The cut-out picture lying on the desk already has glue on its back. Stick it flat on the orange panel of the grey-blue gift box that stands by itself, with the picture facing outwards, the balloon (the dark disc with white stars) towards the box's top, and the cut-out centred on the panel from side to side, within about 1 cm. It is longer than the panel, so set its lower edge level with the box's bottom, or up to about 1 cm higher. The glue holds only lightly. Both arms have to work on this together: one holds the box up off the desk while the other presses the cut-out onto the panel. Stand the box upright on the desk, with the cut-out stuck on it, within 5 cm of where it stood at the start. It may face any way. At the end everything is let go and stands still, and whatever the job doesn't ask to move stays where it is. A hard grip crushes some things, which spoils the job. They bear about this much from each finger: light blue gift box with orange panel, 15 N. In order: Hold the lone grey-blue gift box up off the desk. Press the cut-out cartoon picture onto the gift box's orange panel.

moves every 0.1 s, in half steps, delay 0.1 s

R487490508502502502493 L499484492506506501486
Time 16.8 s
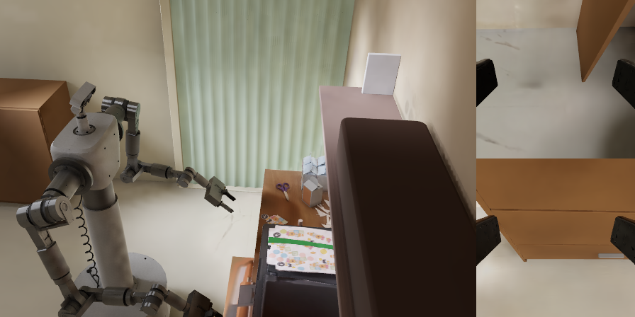C534 R487902531576564491490498401094e349866542 L494921746573568493489501401094e358869766 E500528

R468486516503502508493 L492472485511510507486
R449470528503502512500 L491448475519518510494
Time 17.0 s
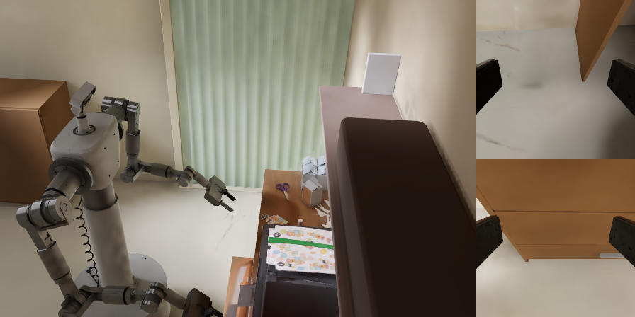C534 R486900533576565491489499401090e349866543 L493918745572569493486504401084e359868767 E500528

R438460537506504513500 L490430467525524511500
R441456545508504515500 L490424467525526511500
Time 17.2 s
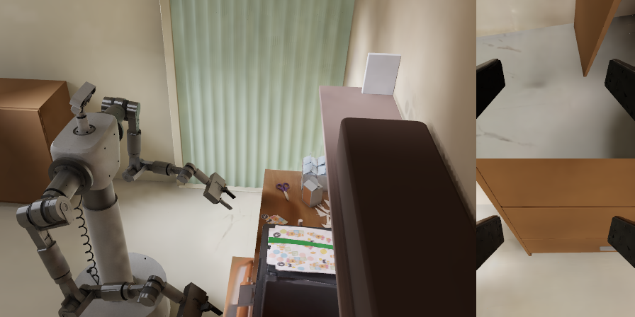C534 R481895536573568491488500401089e348866545 L493911742569572493478512403081e363868769 E500528

R445452551508504515500 L490424467523528511500
R454450558508506515500 L490424465524528513500
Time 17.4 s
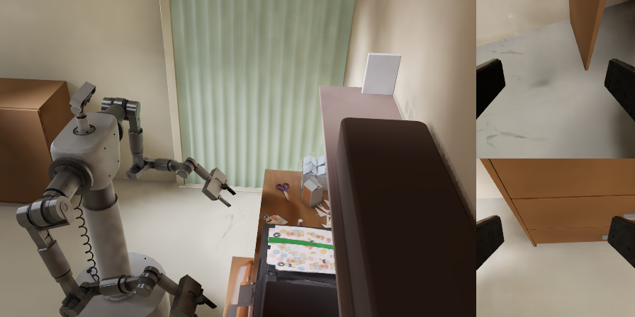C534 R474891541569572492486502401089e349866549 L492903738566575494468520407081e370867771 E500528

R465448560506506517500 L490424465524528513500
R479448565506504517500 L492422465523530511500
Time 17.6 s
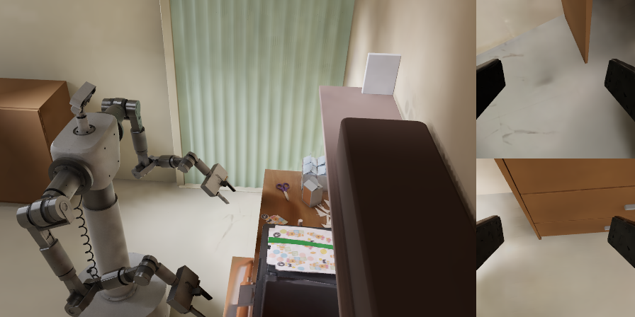C534 R470885546564576492483504402089e353866553 L491894735561579494458526413081e379865772 E500528

R490446568508506515500 L492422465521530512500
R498448573506506513500 L492422465521530512500
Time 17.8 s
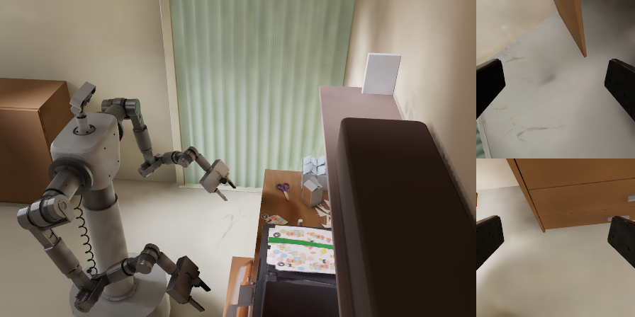C534 R468879553559580493480506402089e361864558 L490886731557582494447531421081e389862772 E500528

R507450574506504513500 L494422464521530512500
R513450575506504513500 L494422464519530512500
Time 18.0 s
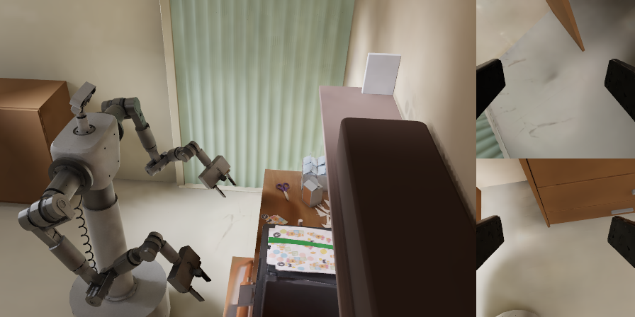C534 R468873561555583493477507403089e369861563 L489877727553584495438535430081e399857771 E500528

R519452574506504513500 L494420462519532512500
R521452574504504514500 L498420462518532512500
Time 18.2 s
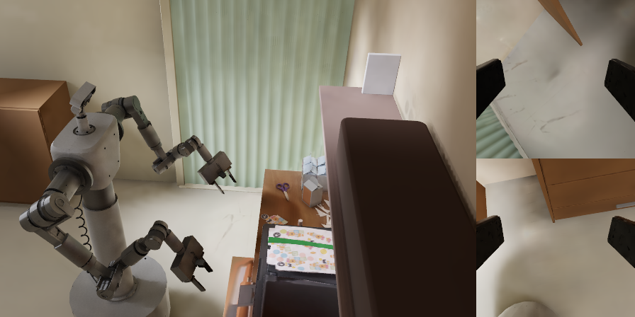C534 R470867568551586494475509404089e378856569 L488869724549587495429537440081e409852769 E500528

R521452574504506514500 L499422460518532512500
R521452574504506514500 L503422459518534514500
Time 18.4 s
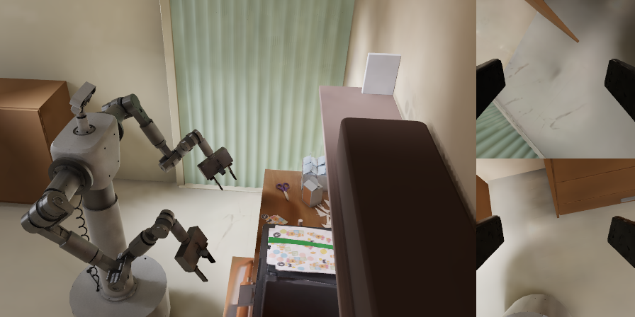C534 R472862576546589495472509404089e386850575 L488860719545589495421537452081e419845765 E500528

R520452572504504514500e569438526 L505422457516534514500
R520452572504504514500e567434520 L507424457514532513500
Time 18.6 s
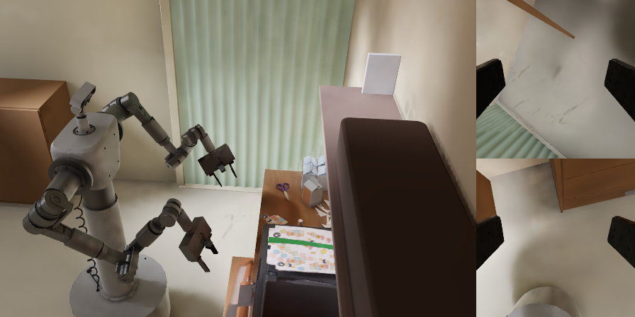C534 R474857584541591495469509405089e393844579 L488852715540592496414536465081e428837761 E500528

R520452568504506514500 L509426457514534513500
R516450571504506514500 L513426454514534513500
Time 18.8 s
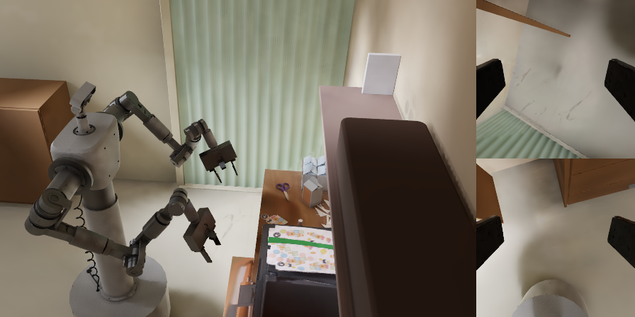C534 R476851592537593496466509406089e400836582 L489844710535593496408534478081e435828756 E500528

R514446569504506514500 L515424452512534513500
R510444567504506516500e551420524 L517426452512534513500
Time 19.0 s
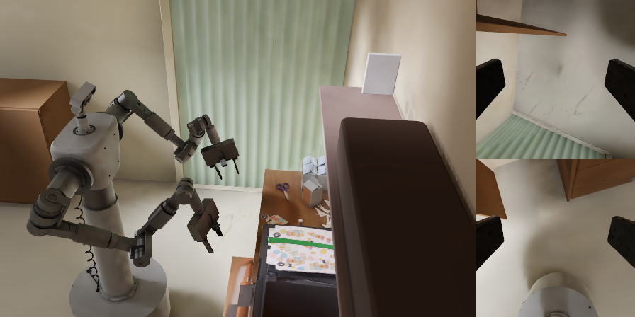C534 R478846599532595496464509407089e405828587 L490836706531595497405530492081e441818752 E500528

R506442566504506516500e549418521 L517426454512534513500
R503438560502506514500 L517426454510536513500
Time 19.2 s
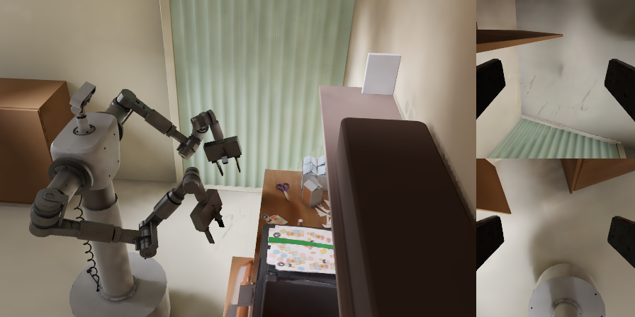C534 R479839606526597497460508409089e410820591 L492829701526597497404526505081e446808747 E500528

R499436561502506514500 L517426452508536513500
R492436555505504509500 L517426452508534513500
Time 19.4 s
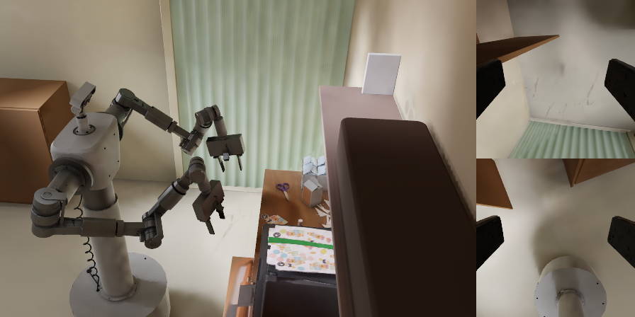C534 R479832613521598498458507410089e413811595 L494821696521598498404521519081e449798743 E500528

R494464533501502508500 L509456471503520508500
R490464531504504504500 L509454471503520508500
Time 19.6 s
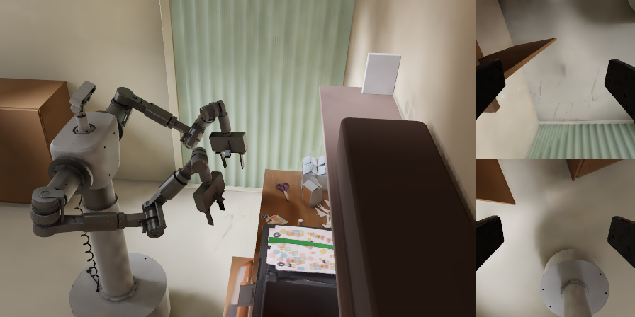C534 R478826618518598499456507410089e413803600 L496814691517598498406517530081e451788740 E500528

R494474521503504506500 L504472481505516507500
R501490506497500508500 L501484492
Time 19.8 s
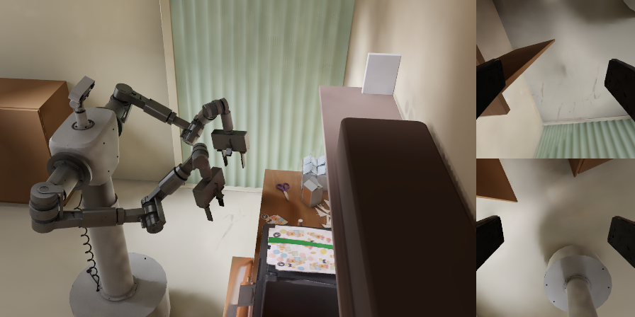C534 R477823621516599500454508411089e413798601 L497810689515599498408514536081e451781739 E500528

R492472517501502506500 L506470481503516508500
R492470519499502508500 L506472481501514508500
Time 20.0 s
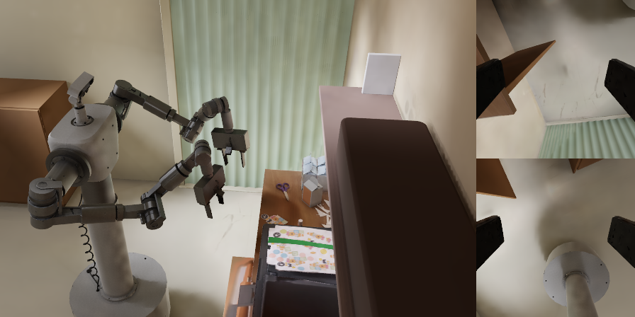C534 R477821623514599500454506412089e413793601 L497809688513599499409512540081e451776738 E500528

R487462524505502506500 L507454471503518510500
R492472519503504506500 L504470479503516508500
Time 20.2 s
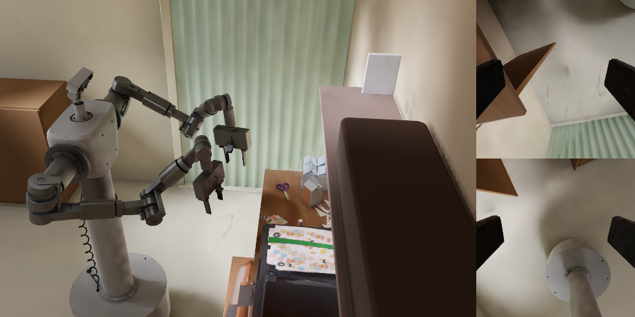C534 R476817625512599501453507412088e413788601 L498805686511599499412510546081e451769736 E500528

R501488508495502511500 L501484492
R490472515501502506500 L504470481501516508500
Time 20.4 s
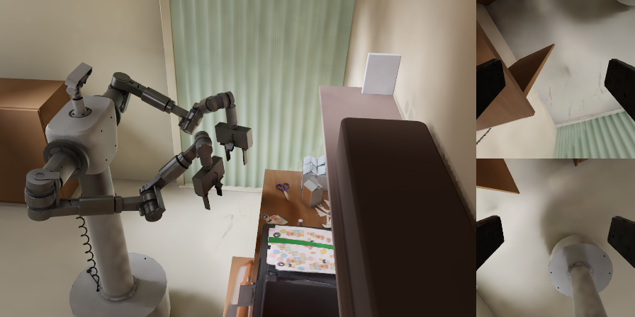C534 R475814627510600501451506413088e413782601 L499801683509600499414508550081e451761734 E500528

R490472515501502506500 L506470481501516508500
R499490506495500509500 L501484490
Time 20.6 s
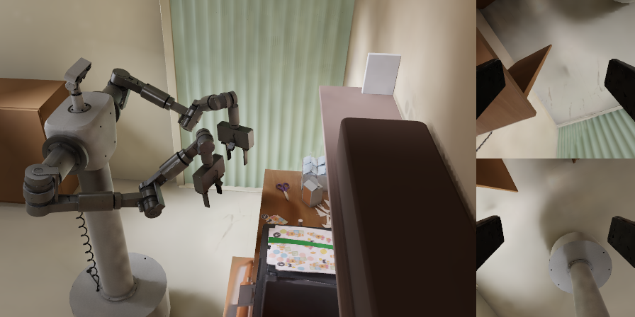C534 R474811629508600502451506413088e413779601 L500799682507600499417506555081e451758734 E500528

R490472517501504506500 L504470481503516508500
R490470519499504510500 L504472481503514508500
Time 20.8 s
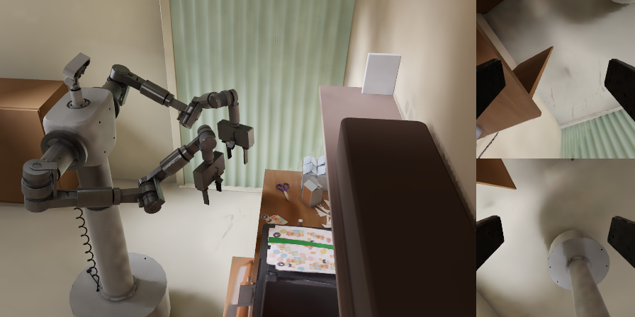C534 R473809631506600501450504414088e413774601 L500797681505600499418505558081e451752732 E500528

R491476513501500506500 L504466479500510504500
R497486508497500508500 L499486490500508504500
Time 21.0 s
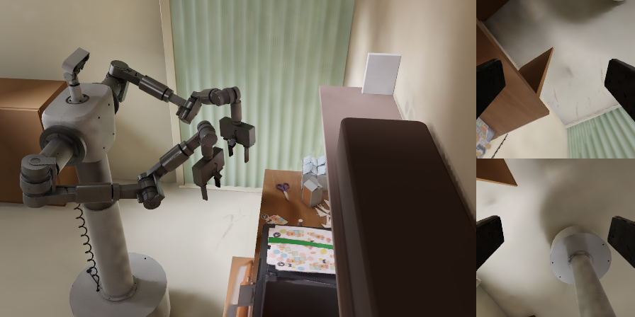C534 R472805633504600502449504414088e413769601 L501793678504600499422503562081e450745730 E500528

R495480513497502508500 L502478486501510506500
R497486508497502506500 L501486490501508506500
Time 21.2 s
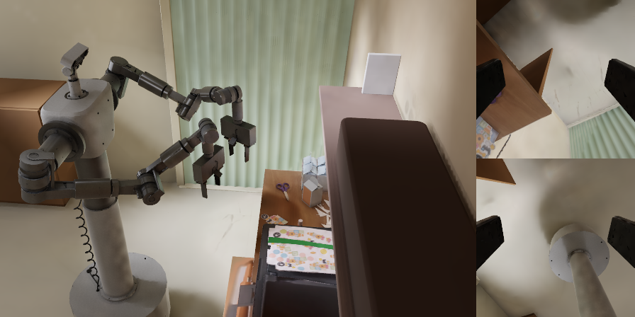C534 R472803634503600501448502414088e413764601 L501791678502600500424502564081e450741729 E500528

R500496500 L500492496
R500502496e500510498 L496502502e500506496
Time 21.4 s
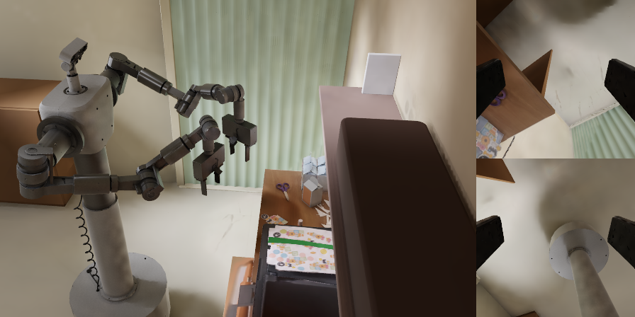C534 R472802635501600501448501415088e413760601 L502789676501600500425501566081e450736728 E500528

R500506498e500520498 L496504500e499512494
R500506498e500524498 L496504500e499510494
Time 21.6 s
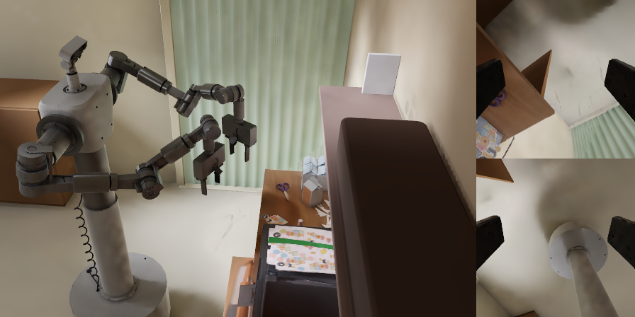C534 R472801635501600500448500415088e413759601 L502790676501600500425501566081e450736728 E500528

R500506496e500528498 L496504500e499512494
R500504498e500526498 Le499512494
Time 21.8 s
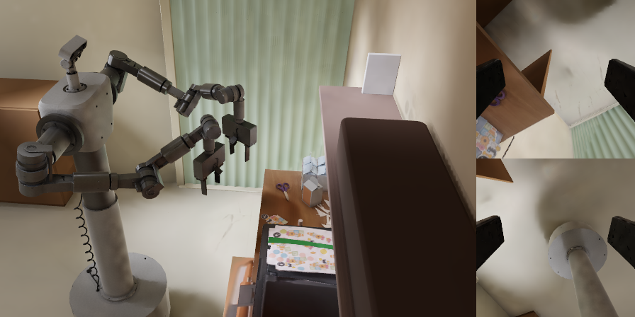C534 R472802635501600500448500415088e412758601 L502789676501600500425501566081e449736728 E500528

Re500526500 Le501512494
Re500526500 Le501510494
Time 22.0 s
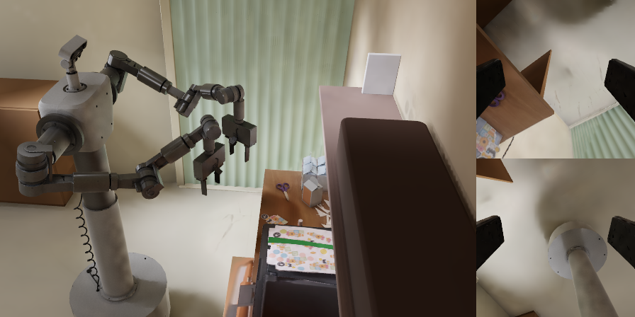C534 R472802635501600500448500415088e412758601 L501790676501600500425501566081e449736728 E500528

B505502498
B509503495
B514505493
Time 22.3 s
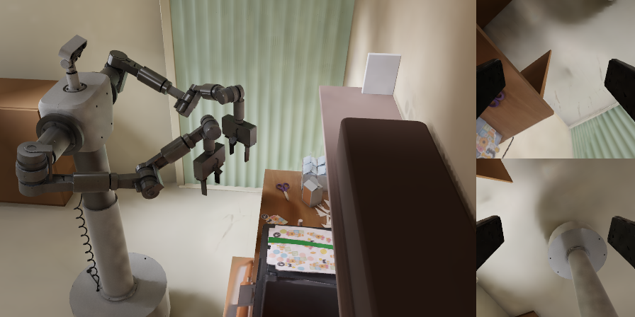C534 R472802635500600500448500415088e413758601 L501790676501600500425501566081e450736727 E500528

B517507492
B518507492
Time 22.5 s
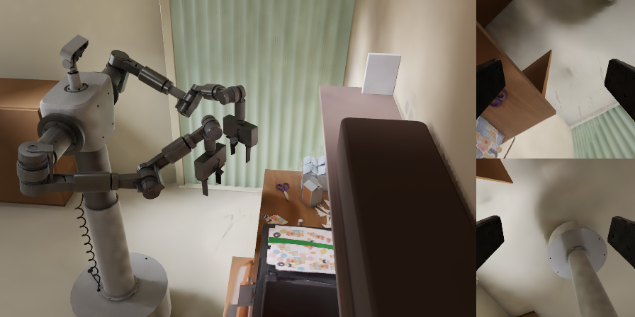C534 R474802634500600500447500415088e414758601 L504790676501600500426501567081e452736727 E500528

B518508492
B518507491
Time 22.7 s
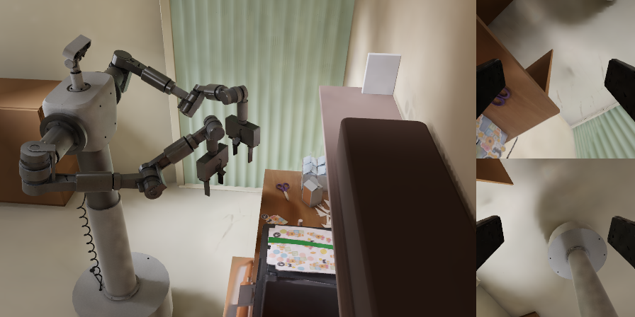C534 R476802634500600500447500415088e416758601 L506790675501600500426501567081e455736727 E500528

B518508491
B518508491
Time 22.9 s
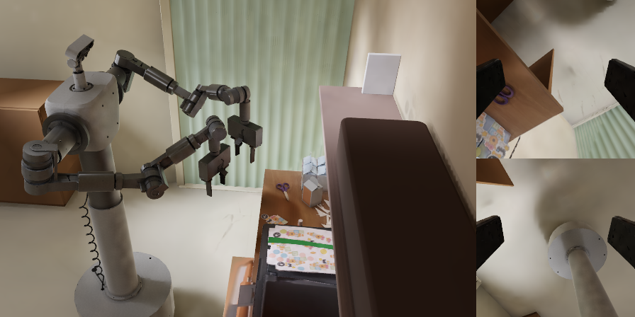C534 R478802633500600500446500416088e418758601 L508790675501600500427501568081e457736727 E500528

B518508491
B518507491
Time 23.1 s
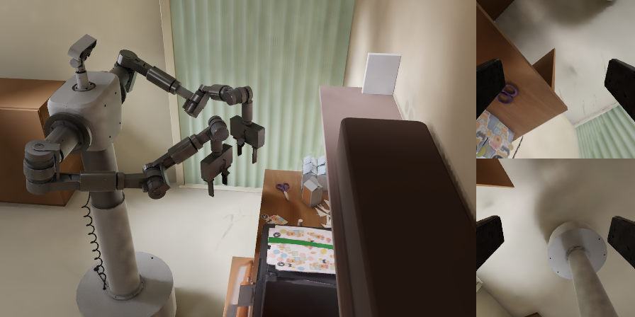C534 R480802633500600500445500416088e420758601 L511790674501600500427501569081e460736726 E500528

B518507491
B518507491
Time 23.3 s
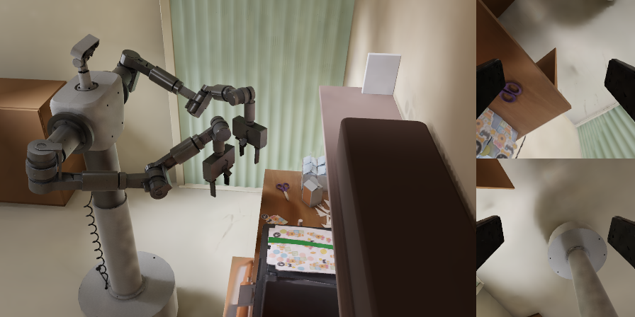C534 R483802632500600500445500417088e422758601 L514790673501600500428501569081e464736726 E500528

B518508491
B518508491
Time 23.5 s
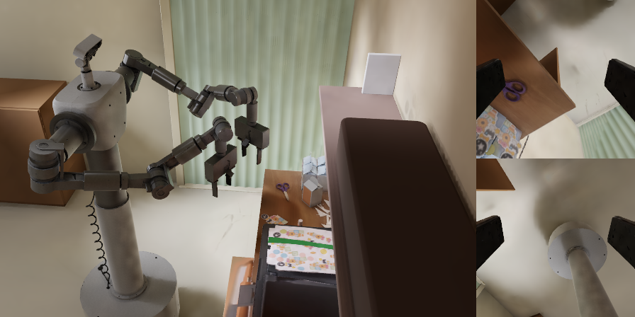C534 R484802632500600500444500417088e423758601 L516790672501600500428501570081e466736726 E500528

B518508491
B518508491
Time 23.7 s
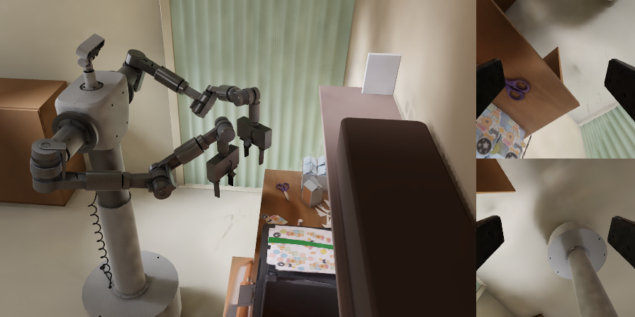C534 R486802631500600500443500418088e425758601 L518790671501600500429501570081e469736725 E500528

B518507491
B518507491
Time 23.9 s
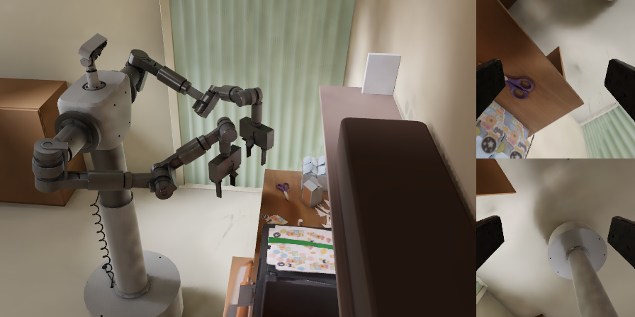C534 R488802631500600500443500418088e427758601 L521790671501600500430501571081e472736725 E500528

B518507491
B518508491
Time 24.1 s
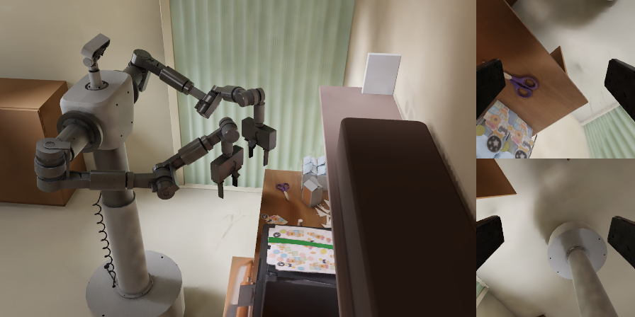C534 R490802630500600500442500419088e429758601 L523790670501600500430501572081e475736724 E500528

B518508491
B518508491
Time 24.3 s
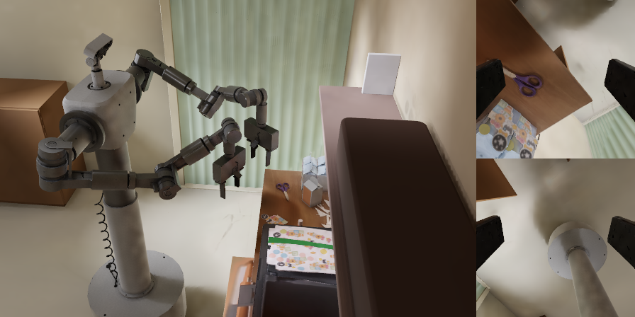C534 R493802629500600500441500419088e431758601 L525790669501600500431501572081e478736724 E500528

B518508491
B518507491
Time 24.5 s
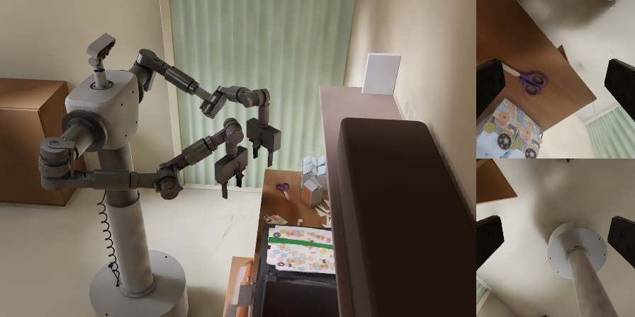C534 R495802629500600500441500420088e433758601 L528790668501600500431501573081e481736723 E500528

B518507491
B518507491
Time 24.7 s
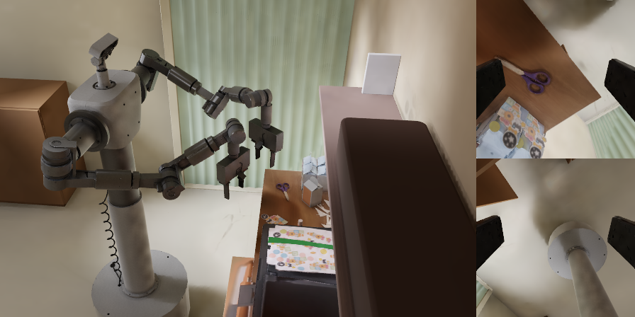C534 R497802628500600500440500420088e434758600 L530790667501600500432501573081e484736723 E500528

B517508491
B517508491
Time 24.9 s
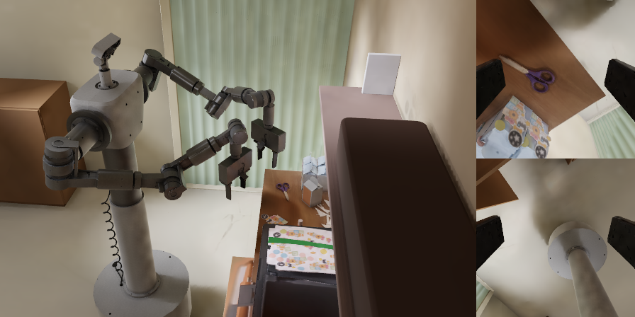C534 R499802627500600500439500421088e436758600 L533790666501600500433501574081e487736722 E500528

B517508491
B518508491
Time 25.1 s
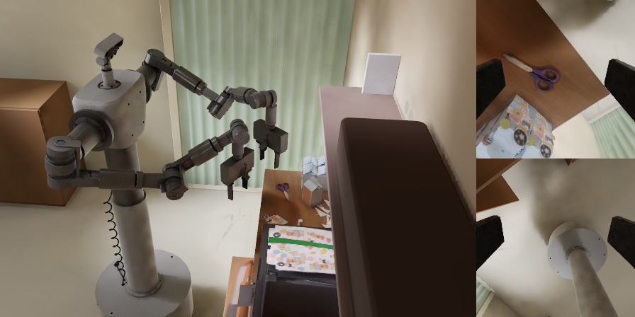C534 R501802627500600500438500421088e438758600 L535790665501600500433501574081e489736722 E500528

B518508491
B518508491
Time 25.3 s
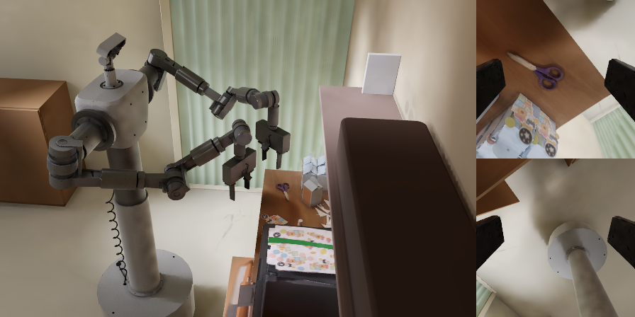C534 R503802626500600500438500422088e440758600 L537790664501600500434500575081e492736721 E500528

B518507491
B518507492
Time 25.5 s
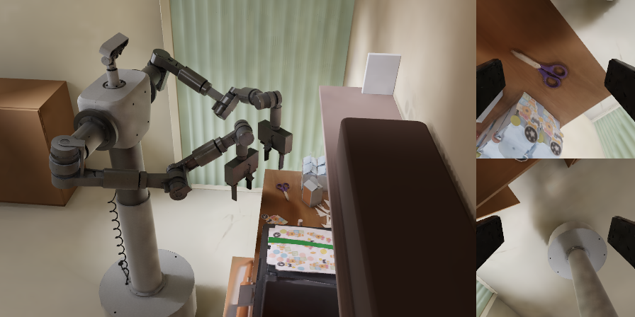C534 R505802625500600500437500422088e442758600 L540790663501600500435500576081e495736721 E500528

B518507492
B518508491
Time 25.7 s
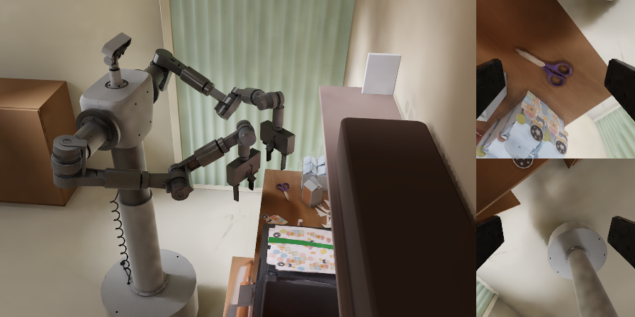C534 R508802624500600500436500423088e444758600 L543790662501600500435500576081e499736720 E500528

B518508491
B518508491
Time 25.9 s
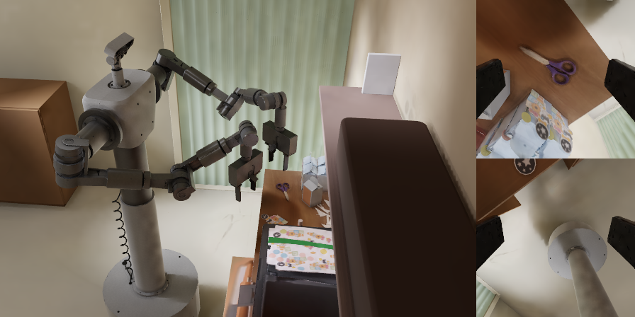C534 R509802624500600500436500423088e446758599 L545790661501600500436500577081e501736719 E500528

B518508491
B518508491
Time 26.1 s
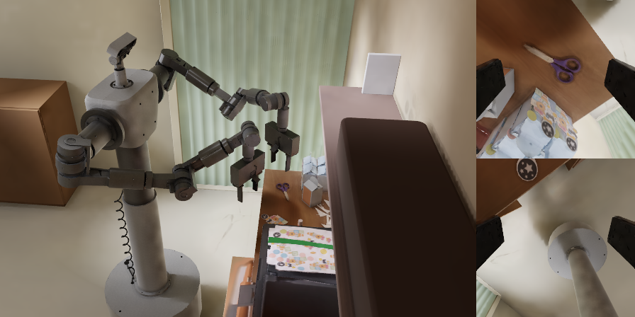C534 R511802623500600500435500424088e447758599 L547790660501600500436500577081e504736719 E500528

B518508491
B518507491
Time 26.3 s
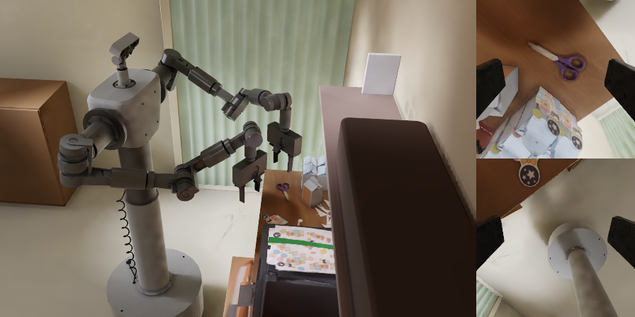C534 R513802622500600500435500424088e449758599 L549790659501600500437500578081e507736718 E500528

B518507491
B518507491
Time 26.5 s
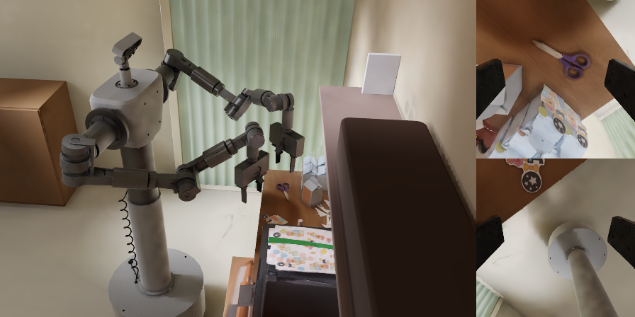C534 R515802622500600500434500425088e451758599 L552790658501600500438500578081e509736717 E500528

B517508491
B517508491
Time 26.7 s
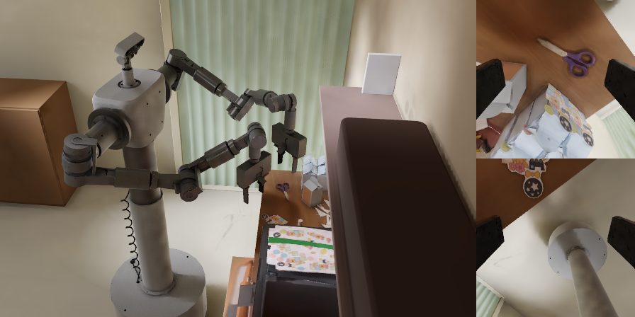C534 R517802621500600500433500425088e453758598 L554790657501600500438500579081e512736716 E500528

B517508491
B518508491
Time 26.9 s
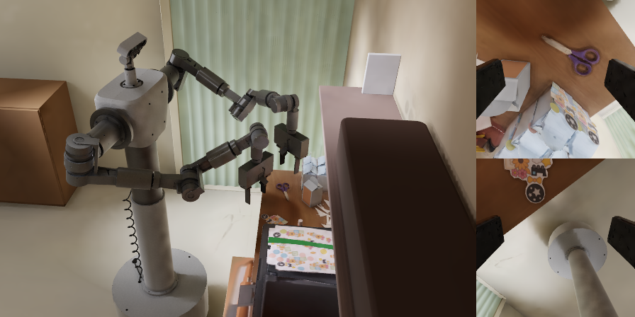C534 R519802620500600500433500426088e455758598 L556790656501600500439500579081e515736715 E500528

B518508491
B518508491
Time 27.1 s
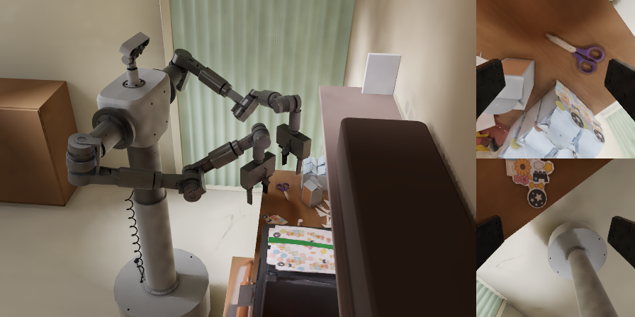C534 R521802619500600500432500427088e456758598 L558790654501600500440500580081e518736715 E500528

B518507491
B518507491
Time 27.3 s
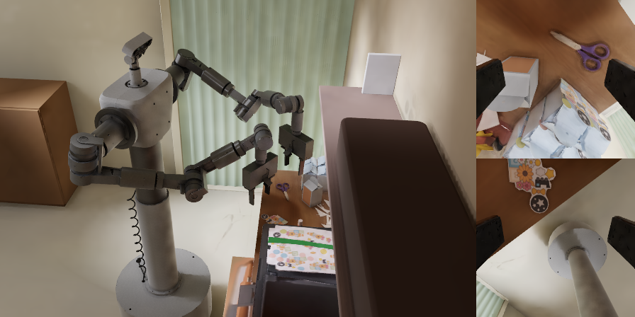C534 R523802618500600500431500427088e458758598 L561790653501600500440500580081e521736714 E500528

B518507491
B518508491
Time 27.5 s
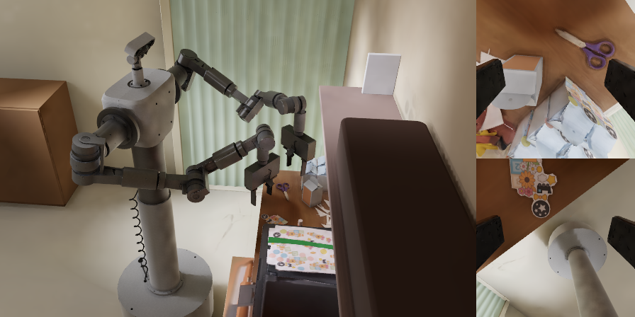C534 R525802617500600500431500428088e460758597 L563790652501600500441500581081e523736713 E500528

B518508491
B518508491
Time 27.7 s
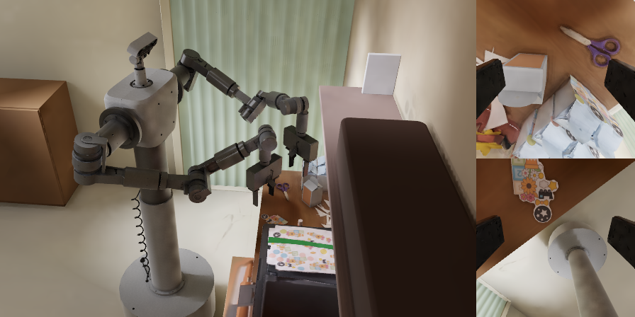C534 R527802616500600500430500428088e462758597 L565790651501600500442500581081e526736712 E500528

B518508491
B517508491
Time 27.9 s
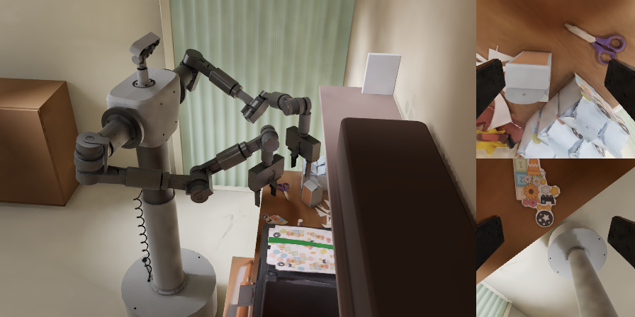C534 R529802615500600500430500429088e464758596 L568790649501600500442500582081e529736711 E500528

B517508491
B517508491
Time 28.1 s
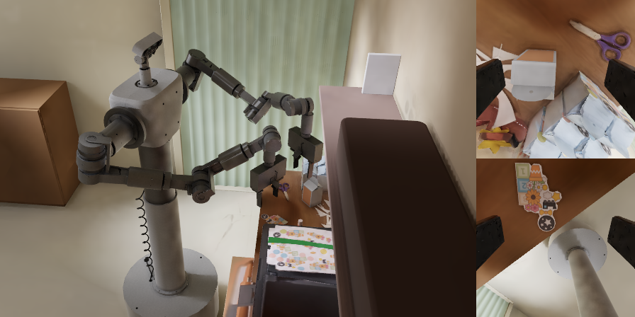C534 R531802615500600500429500430088e466758596 L570790648501600500443500582081e532736710 E500528

B518507491
B518507491
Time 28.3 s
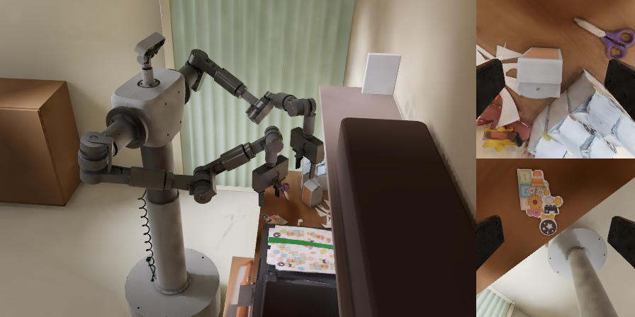C534 R533802614500600500428500430088e467758596 L572790647501600500444500583081e535736709 E500528

B518507491
B518508491
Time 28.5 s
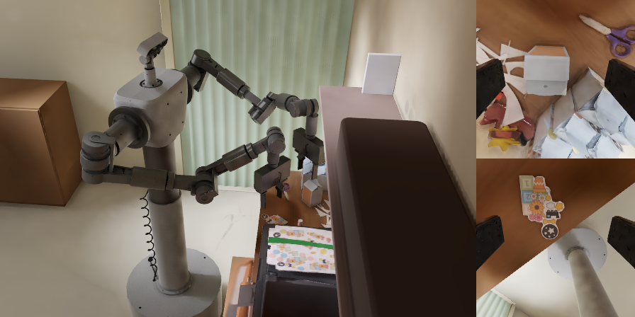C534 R535802613500600500428500431088e469758595 L574790646501600500445500583081e537736708 E500528

B518508491
B513506494
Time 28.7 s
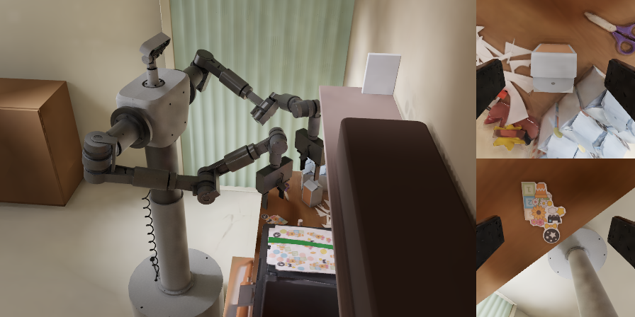C534 R537802612500600500427500431088e471758595 L577790644501600500445500584081e540736707 E500528

B508504496
hold
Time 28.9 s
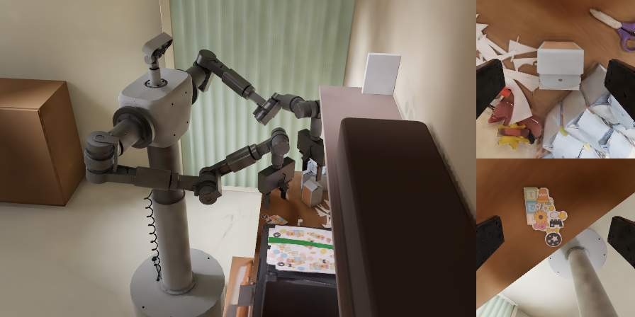C534 R539802611500600500427500432088e472758594 L579790643501600500446500584081e542736706 E500528

hold
hold
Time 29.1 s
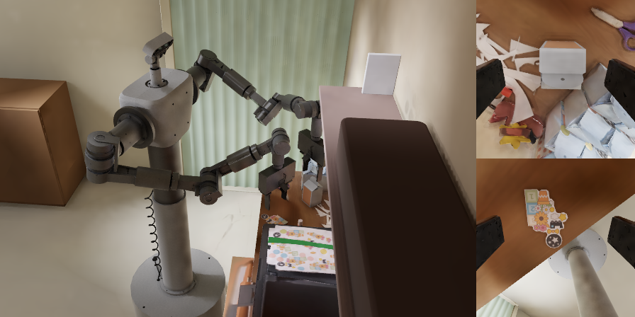C534 R539802611500600500427500432088e473758594 L579790643501600500446500584081e543736706 E500528

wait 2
R500510506 L504508505
R499520513 L507518512
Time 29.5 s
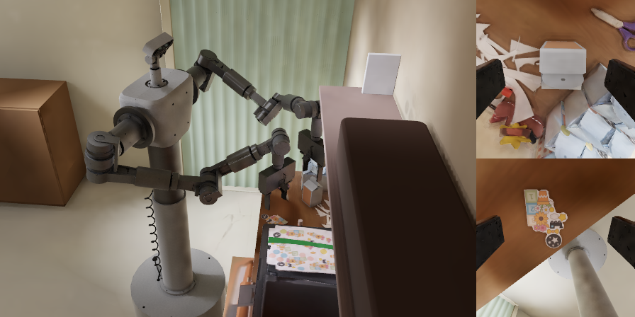C534 R539802611500600500427500432088e473759594 L579790643501600500446501584081e543736706 E500528

R498516510 L505514511
R499516509500498500500 L505516511500502500500
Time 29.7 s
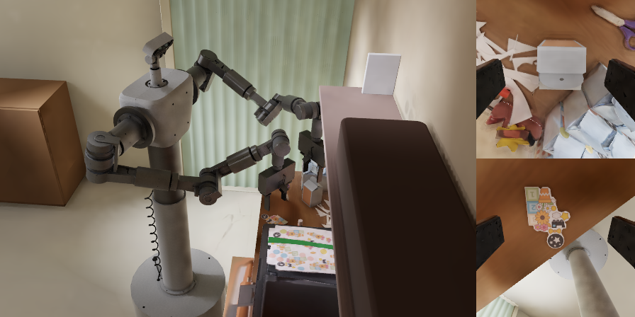C534 R539804612500600500427500432088e472759594 L579792644500600500446500584081e543738707 E500528

R501520513 L507520512
R499516509 L506516510
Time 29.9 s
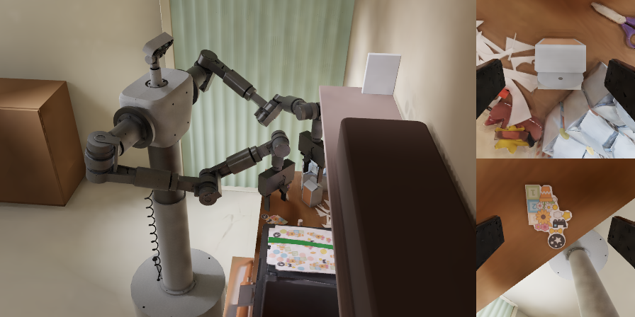C534 R539806613500600500427500432088e472760594 L580794645500600499447501585081e544739708 E500528

R500516506500498500500 L504516509
R501522508 L504522509500502500500
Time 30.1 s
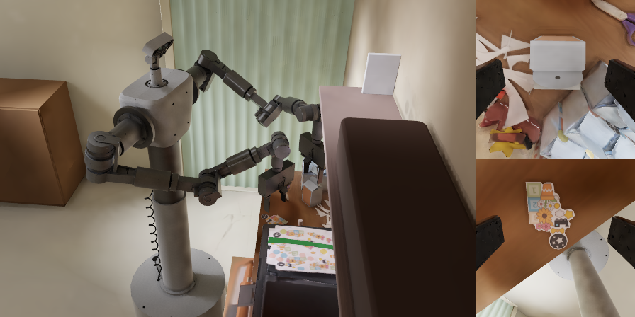C534 R539808614500600500427500431088e472761595 L581796646500600500447501585081e544741710 E500528

R499518507 L503518507
R499518503 L502518504
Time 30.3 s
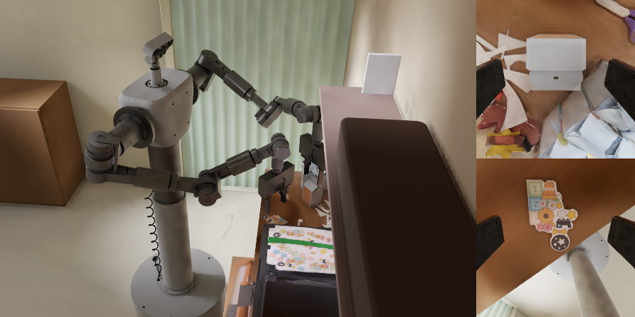C534 R539811615500600500428500431088e471762595 L581798647500600500447500585081e544742711 E500528

R501524502 L502524504
R499518503 L502518504
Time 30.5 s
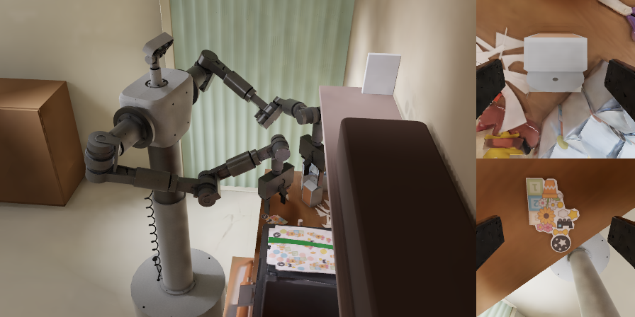C534 R539812615501600500428500431088e471763595 L581800647500600500447501585081e544743711 E500528

R498518501 L501518502
R500524500 L500524500
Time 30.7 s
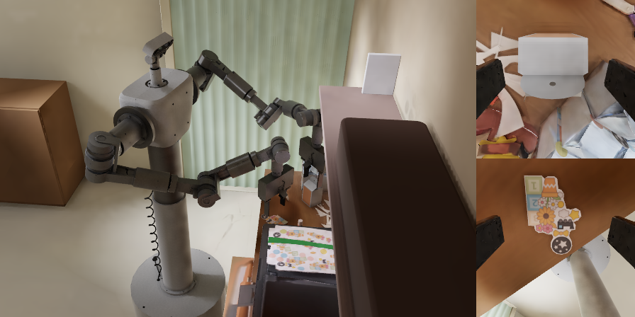C534 R539815615500600500428500431088e470764595 L581802648500600500447500585081e544745711 E500528

R500518500e499506487 L500518500
R500516500e501506487 L500518500
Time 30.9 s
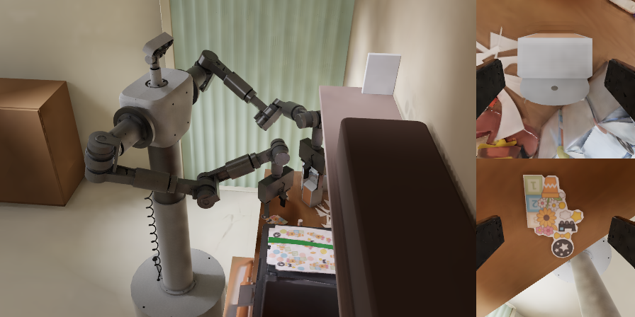C534 R539817616500600500428500431088e470765595 L581804647500600499448501585081e544746712 E500528

R501520497 L501520502
R500520500 L501520502
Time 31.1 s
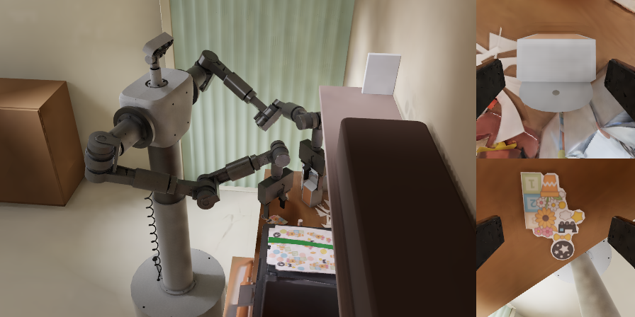C534 R539819615500600500428500431088e470766593 L581806647501600499448501585081e544747712 E500528

R500518500 L500518500
R500516500 L500516500
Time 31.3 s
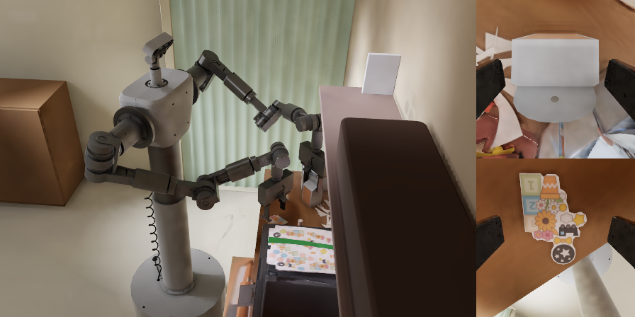C534 R539821615501600500428500431088e469767593 L581808647501600499448501585081e543748712 E500528

R500516500 L500516500
R500514500 L500514500
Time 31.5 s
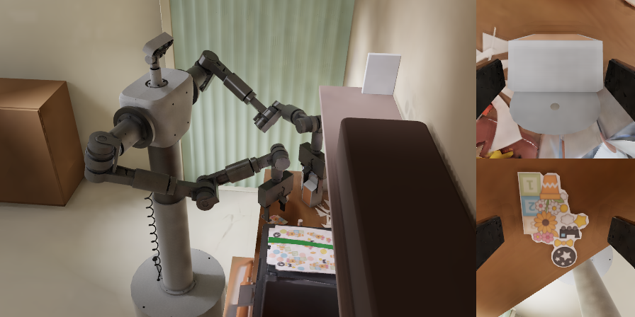C534 R539822615501600500428500431088e469767593 L581810647501600499448501585081e543749712 E500528

R500512500 L500512500
R500510500 L500512500
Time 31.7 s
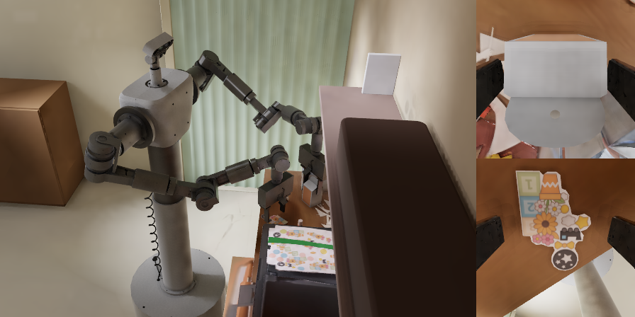C534 R539824616501600500428500431088e469768594 L581811647501600499448501585081e543750712 E500528

R499510498 L500510500
R500510500 L498508501
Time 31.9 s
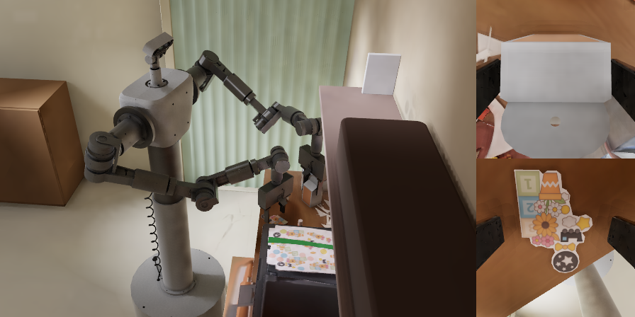C534 R539825616501600500428500431088e468768594 L581812647501600499448501585081e543750712 E500528

R500508500e502502488 L498508501
R500508500e501502487 L500508500
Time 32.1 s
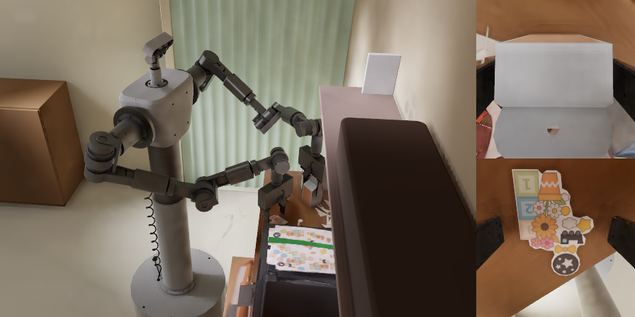C534 R539826616500600500428500431088e468769593 L581813647500600499448501585081e543751712 E500528

R499508498 L500506500
R499504498 L500506500
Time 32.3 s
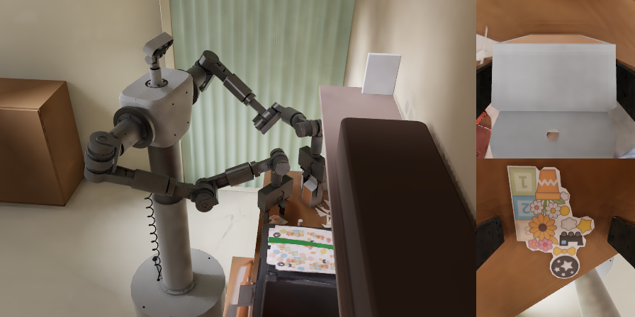C534 R539828615500600500428500431088e468769592 L581814647500600499448501585081e543751713 E500528

R500504500 L500506500e504494505
R500506500 L500504500e505494507
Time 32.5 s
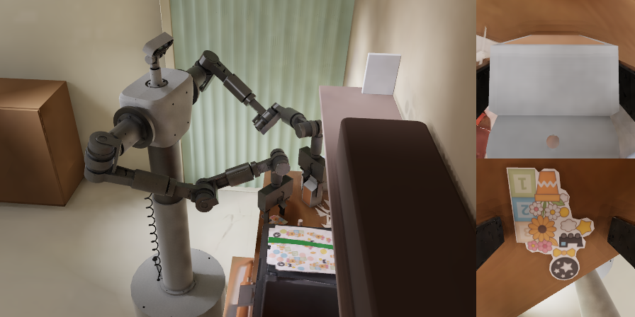C534 R539828615500600500428500431088e468769592 L581815647501600499448501585081e543752713 E500528

R500504500 L501506502
R500506500 L500506500
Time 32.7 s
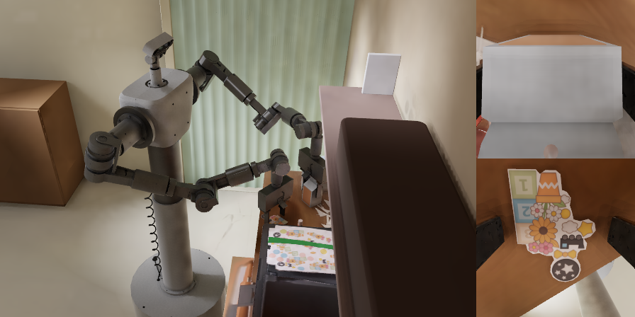C534 R539828615501600500428500431088e468769592 L581816647501600499448501585081e543751713 E500528

R500506500 L500506500
R500506500 L500506500
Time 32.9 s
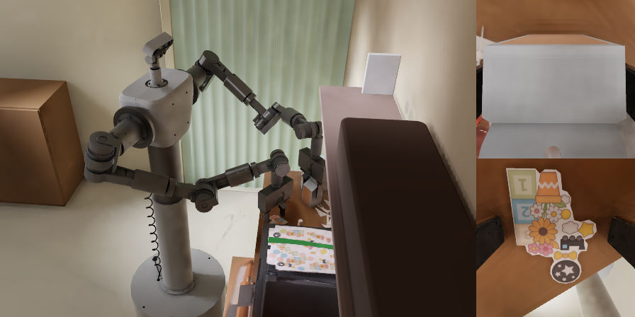C534 R539829615501600500428500431088e468770592 L581816647501600499448501585081e543751713 E500528

R500504500 L500506500
R500504500 L500506500
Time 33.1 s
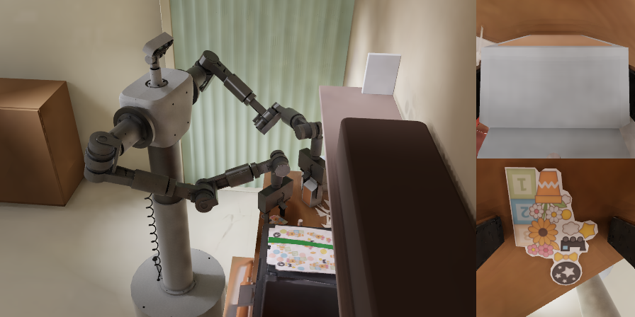C534 R539829615501600500428500431088e468770592 L581817647501600499448501585081e543752713 E500528

R500506500 L500504500
hold
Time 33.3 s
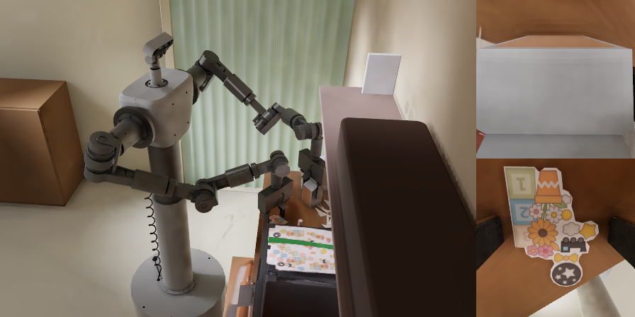C534 R539830615501600500428500431088e468770592 L581817647500600499448501585081e543752713 E500528

hold
hold
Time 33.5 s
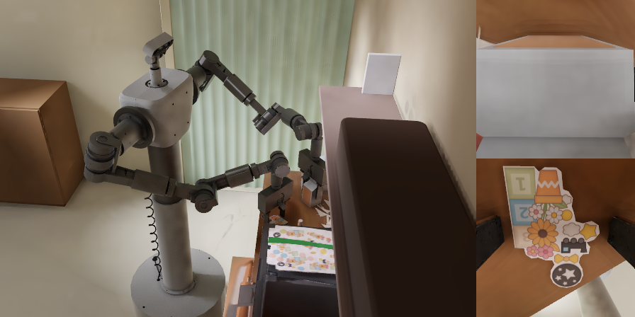C534 R539830615501600500428500431088e468770592 L581818647500600499448501585081e543752713 E500528

hold
R500500500500500500495 L500500500500500500495
R500500500500500500495 L500500500500500500495
R500500500500500500495 L500500500500500500495
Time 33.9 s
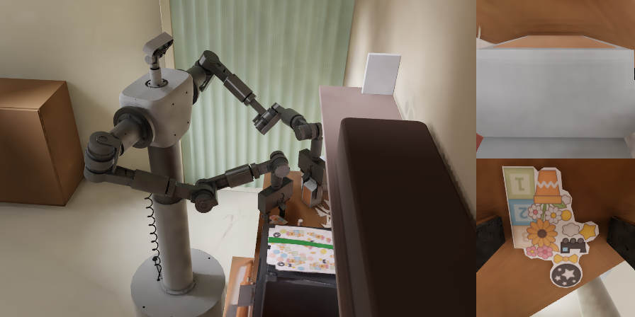C534 R539830615501600500428500431086e468770592 L581818647500600499448501585078e543752713 E500528

R500500500500500500495 L500500500500500500495
R500500500500500500495 L500500500500500500495
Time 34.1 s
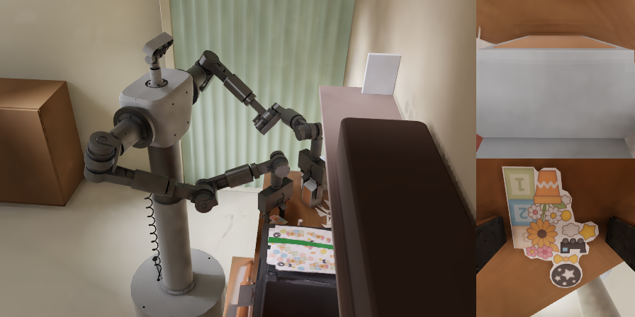C534 R539830615501600499428500431084e468770592 L581818647500600499448501585075e543752713 E500528

R500500500500500500495 L500498500500500500495
R500500500500500500495 L500498500500500500495
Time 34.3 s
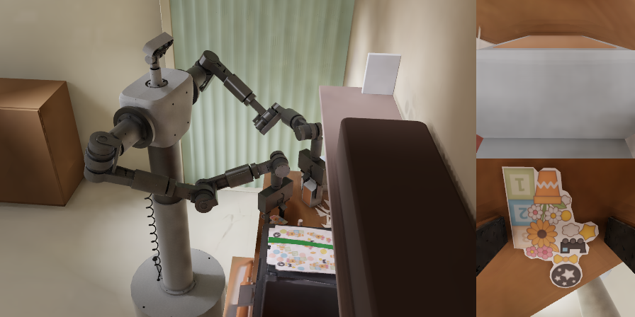C534 R539830615501600499428500431082e468770592 L581818647501600499448501585071e543752713 E500528

R500500500500500500495 L500500500500500500495
R500500500500500500495 L500500500500500500495
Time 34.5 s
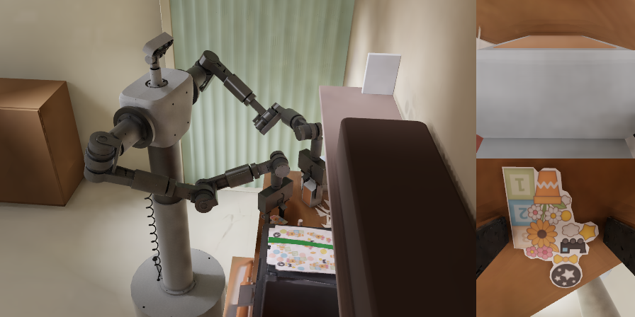C534 R539830615501600499428500431080e468770592 L581818647501600499448501585068e543752713 E500528

R500500500500500500495 L500498500500500500495
R500500500500500500495 L500498500500500500495
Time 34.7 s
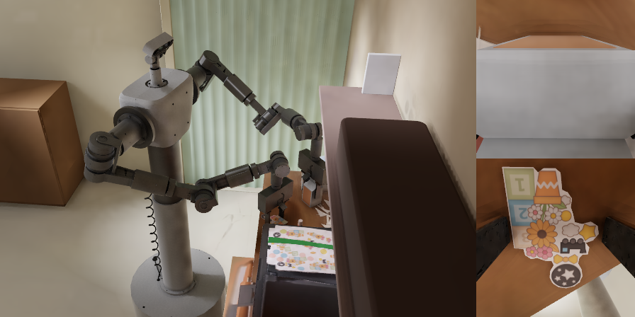C534 R539830615501600499428500431078e468770592 L581818647501600499448501585065e543752713 E500528

R500498500500500500495 L500500500500500500495
R500500500500500500495
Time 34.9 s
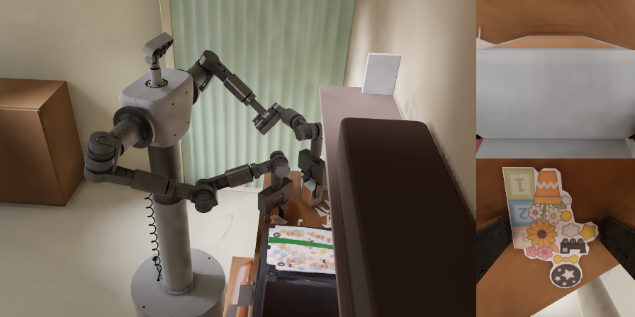C534 R539830615501600499428500431075e468770592 L581818647501600499448501585062e543752713 E500528

R500500500500500500495
R500498500500500500495
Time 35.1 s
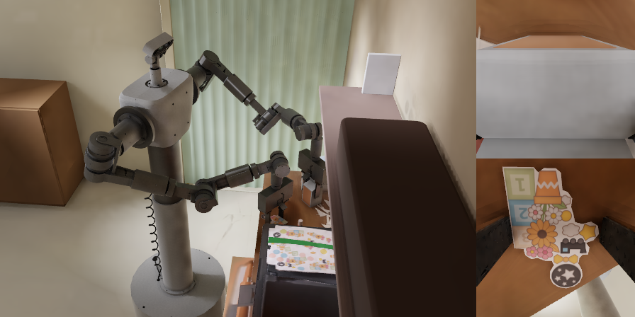C534 R539830615501600499428500431073e468770592 L581818647500600499448501585062e543752713 E500528

hold
hold
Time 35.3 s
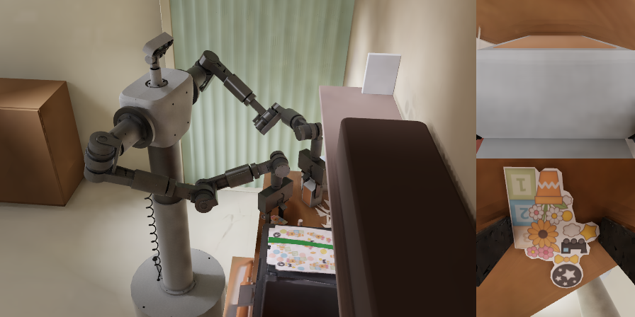C534 R539830615501600499428500431072e468770592 L581818647500600499448501585062e543752713 E500528

hold
R500500500500500500508
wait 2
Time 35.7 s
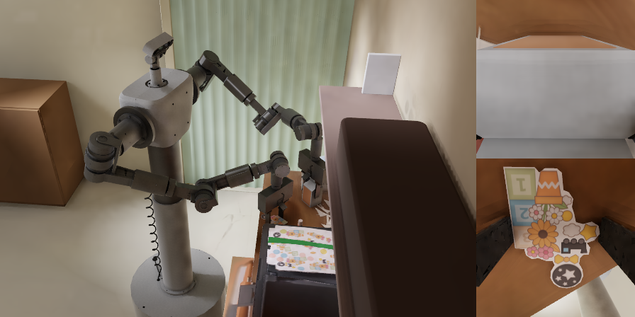C534 R539830615501600499428500431072e468770592 L581818647500600499448501585062e543752713 E500528

hold
R500476500 L487484495
R500454500 L476470490498498501500
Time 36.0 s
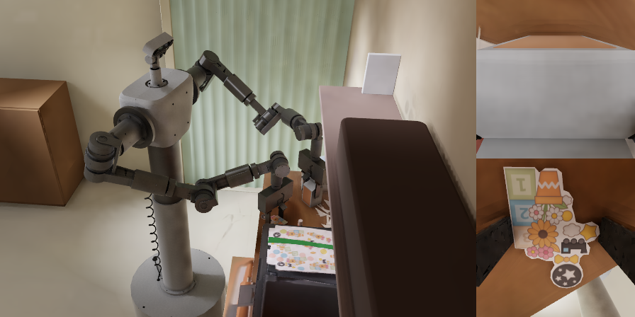C534 R539830615500600499428500431072e468770592 L581817647500600499447501585062e543752713 E500528

R500456500 L480476493496496502500
R502464499 L487486495496496500500
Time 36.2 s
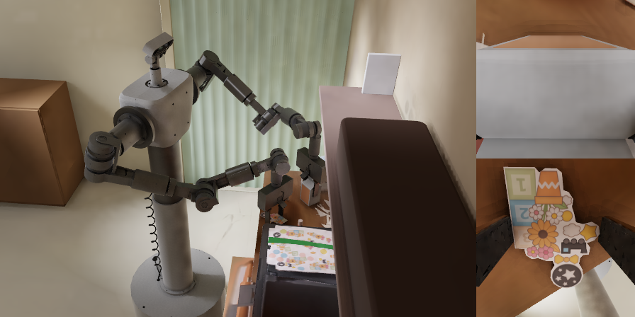C534 R539826614500600499428499431072e469769592 L579815646501600499447501585062e543753714 E500528

R500470500502500499500 L490488496496496500500
R500470500 L490488496494496502500
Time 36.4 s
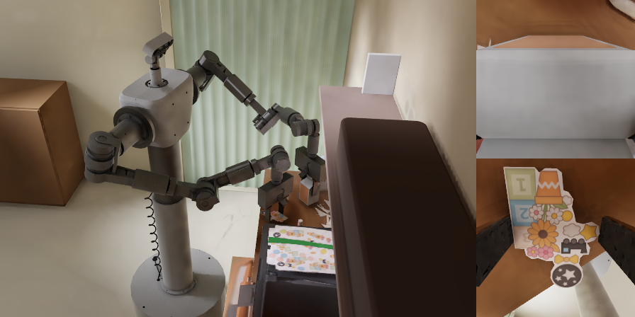C534 R539822615500600499428500431072e469767591 L577813645501600497445503584062e543753714 E500528

R500470500 L490488496494496502500
R502468499500502500500 L488488496
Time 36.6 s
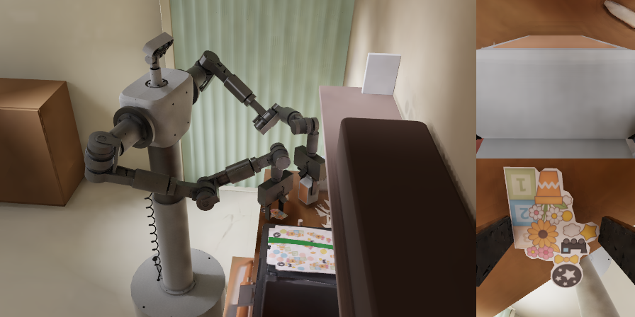C534 R539820615500600500428500431072e470767591 L576812645500600495444504583062e543754715 E500528

R502468499 L488488496496496502500
R500478500 L492492497
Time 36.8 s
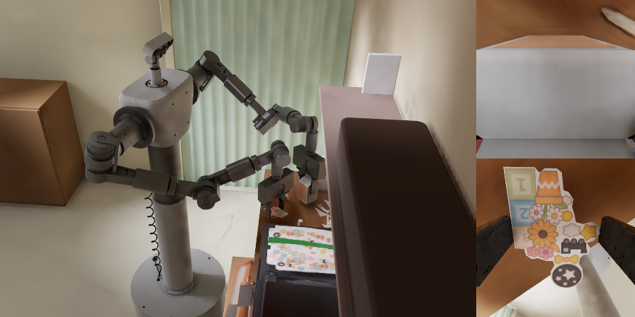C534 R539817614500600500427500431072e471765591 L575811645500600494443505582062e543755715 E500528

R500480500504504500500 L492494497494494500500
R500474500506508500500 L491492495490490502500
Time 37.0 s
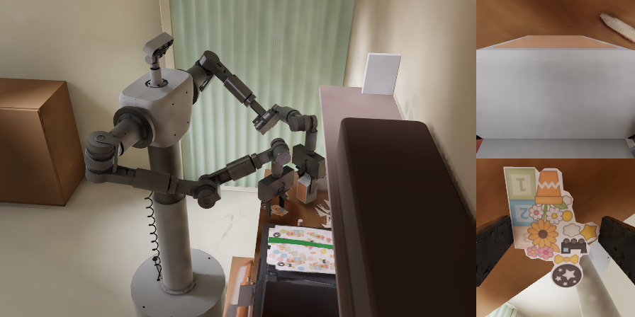C534 R539815614500600500427500432072e471764591 L574810644499600492442506581062e543756716 E500528

R502470499506508500500 L490494498489490505500e506514526
R503470501506508500500 L490494496489490505500e504514526
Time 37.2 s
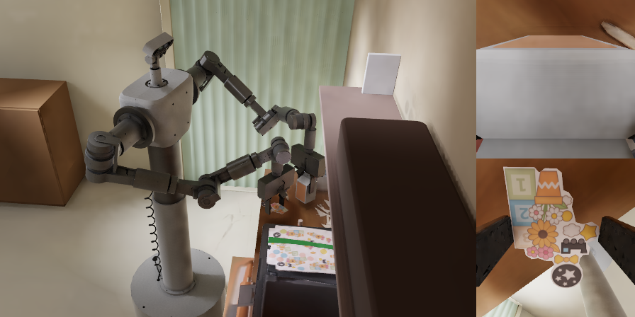C534 R539812615500600503425502434072e472763591 L573809644499599488439509579062e543757718 E500528

R503476501504506498500 L492494497490492502500
R506476504510516498500 L487490495484486504500
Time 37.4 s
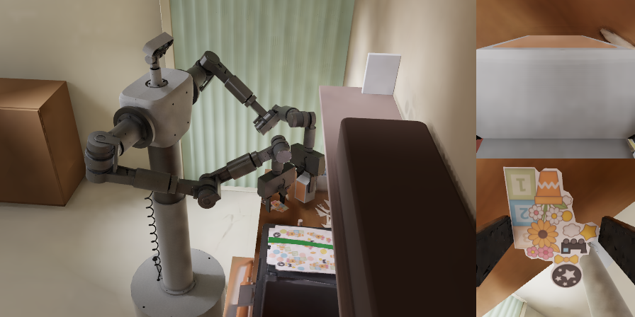C534 R539809615501600505423504436072e472762590 L572809644498599484436511576062e544759721 E500528

R508474508517528499500 L479486491478478509500
R510472509522530500500 L476486490475476513500
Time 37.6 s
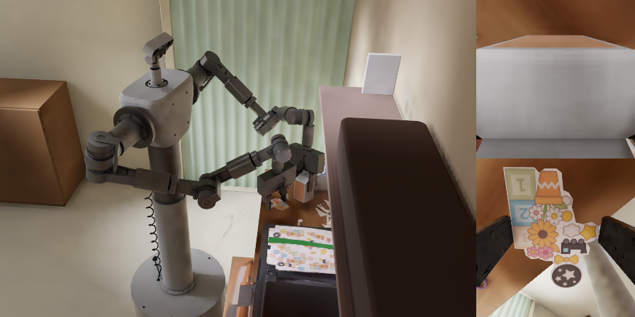C534 R540807615502600509418507443072e472762589 L570807642497597477431515571062e543763723 E500528

R512474512522528502500e503496481 L476486490475478513500
R512474514521528504500e505494481 L476486490475478513500
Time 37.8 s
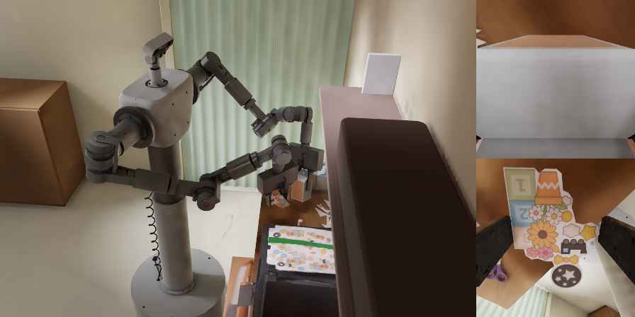C534 R541804617503599517412511453072e472762588 L568805641495594468424518563062e541768727 E500528

R514472514521528504500 L476486490474478515500
R515474515520526502500 L477486492476480516500
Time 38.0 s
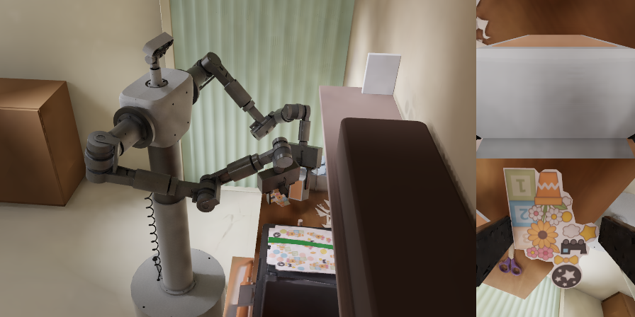C534 R542802618503597524408512463072e473761587 L565804640493591458419519555062e539773730 E500528

R512478514519524503500 L479486491480482515500
R509484511512518504500 L484490494485488511500
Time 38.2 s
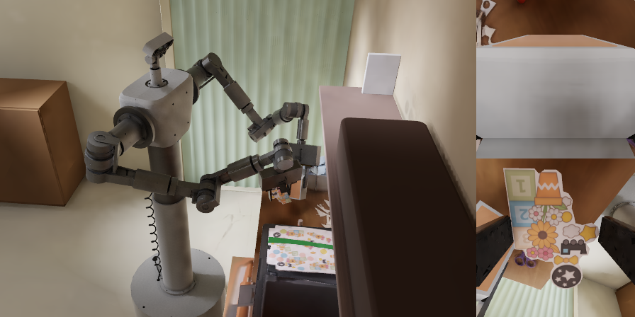C534 R544799620505595531405514474072e473761586 L563802639492586450414519547062e537778732 E500528

R509484511512516504500 L487492495487490510500
R512482514515518505500 L486490493485488511500
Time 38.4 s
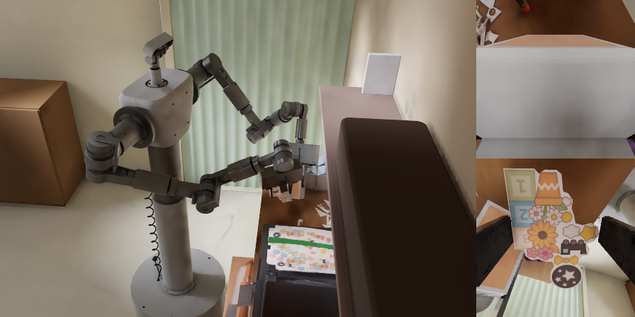C534 R545797621506594534403514481072e473761586 L562801638491583445411518542062e535781733 E500528

R512484514513516505500 L484490494486488512500
R508488508508510503500 L490494498490492508500
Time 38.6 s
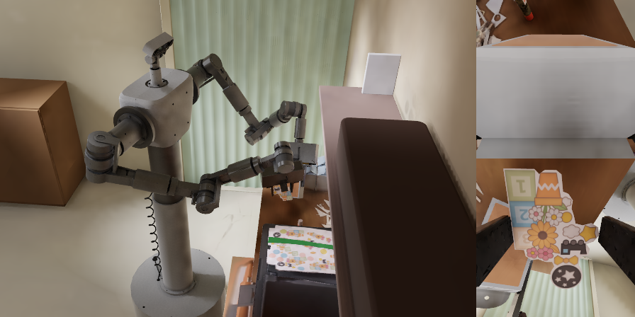C534 R546796622507592539401512488072e473760586 L560800638490580440409516537062e533784734 E500528

R505488507508510503500e503498486 L492494497492494508500
R508488510510512504500e502498484 L490492496490492508500
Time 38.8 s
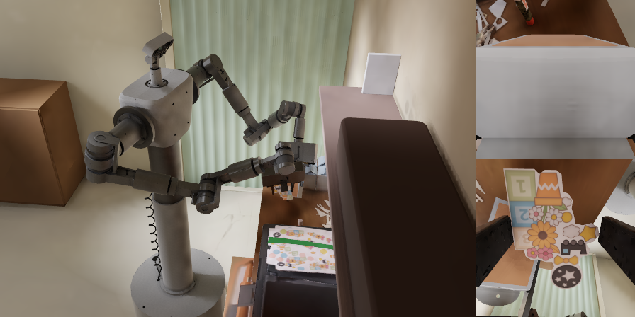C534 R546795624507590542401511492072e473760585 L560799637489577437407515534062e531786735 E500528

R509488507510510502500 L490492496489492509500
R506488508508510503500 L490494496490494508500
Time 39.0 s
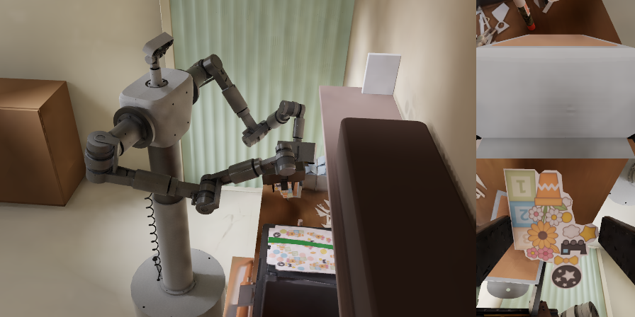C534 R547794625508589545401510497072e474759584 L559798637489574434406513531062e529788735 E500528

R506490508508510503500 L492494497492494508500
R504494505505504502500 L495496498495496504500
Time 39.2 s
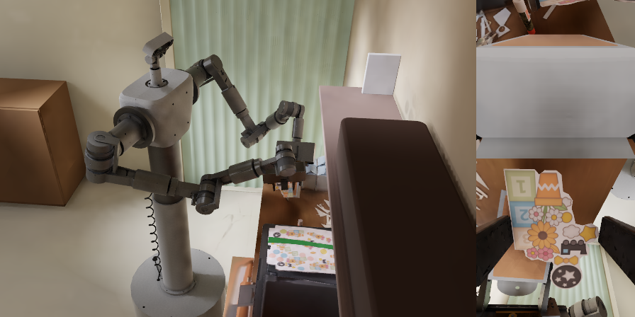C534 R548793625508588547400509501072e474759584 L558798636488572432405511528062e528790736 E500528

R503494503503504503500 L495498498495496504500
R504492505505506502500 L494496496494496507500
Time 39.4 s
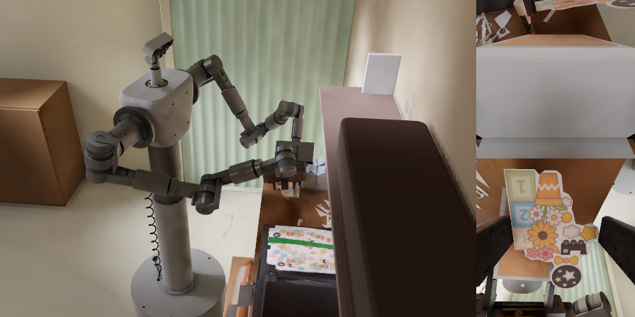C534 R548793626508587548400508503072e474759584 L557797636488570430404510527062e526791736 E500528

R505490507505506502500 L495496498494496507500
R504492505506506504500e503498486 L495496498493496505500
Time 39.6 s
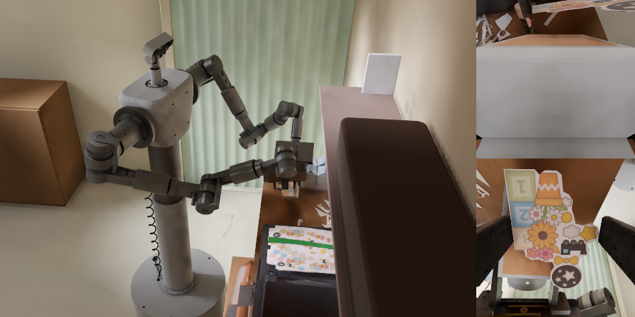C534 R549792626509586550400507505072e474759584 L557797636488569428404509525062e525792736 E500528

R503492503505506502500e501500487 L495496498495496504500
R503494503505506502500 L495496498496498506500
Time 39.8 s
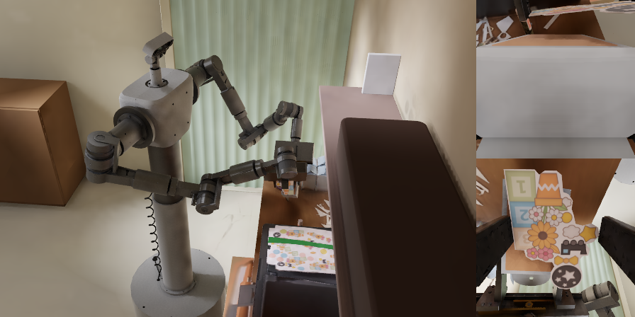C534 R549791627508585552400505508072e474759584 L556797636487567427403508524062e524793736 E500528

R503494503503504503500 L495496498495498504500
R503494503503504501500 L495496498495496504500
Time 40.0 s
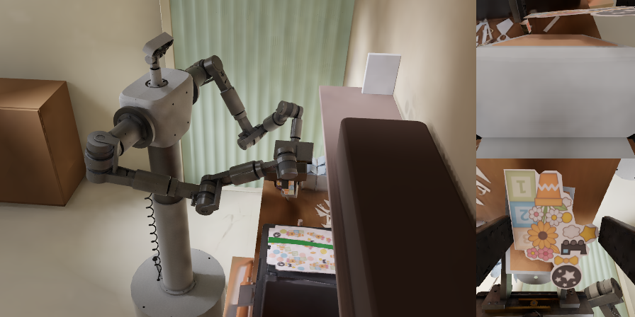C534 R550790627509584553401504510072e474759583 L555796635487565425403506523062e523794736 E500528

R502494506504504500500e501502491 L495496498495496504500
R502494504e500500485 L497498499
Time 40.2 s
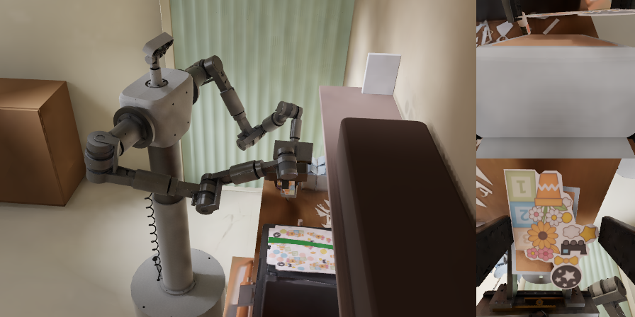C534 R550790628510584554401504511072e474758583 L555796635487564424402505521062e522795736 E500528

R502496499503504503500 L497498499497498503500
R503494503503504503500 L495496498495498504500
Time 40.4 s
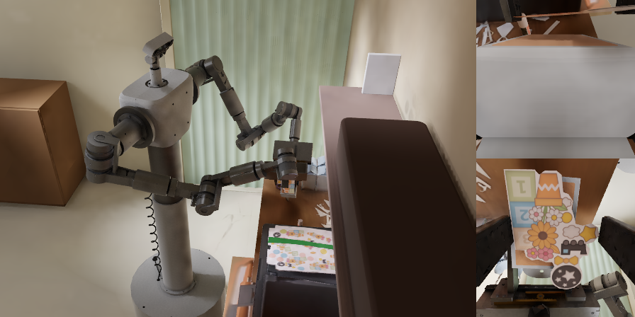C534 R550789628509583555401503512072e474759582 L555796635487563423402505521062e521795736 E500528

R503494503505504502500 L495496498495498504500
R503494503505504502500 L495496498496496506500
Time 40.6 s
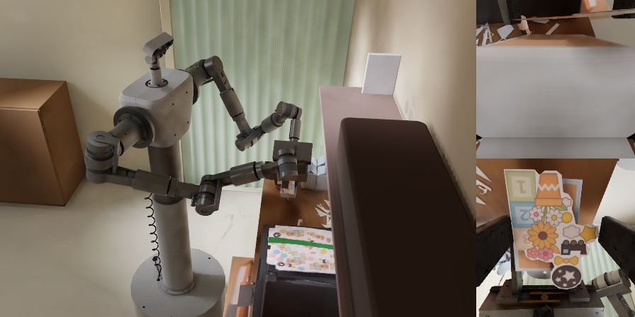C534 R550789628510582556401502514072e474759582 L554795635487561422402504520062e521796736 E500528

R503492503503504503500 L495496498496496506500
R502494504503504501500 L497496497
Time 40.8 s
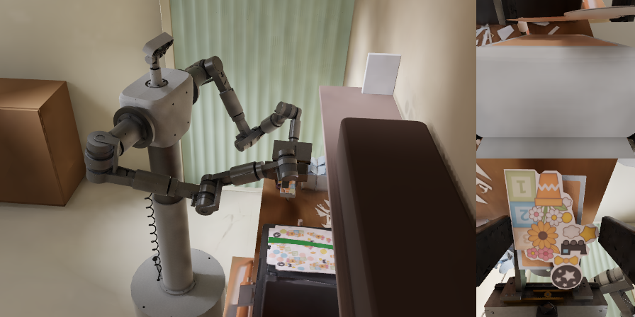C534 R551789628510582557401501516072e474758583 L554795635486560421402502518062e520797736 E500528

R502496504e500504489 L497498499
Re502500484
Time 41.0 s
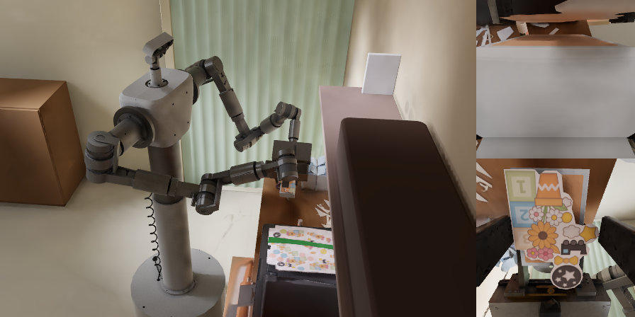C534 R551788629510581558401500517072e474758583 L553795634486559421402501518062e519797736 E500528

hold
hold
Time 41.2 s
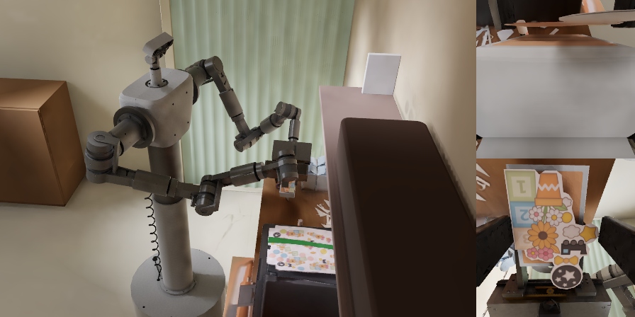C534 R551788629510581558401500517072e474759582 L553795634486559421402501518062e519797736 E500528

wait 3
R503500501
R503502503
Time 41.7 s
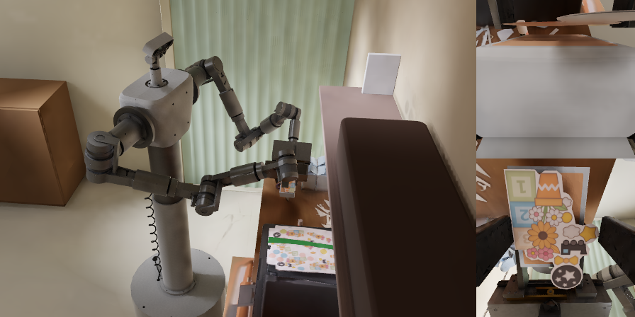C534 R551788629510581558401500517072e474759582 L553795634486559421402501518062e519797736 E500528

hold
R503502501
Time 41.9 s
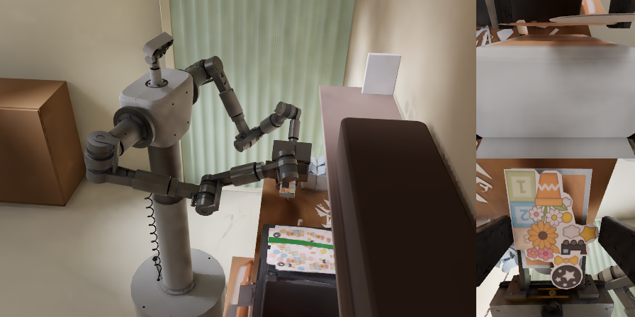C534 R551789629510581558402500517072e474758582 L553795634486559421402501518062e519797736 E500528

R503502503
hold
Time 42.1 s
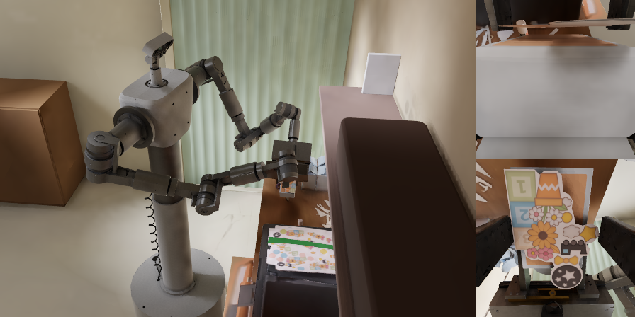C534 R551789629510581558402500517072e474758583 L553795634486559421402501518062e519797736 E500528

hold
hold
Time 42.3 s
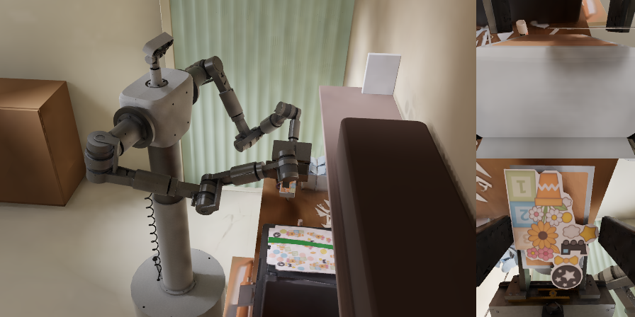C534 R552789630510581558401500517072e474758583 L553795634486559421402501518062e519797736 E500528

hold
R501502502
R499504503
R500506504
R502506504
R501504502
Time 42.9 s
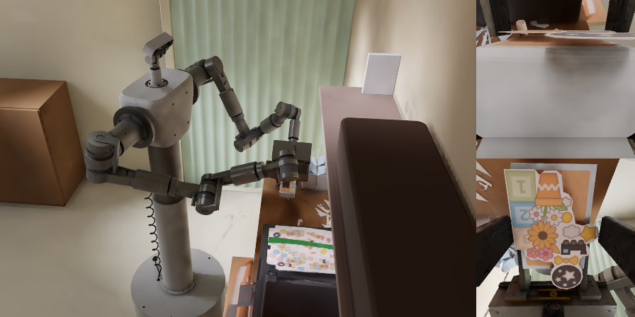C534 R552789630511581558401501517072e474758583 L553795634486559421402501518062e519797736 E500528

R500504504
R500506504
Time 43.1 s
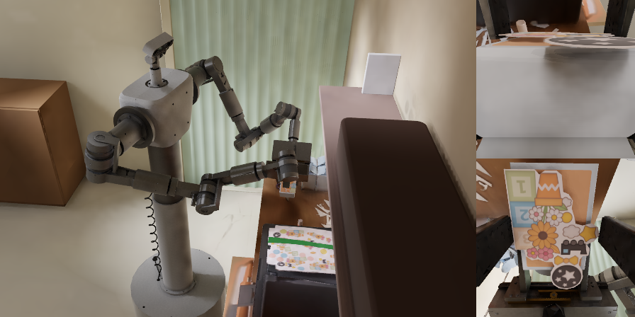C534 R552790630511581558402501517072e474758584 L553795634486559421402501518062e519797736 E500528

R501504502e502502488
R501504502e501500487
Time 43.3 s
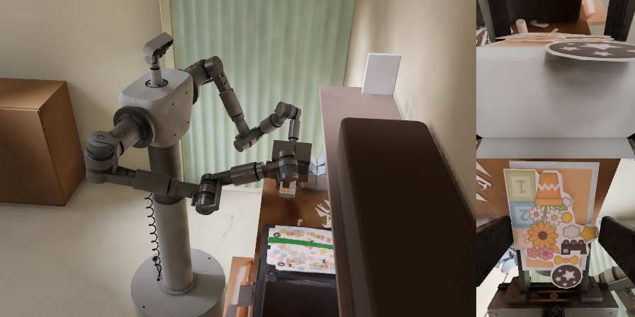C534 R552790631511581558401501517072e474759583 L553795635486559421402501518062e519797736 E500528

R500500500
R500500500
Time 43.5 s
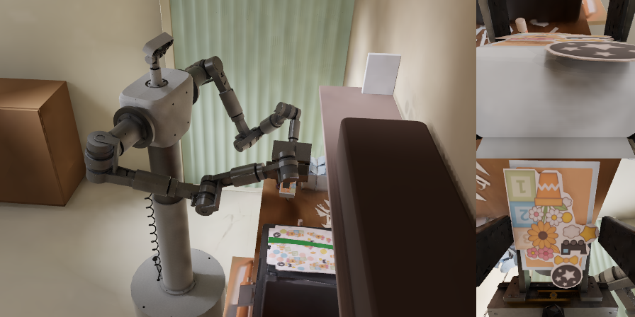C534 R552790631511581558401501517072e474759582 L553795635486559421402501518062e519798736 E500528

hold
hold
R501500502
R501502502
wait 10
R501502502
R501502502
hold
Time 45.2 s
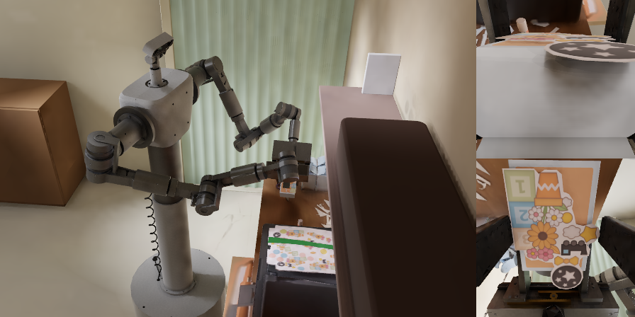C534 R552790631511581558401501517072e474759582 L554795635486559421402501517062e519798736 E500528

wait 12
R498502501
hold
R501502502
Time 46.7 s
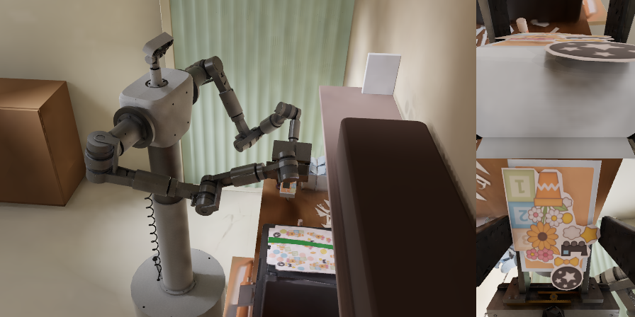C534 R552791631511581558401501517072e474759582 L554795635486559421402501517062e519798736 E500528

hold
hold
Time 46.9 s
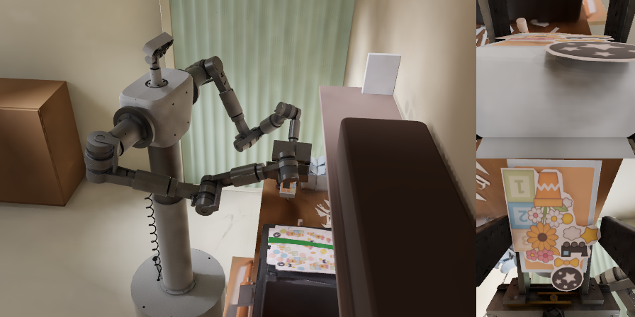C534 R552791632511581558401501517072e474759582 L554795635486559421402501517062e519798736 E500528

hold
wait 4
R500500500500500500517
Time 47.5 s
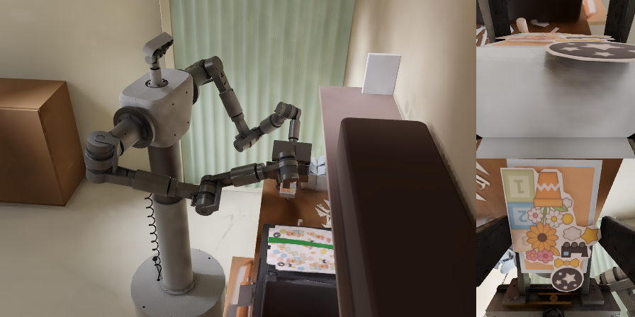C534 R552791632511581558401501517072e474759583 L554795635486559421402501517062e519798736 E500528

R500500500500500500517
R500500500500500500506
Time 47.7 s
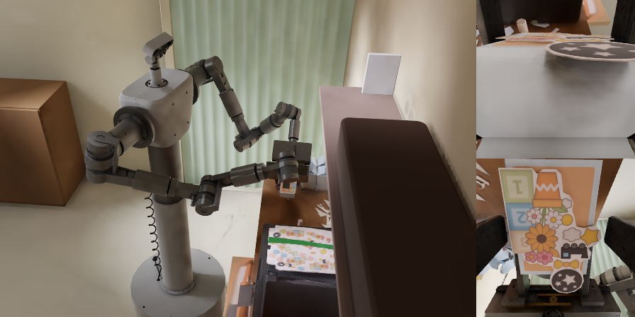C534 R552791632511581558401501517086e474759583 L554795635486559420402501517062e519798736 E500528

hold
hold
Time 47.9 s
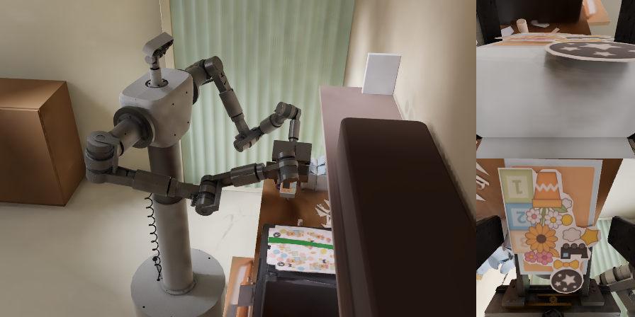C534 R552791632511581558401501517089e474759583 L554795635486559420402501517062e519797736 E500528

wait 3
R500488494 L512506504510500498500
R497480488 L523512508520500496500
R498476484 L527510508522500495500
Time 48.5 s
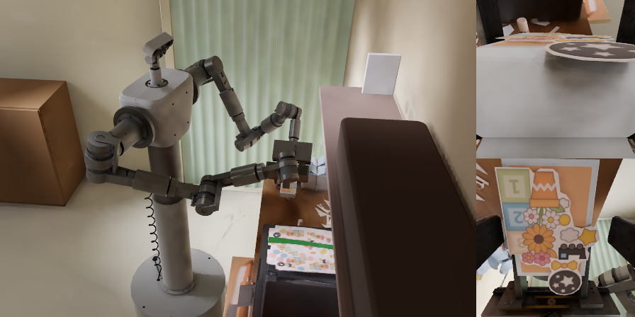C534 R552791631510581558401501517089e474759583 L555795635487562423402501518062e521796735 E500528

R497484488 L516506506514500496500
R498486490 L516506506514500496500
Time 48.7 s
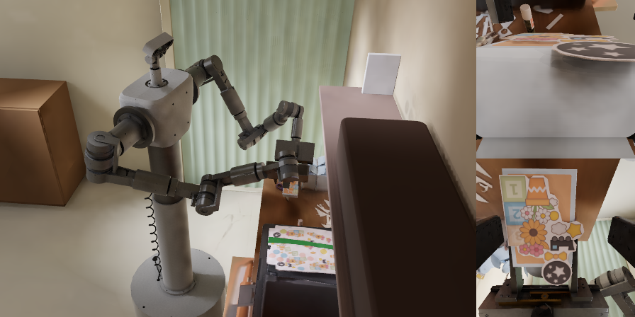C534 R552789629511581558402500518089e474758583 L557796635488568427402501518062e524792734 E500528

R497480488 L522510506521500498500
R498476486 L527510508523500497500
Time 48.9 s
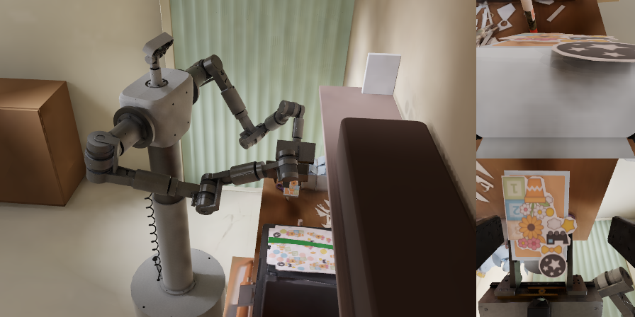C534 R552788628511581558402500517089e474757584 L559798636488572432402501518062e527790733 E500528

R499484492 L516504506514500496500
R497484493 L516506506514500496500
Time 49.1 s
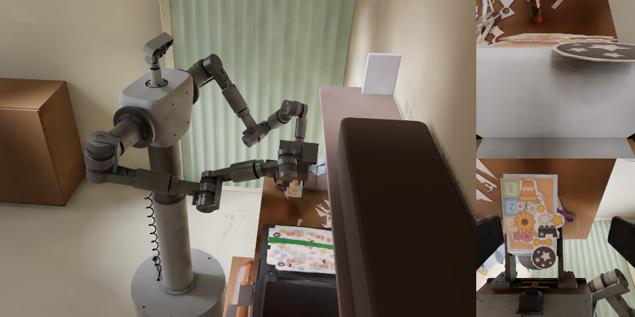C534 R551786627511581558402501518089e474756586 L561799637489577437402500518062e530786732 E500528

R497480488 L523510508520500496500
R498476484 L525508509522500495500
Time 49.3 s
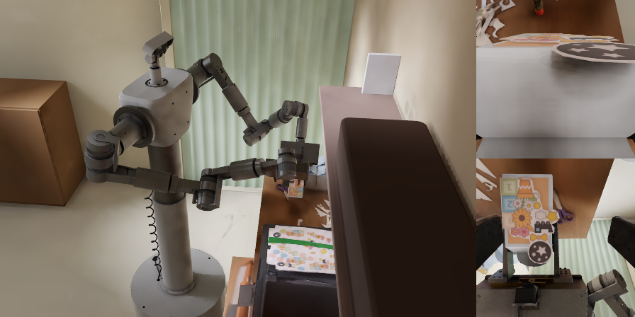C534 R551784626511581558402501517089e474754587 L563800638490581442402501518062e531783731 E500528

R498484490 L515504505514500496500
R498482490 L515504505514500498500
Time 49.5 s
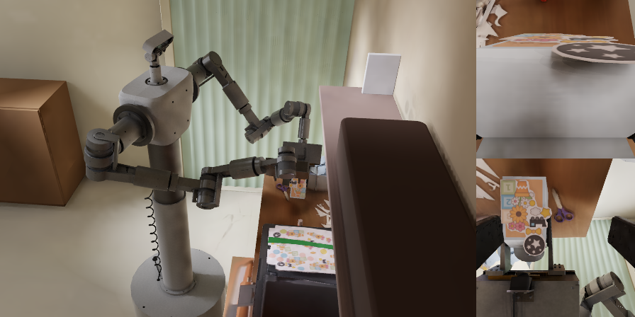C534 R551781625511581558401501517089e474752587 L566801639492585449402501517062e534778729 E500528

R496480486e500484485 L523510508520500496500
R498476484 L527510508522500495500
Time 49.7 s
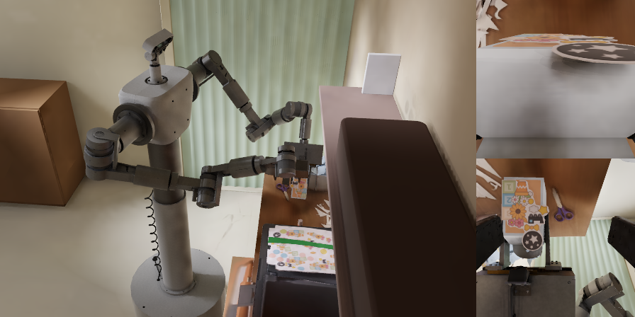C534 R551780623511581558402501517089e474751587 L567802639492588453402500517062e535775728 E500528

R499484487 L516502506514500496500
R498484490 L515504505514500496500
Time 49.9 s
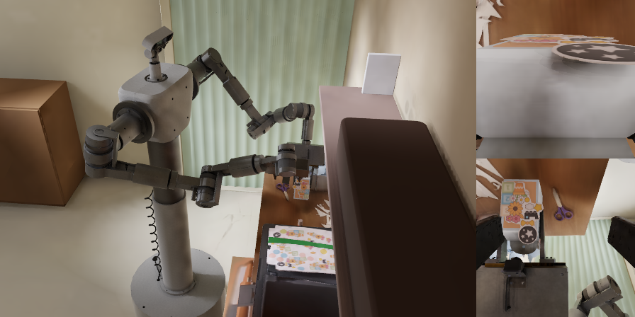C534 R551778622511581558402501518089e475749585 L570803640494591459402501517062e536770727 E500528

R497478488 L520512507521500498500
R498474484 L525510509524500496500e518434480
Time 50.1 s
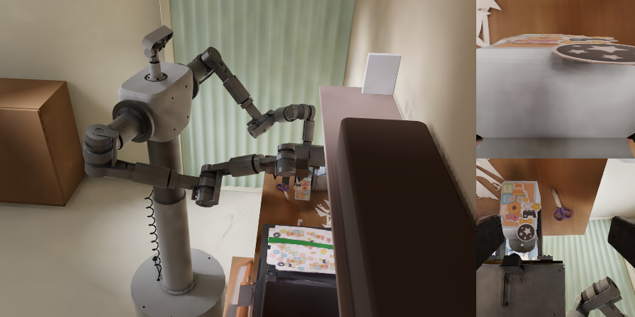C534 R550776621511581558402501517089e474748586 L571804641494593465402501517062e537766725 E500528

R500486489 L515504505514500496500e512456493
R500490496 L512504504514500496500
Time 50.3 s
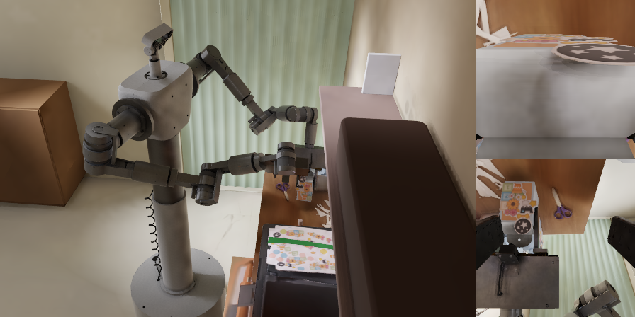C534 R550774620511581558402501517089e474746585 L573806641495596472402500518062e539761723 E500528

R498494496e501502491 L514516507518500497500
R498494496e500502494 L513516505520500496500
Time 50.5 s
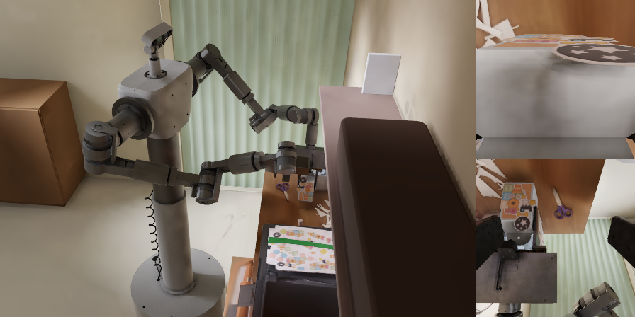C534 R550773619511581558402501517089e475745585 L575807642496597478402500517062e539758721 E500528

R500494496 L510512504514500496500
R500496500 L508510503512502497500
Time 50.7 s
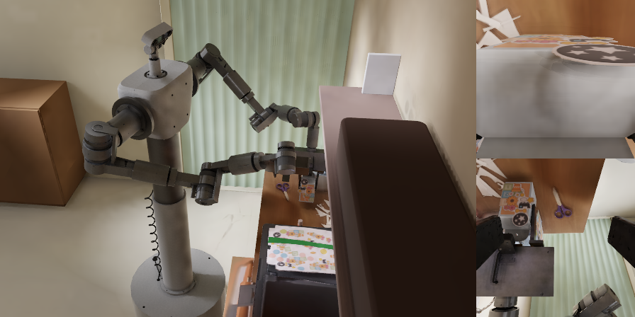C534 R550773618511581558402501518089e475745584 L576809643498599484402500517062e540755718 E500528

L507512506514500496500
L506512504512500497500e507472486
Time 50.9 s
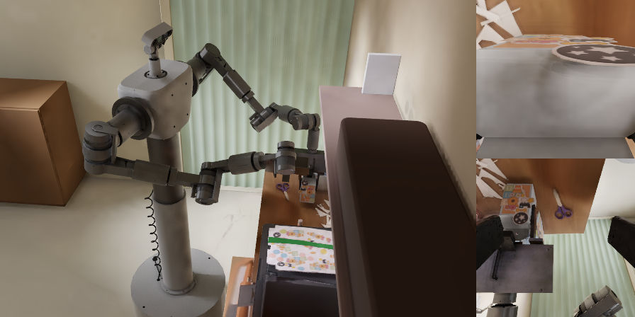C534 R550773618511581558402501518089e475745585 L577810644499599490402501518062e540752716 E500528

Re499504487 L505512502510500498500e508470488
Re499504487 L508508503510500498500
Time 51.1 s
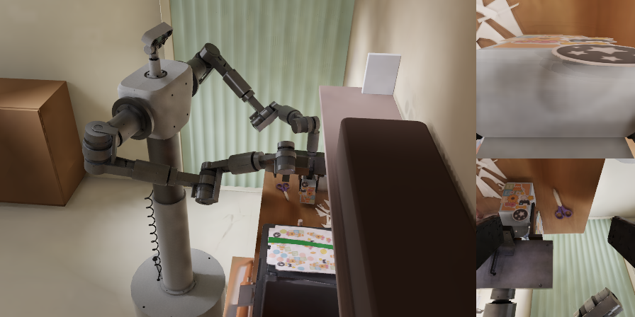C534 R550773618511581558402501518089e475745585 L577812644500600493402501518062e540751714 E500528

Re501504487 L506508504510500498500
Re501504487 L503504501506500500500
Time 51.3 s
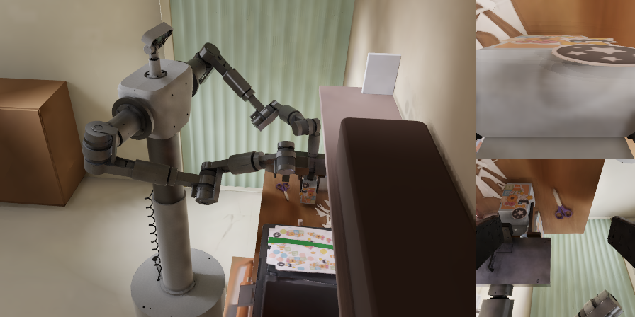C534 R550773618511581558402501518089e475745585 L578813644500600497402501518062e540748713 E500528

Re501504487 L502506499
Re500506485 L502508499
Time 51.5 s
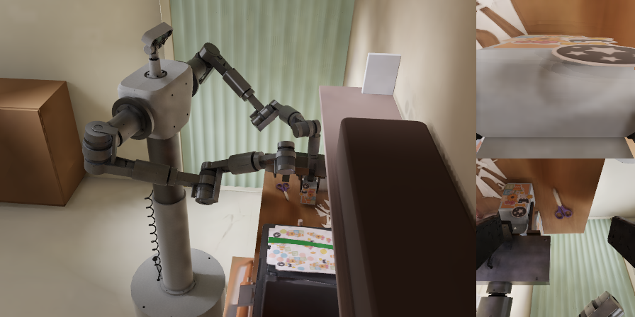C534 R550773618511581558402501518089e475745585 L578813644500600499402500518062e540747712 E500528

Re500506485 L500508500
Re500506485 L500506500
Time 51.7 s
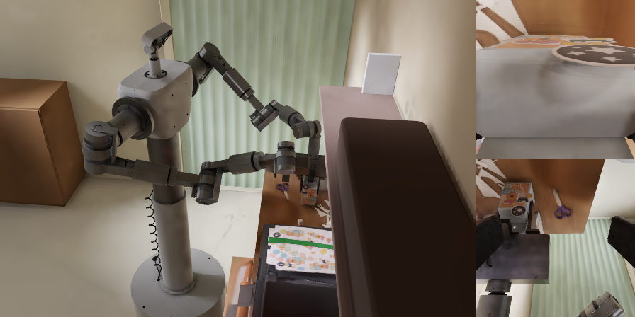C534 R550773618511581558402501518089e475745585 L578814644500600498402501518062e540747711 E500528

Re500506485 L501506502e508492508
Re500506485 L501506502e509490507
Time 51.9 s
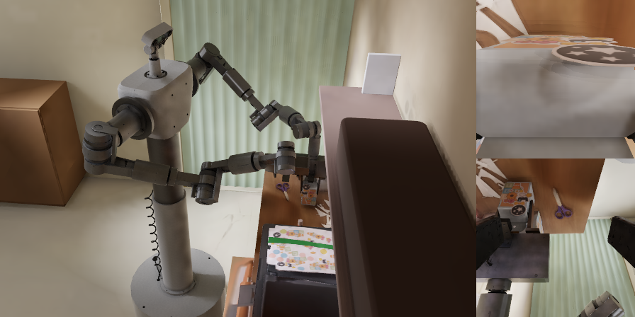C534 R550773618511581558402501518089e475745585 L578815644500600498402501518062e540747712 E500528

Re500506485 L501506502
Re500506485 L500506500
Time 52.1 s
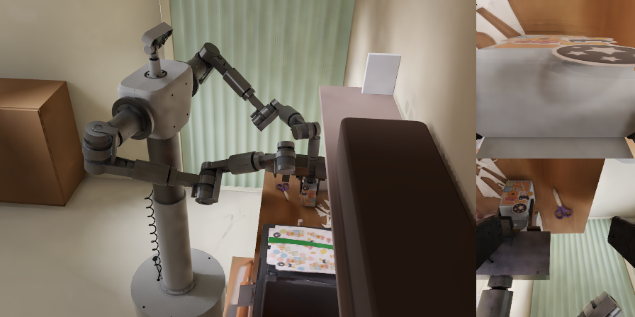C534 R550773618511581558402501518089e475745585 L578816644500600499402501518062e541747712 E500528

Re500506485 L500506500
Re500506485 L501506502
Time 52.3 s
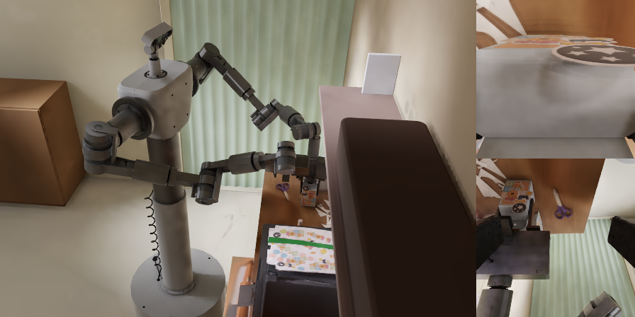C534 R550773618511581558402501518089e475745585 L578816644501600498402501518062e541747712 E500528

Re500506485 L501506502
Re500506485 L500506500
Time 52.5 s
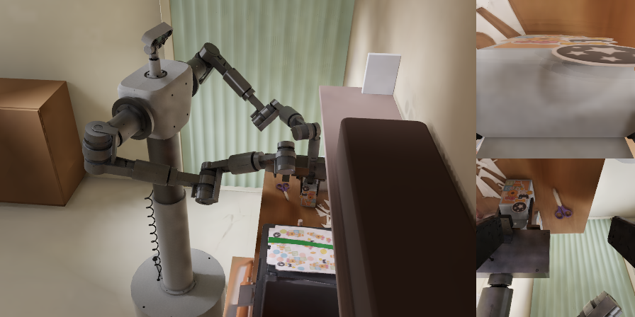C534 R550773618511581558402501518089e475745585 L578817644500600498402501518062e541747712 E500528

Re500506485 L500506500
Re500506485 L500504500
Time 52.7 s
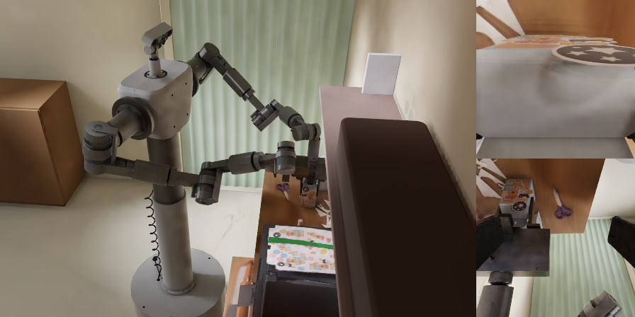C534 R550773618511581558402501518089e475745585 L578817644500600498402501518062e541747712 E500528

Re500506485 L503502501
Re500506485
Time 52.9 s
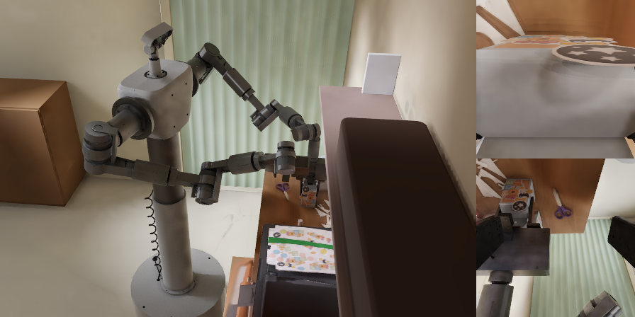C534 R550773618511581558402501518089e475745585 L578818644500600498402501518062e540747712 E500528

Re500506485
Re500506485
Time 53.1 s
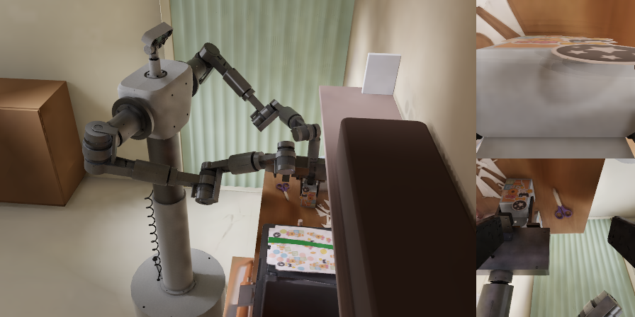C534 R550773618511581558402501518089e475745585 L578818644500600498402501518062e540747712 E500528

L500500500502500499518
L500500500502500499518
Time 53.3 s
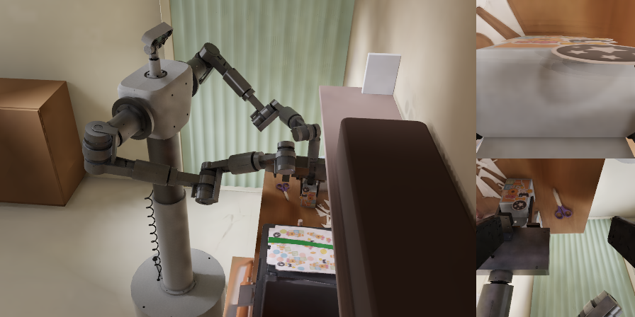C534 R550773618511581558402501518089e475745585 L578818644500600499402501518068e540747712 E500528

L500500500500500500507
hold
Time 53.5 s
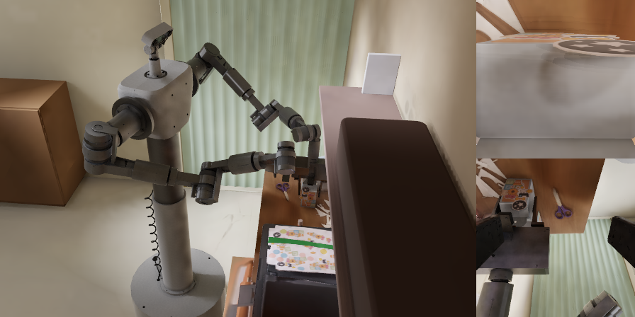C534 R550773618511581558402501518089e475745585 L579818645500600499402501518080e540747712 E500528

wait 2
L500480500
L500464500
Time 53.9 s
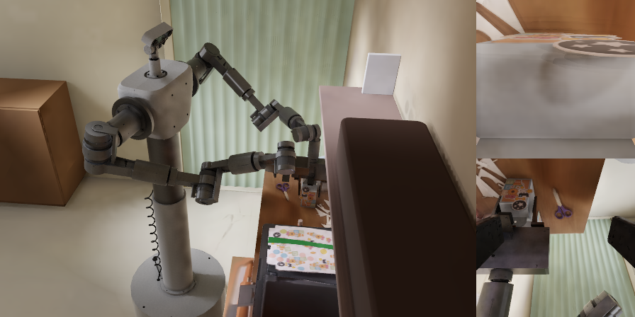C534 R550773618511581558402501518089e475745585 L579818645500600500402501518080e541747712 E500528

L500440500
L500422500
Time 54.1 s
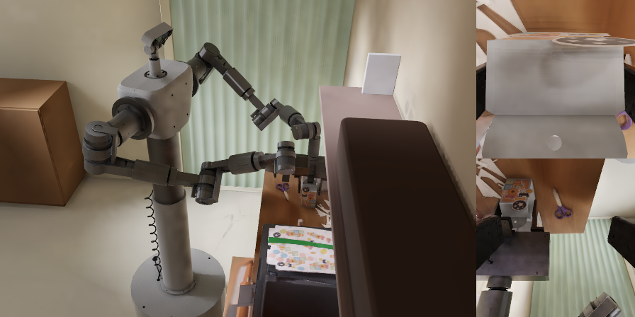C534 R550773618511581558402501518089e475745585 L578814645501600500402501518080e541745712 E500528

L502414499
L502416499
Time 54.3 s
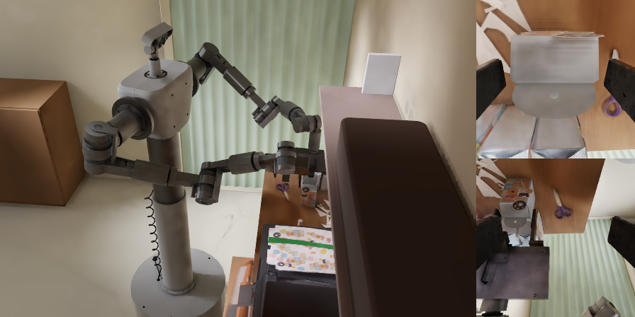C534 R550773618511581558402501518089e475745585 L578805645501600500402501518080e542741712 E500528

L500434500
L500450500
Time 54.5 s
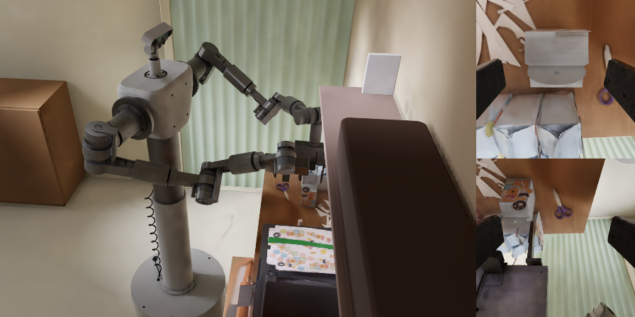C534 R550773618511581558402501518089e475745585 L579797645501600500402501518080e544737711 E500528

L500474500
L500494500
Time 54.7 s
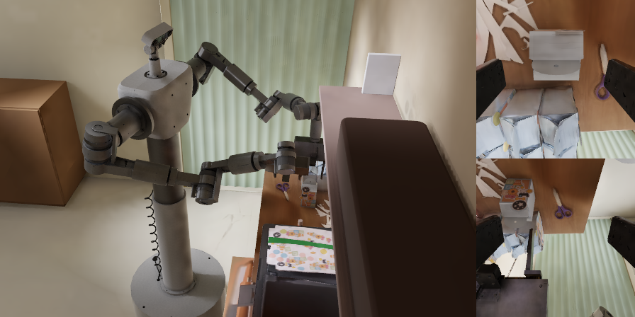C534 R550773618511581558402501518089e475745585 L579793645501600500402501518080e544735711 E500528

hold
hold
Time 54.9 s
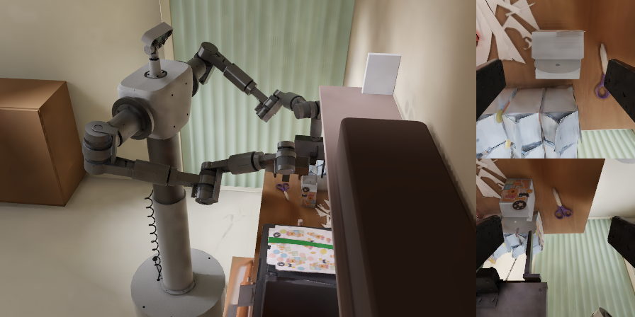C534 R550773618511581558402501518089e475745585 L579792645501600499402501518080e544734711 E500528

hold
hold
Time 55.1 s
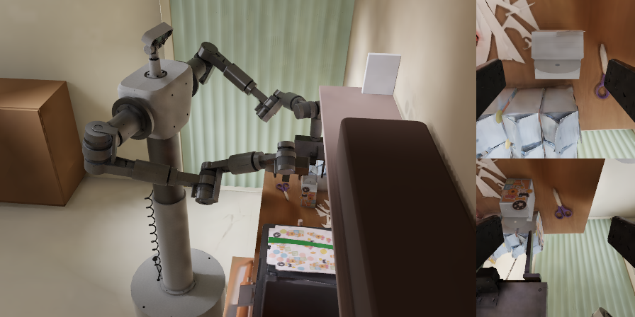C534 R550773618511581558402501518089e475745585 L579792645501600500402501518080e544734711 E500528

hold
hold
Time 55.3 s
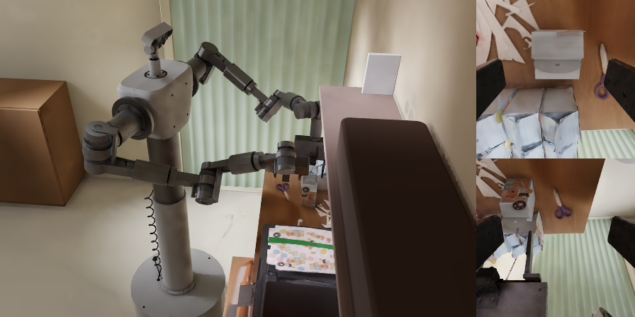C534 R550773618511581558402501518089e475745585 L579792645501600500402501518080e544734711 E500528

hold
hold
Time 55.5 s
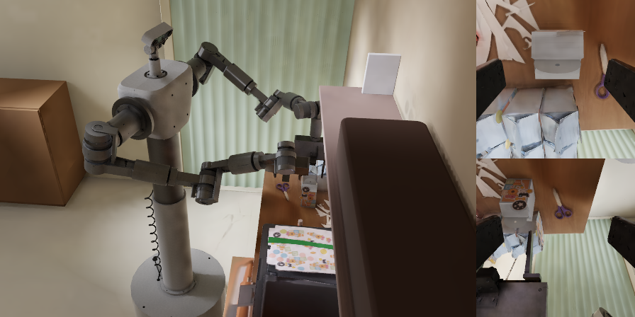C534 R550773618511581558402501518089e475745585 L579792645501600500402501518080e544734711 E500528

hold
hold
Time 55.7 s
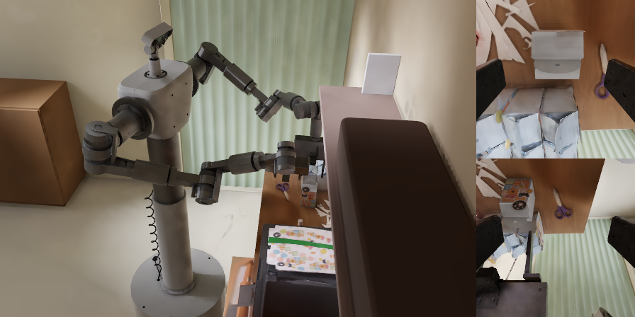C534 R550773618511581558402501518089e475745585 L579792645501600500402501518080e544734711 E500528

hold
hold
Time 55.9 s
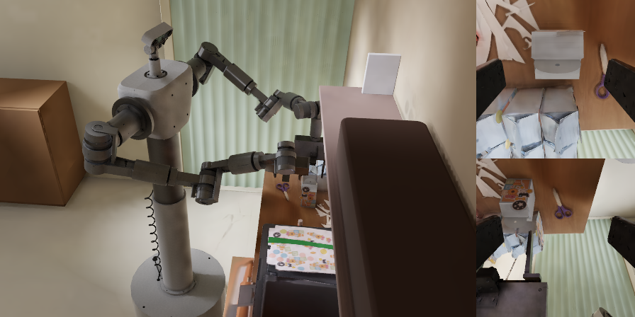C534 R550773618511581558402501518089e475745585 L579792645501600500402501518080e544734711 E500528

done
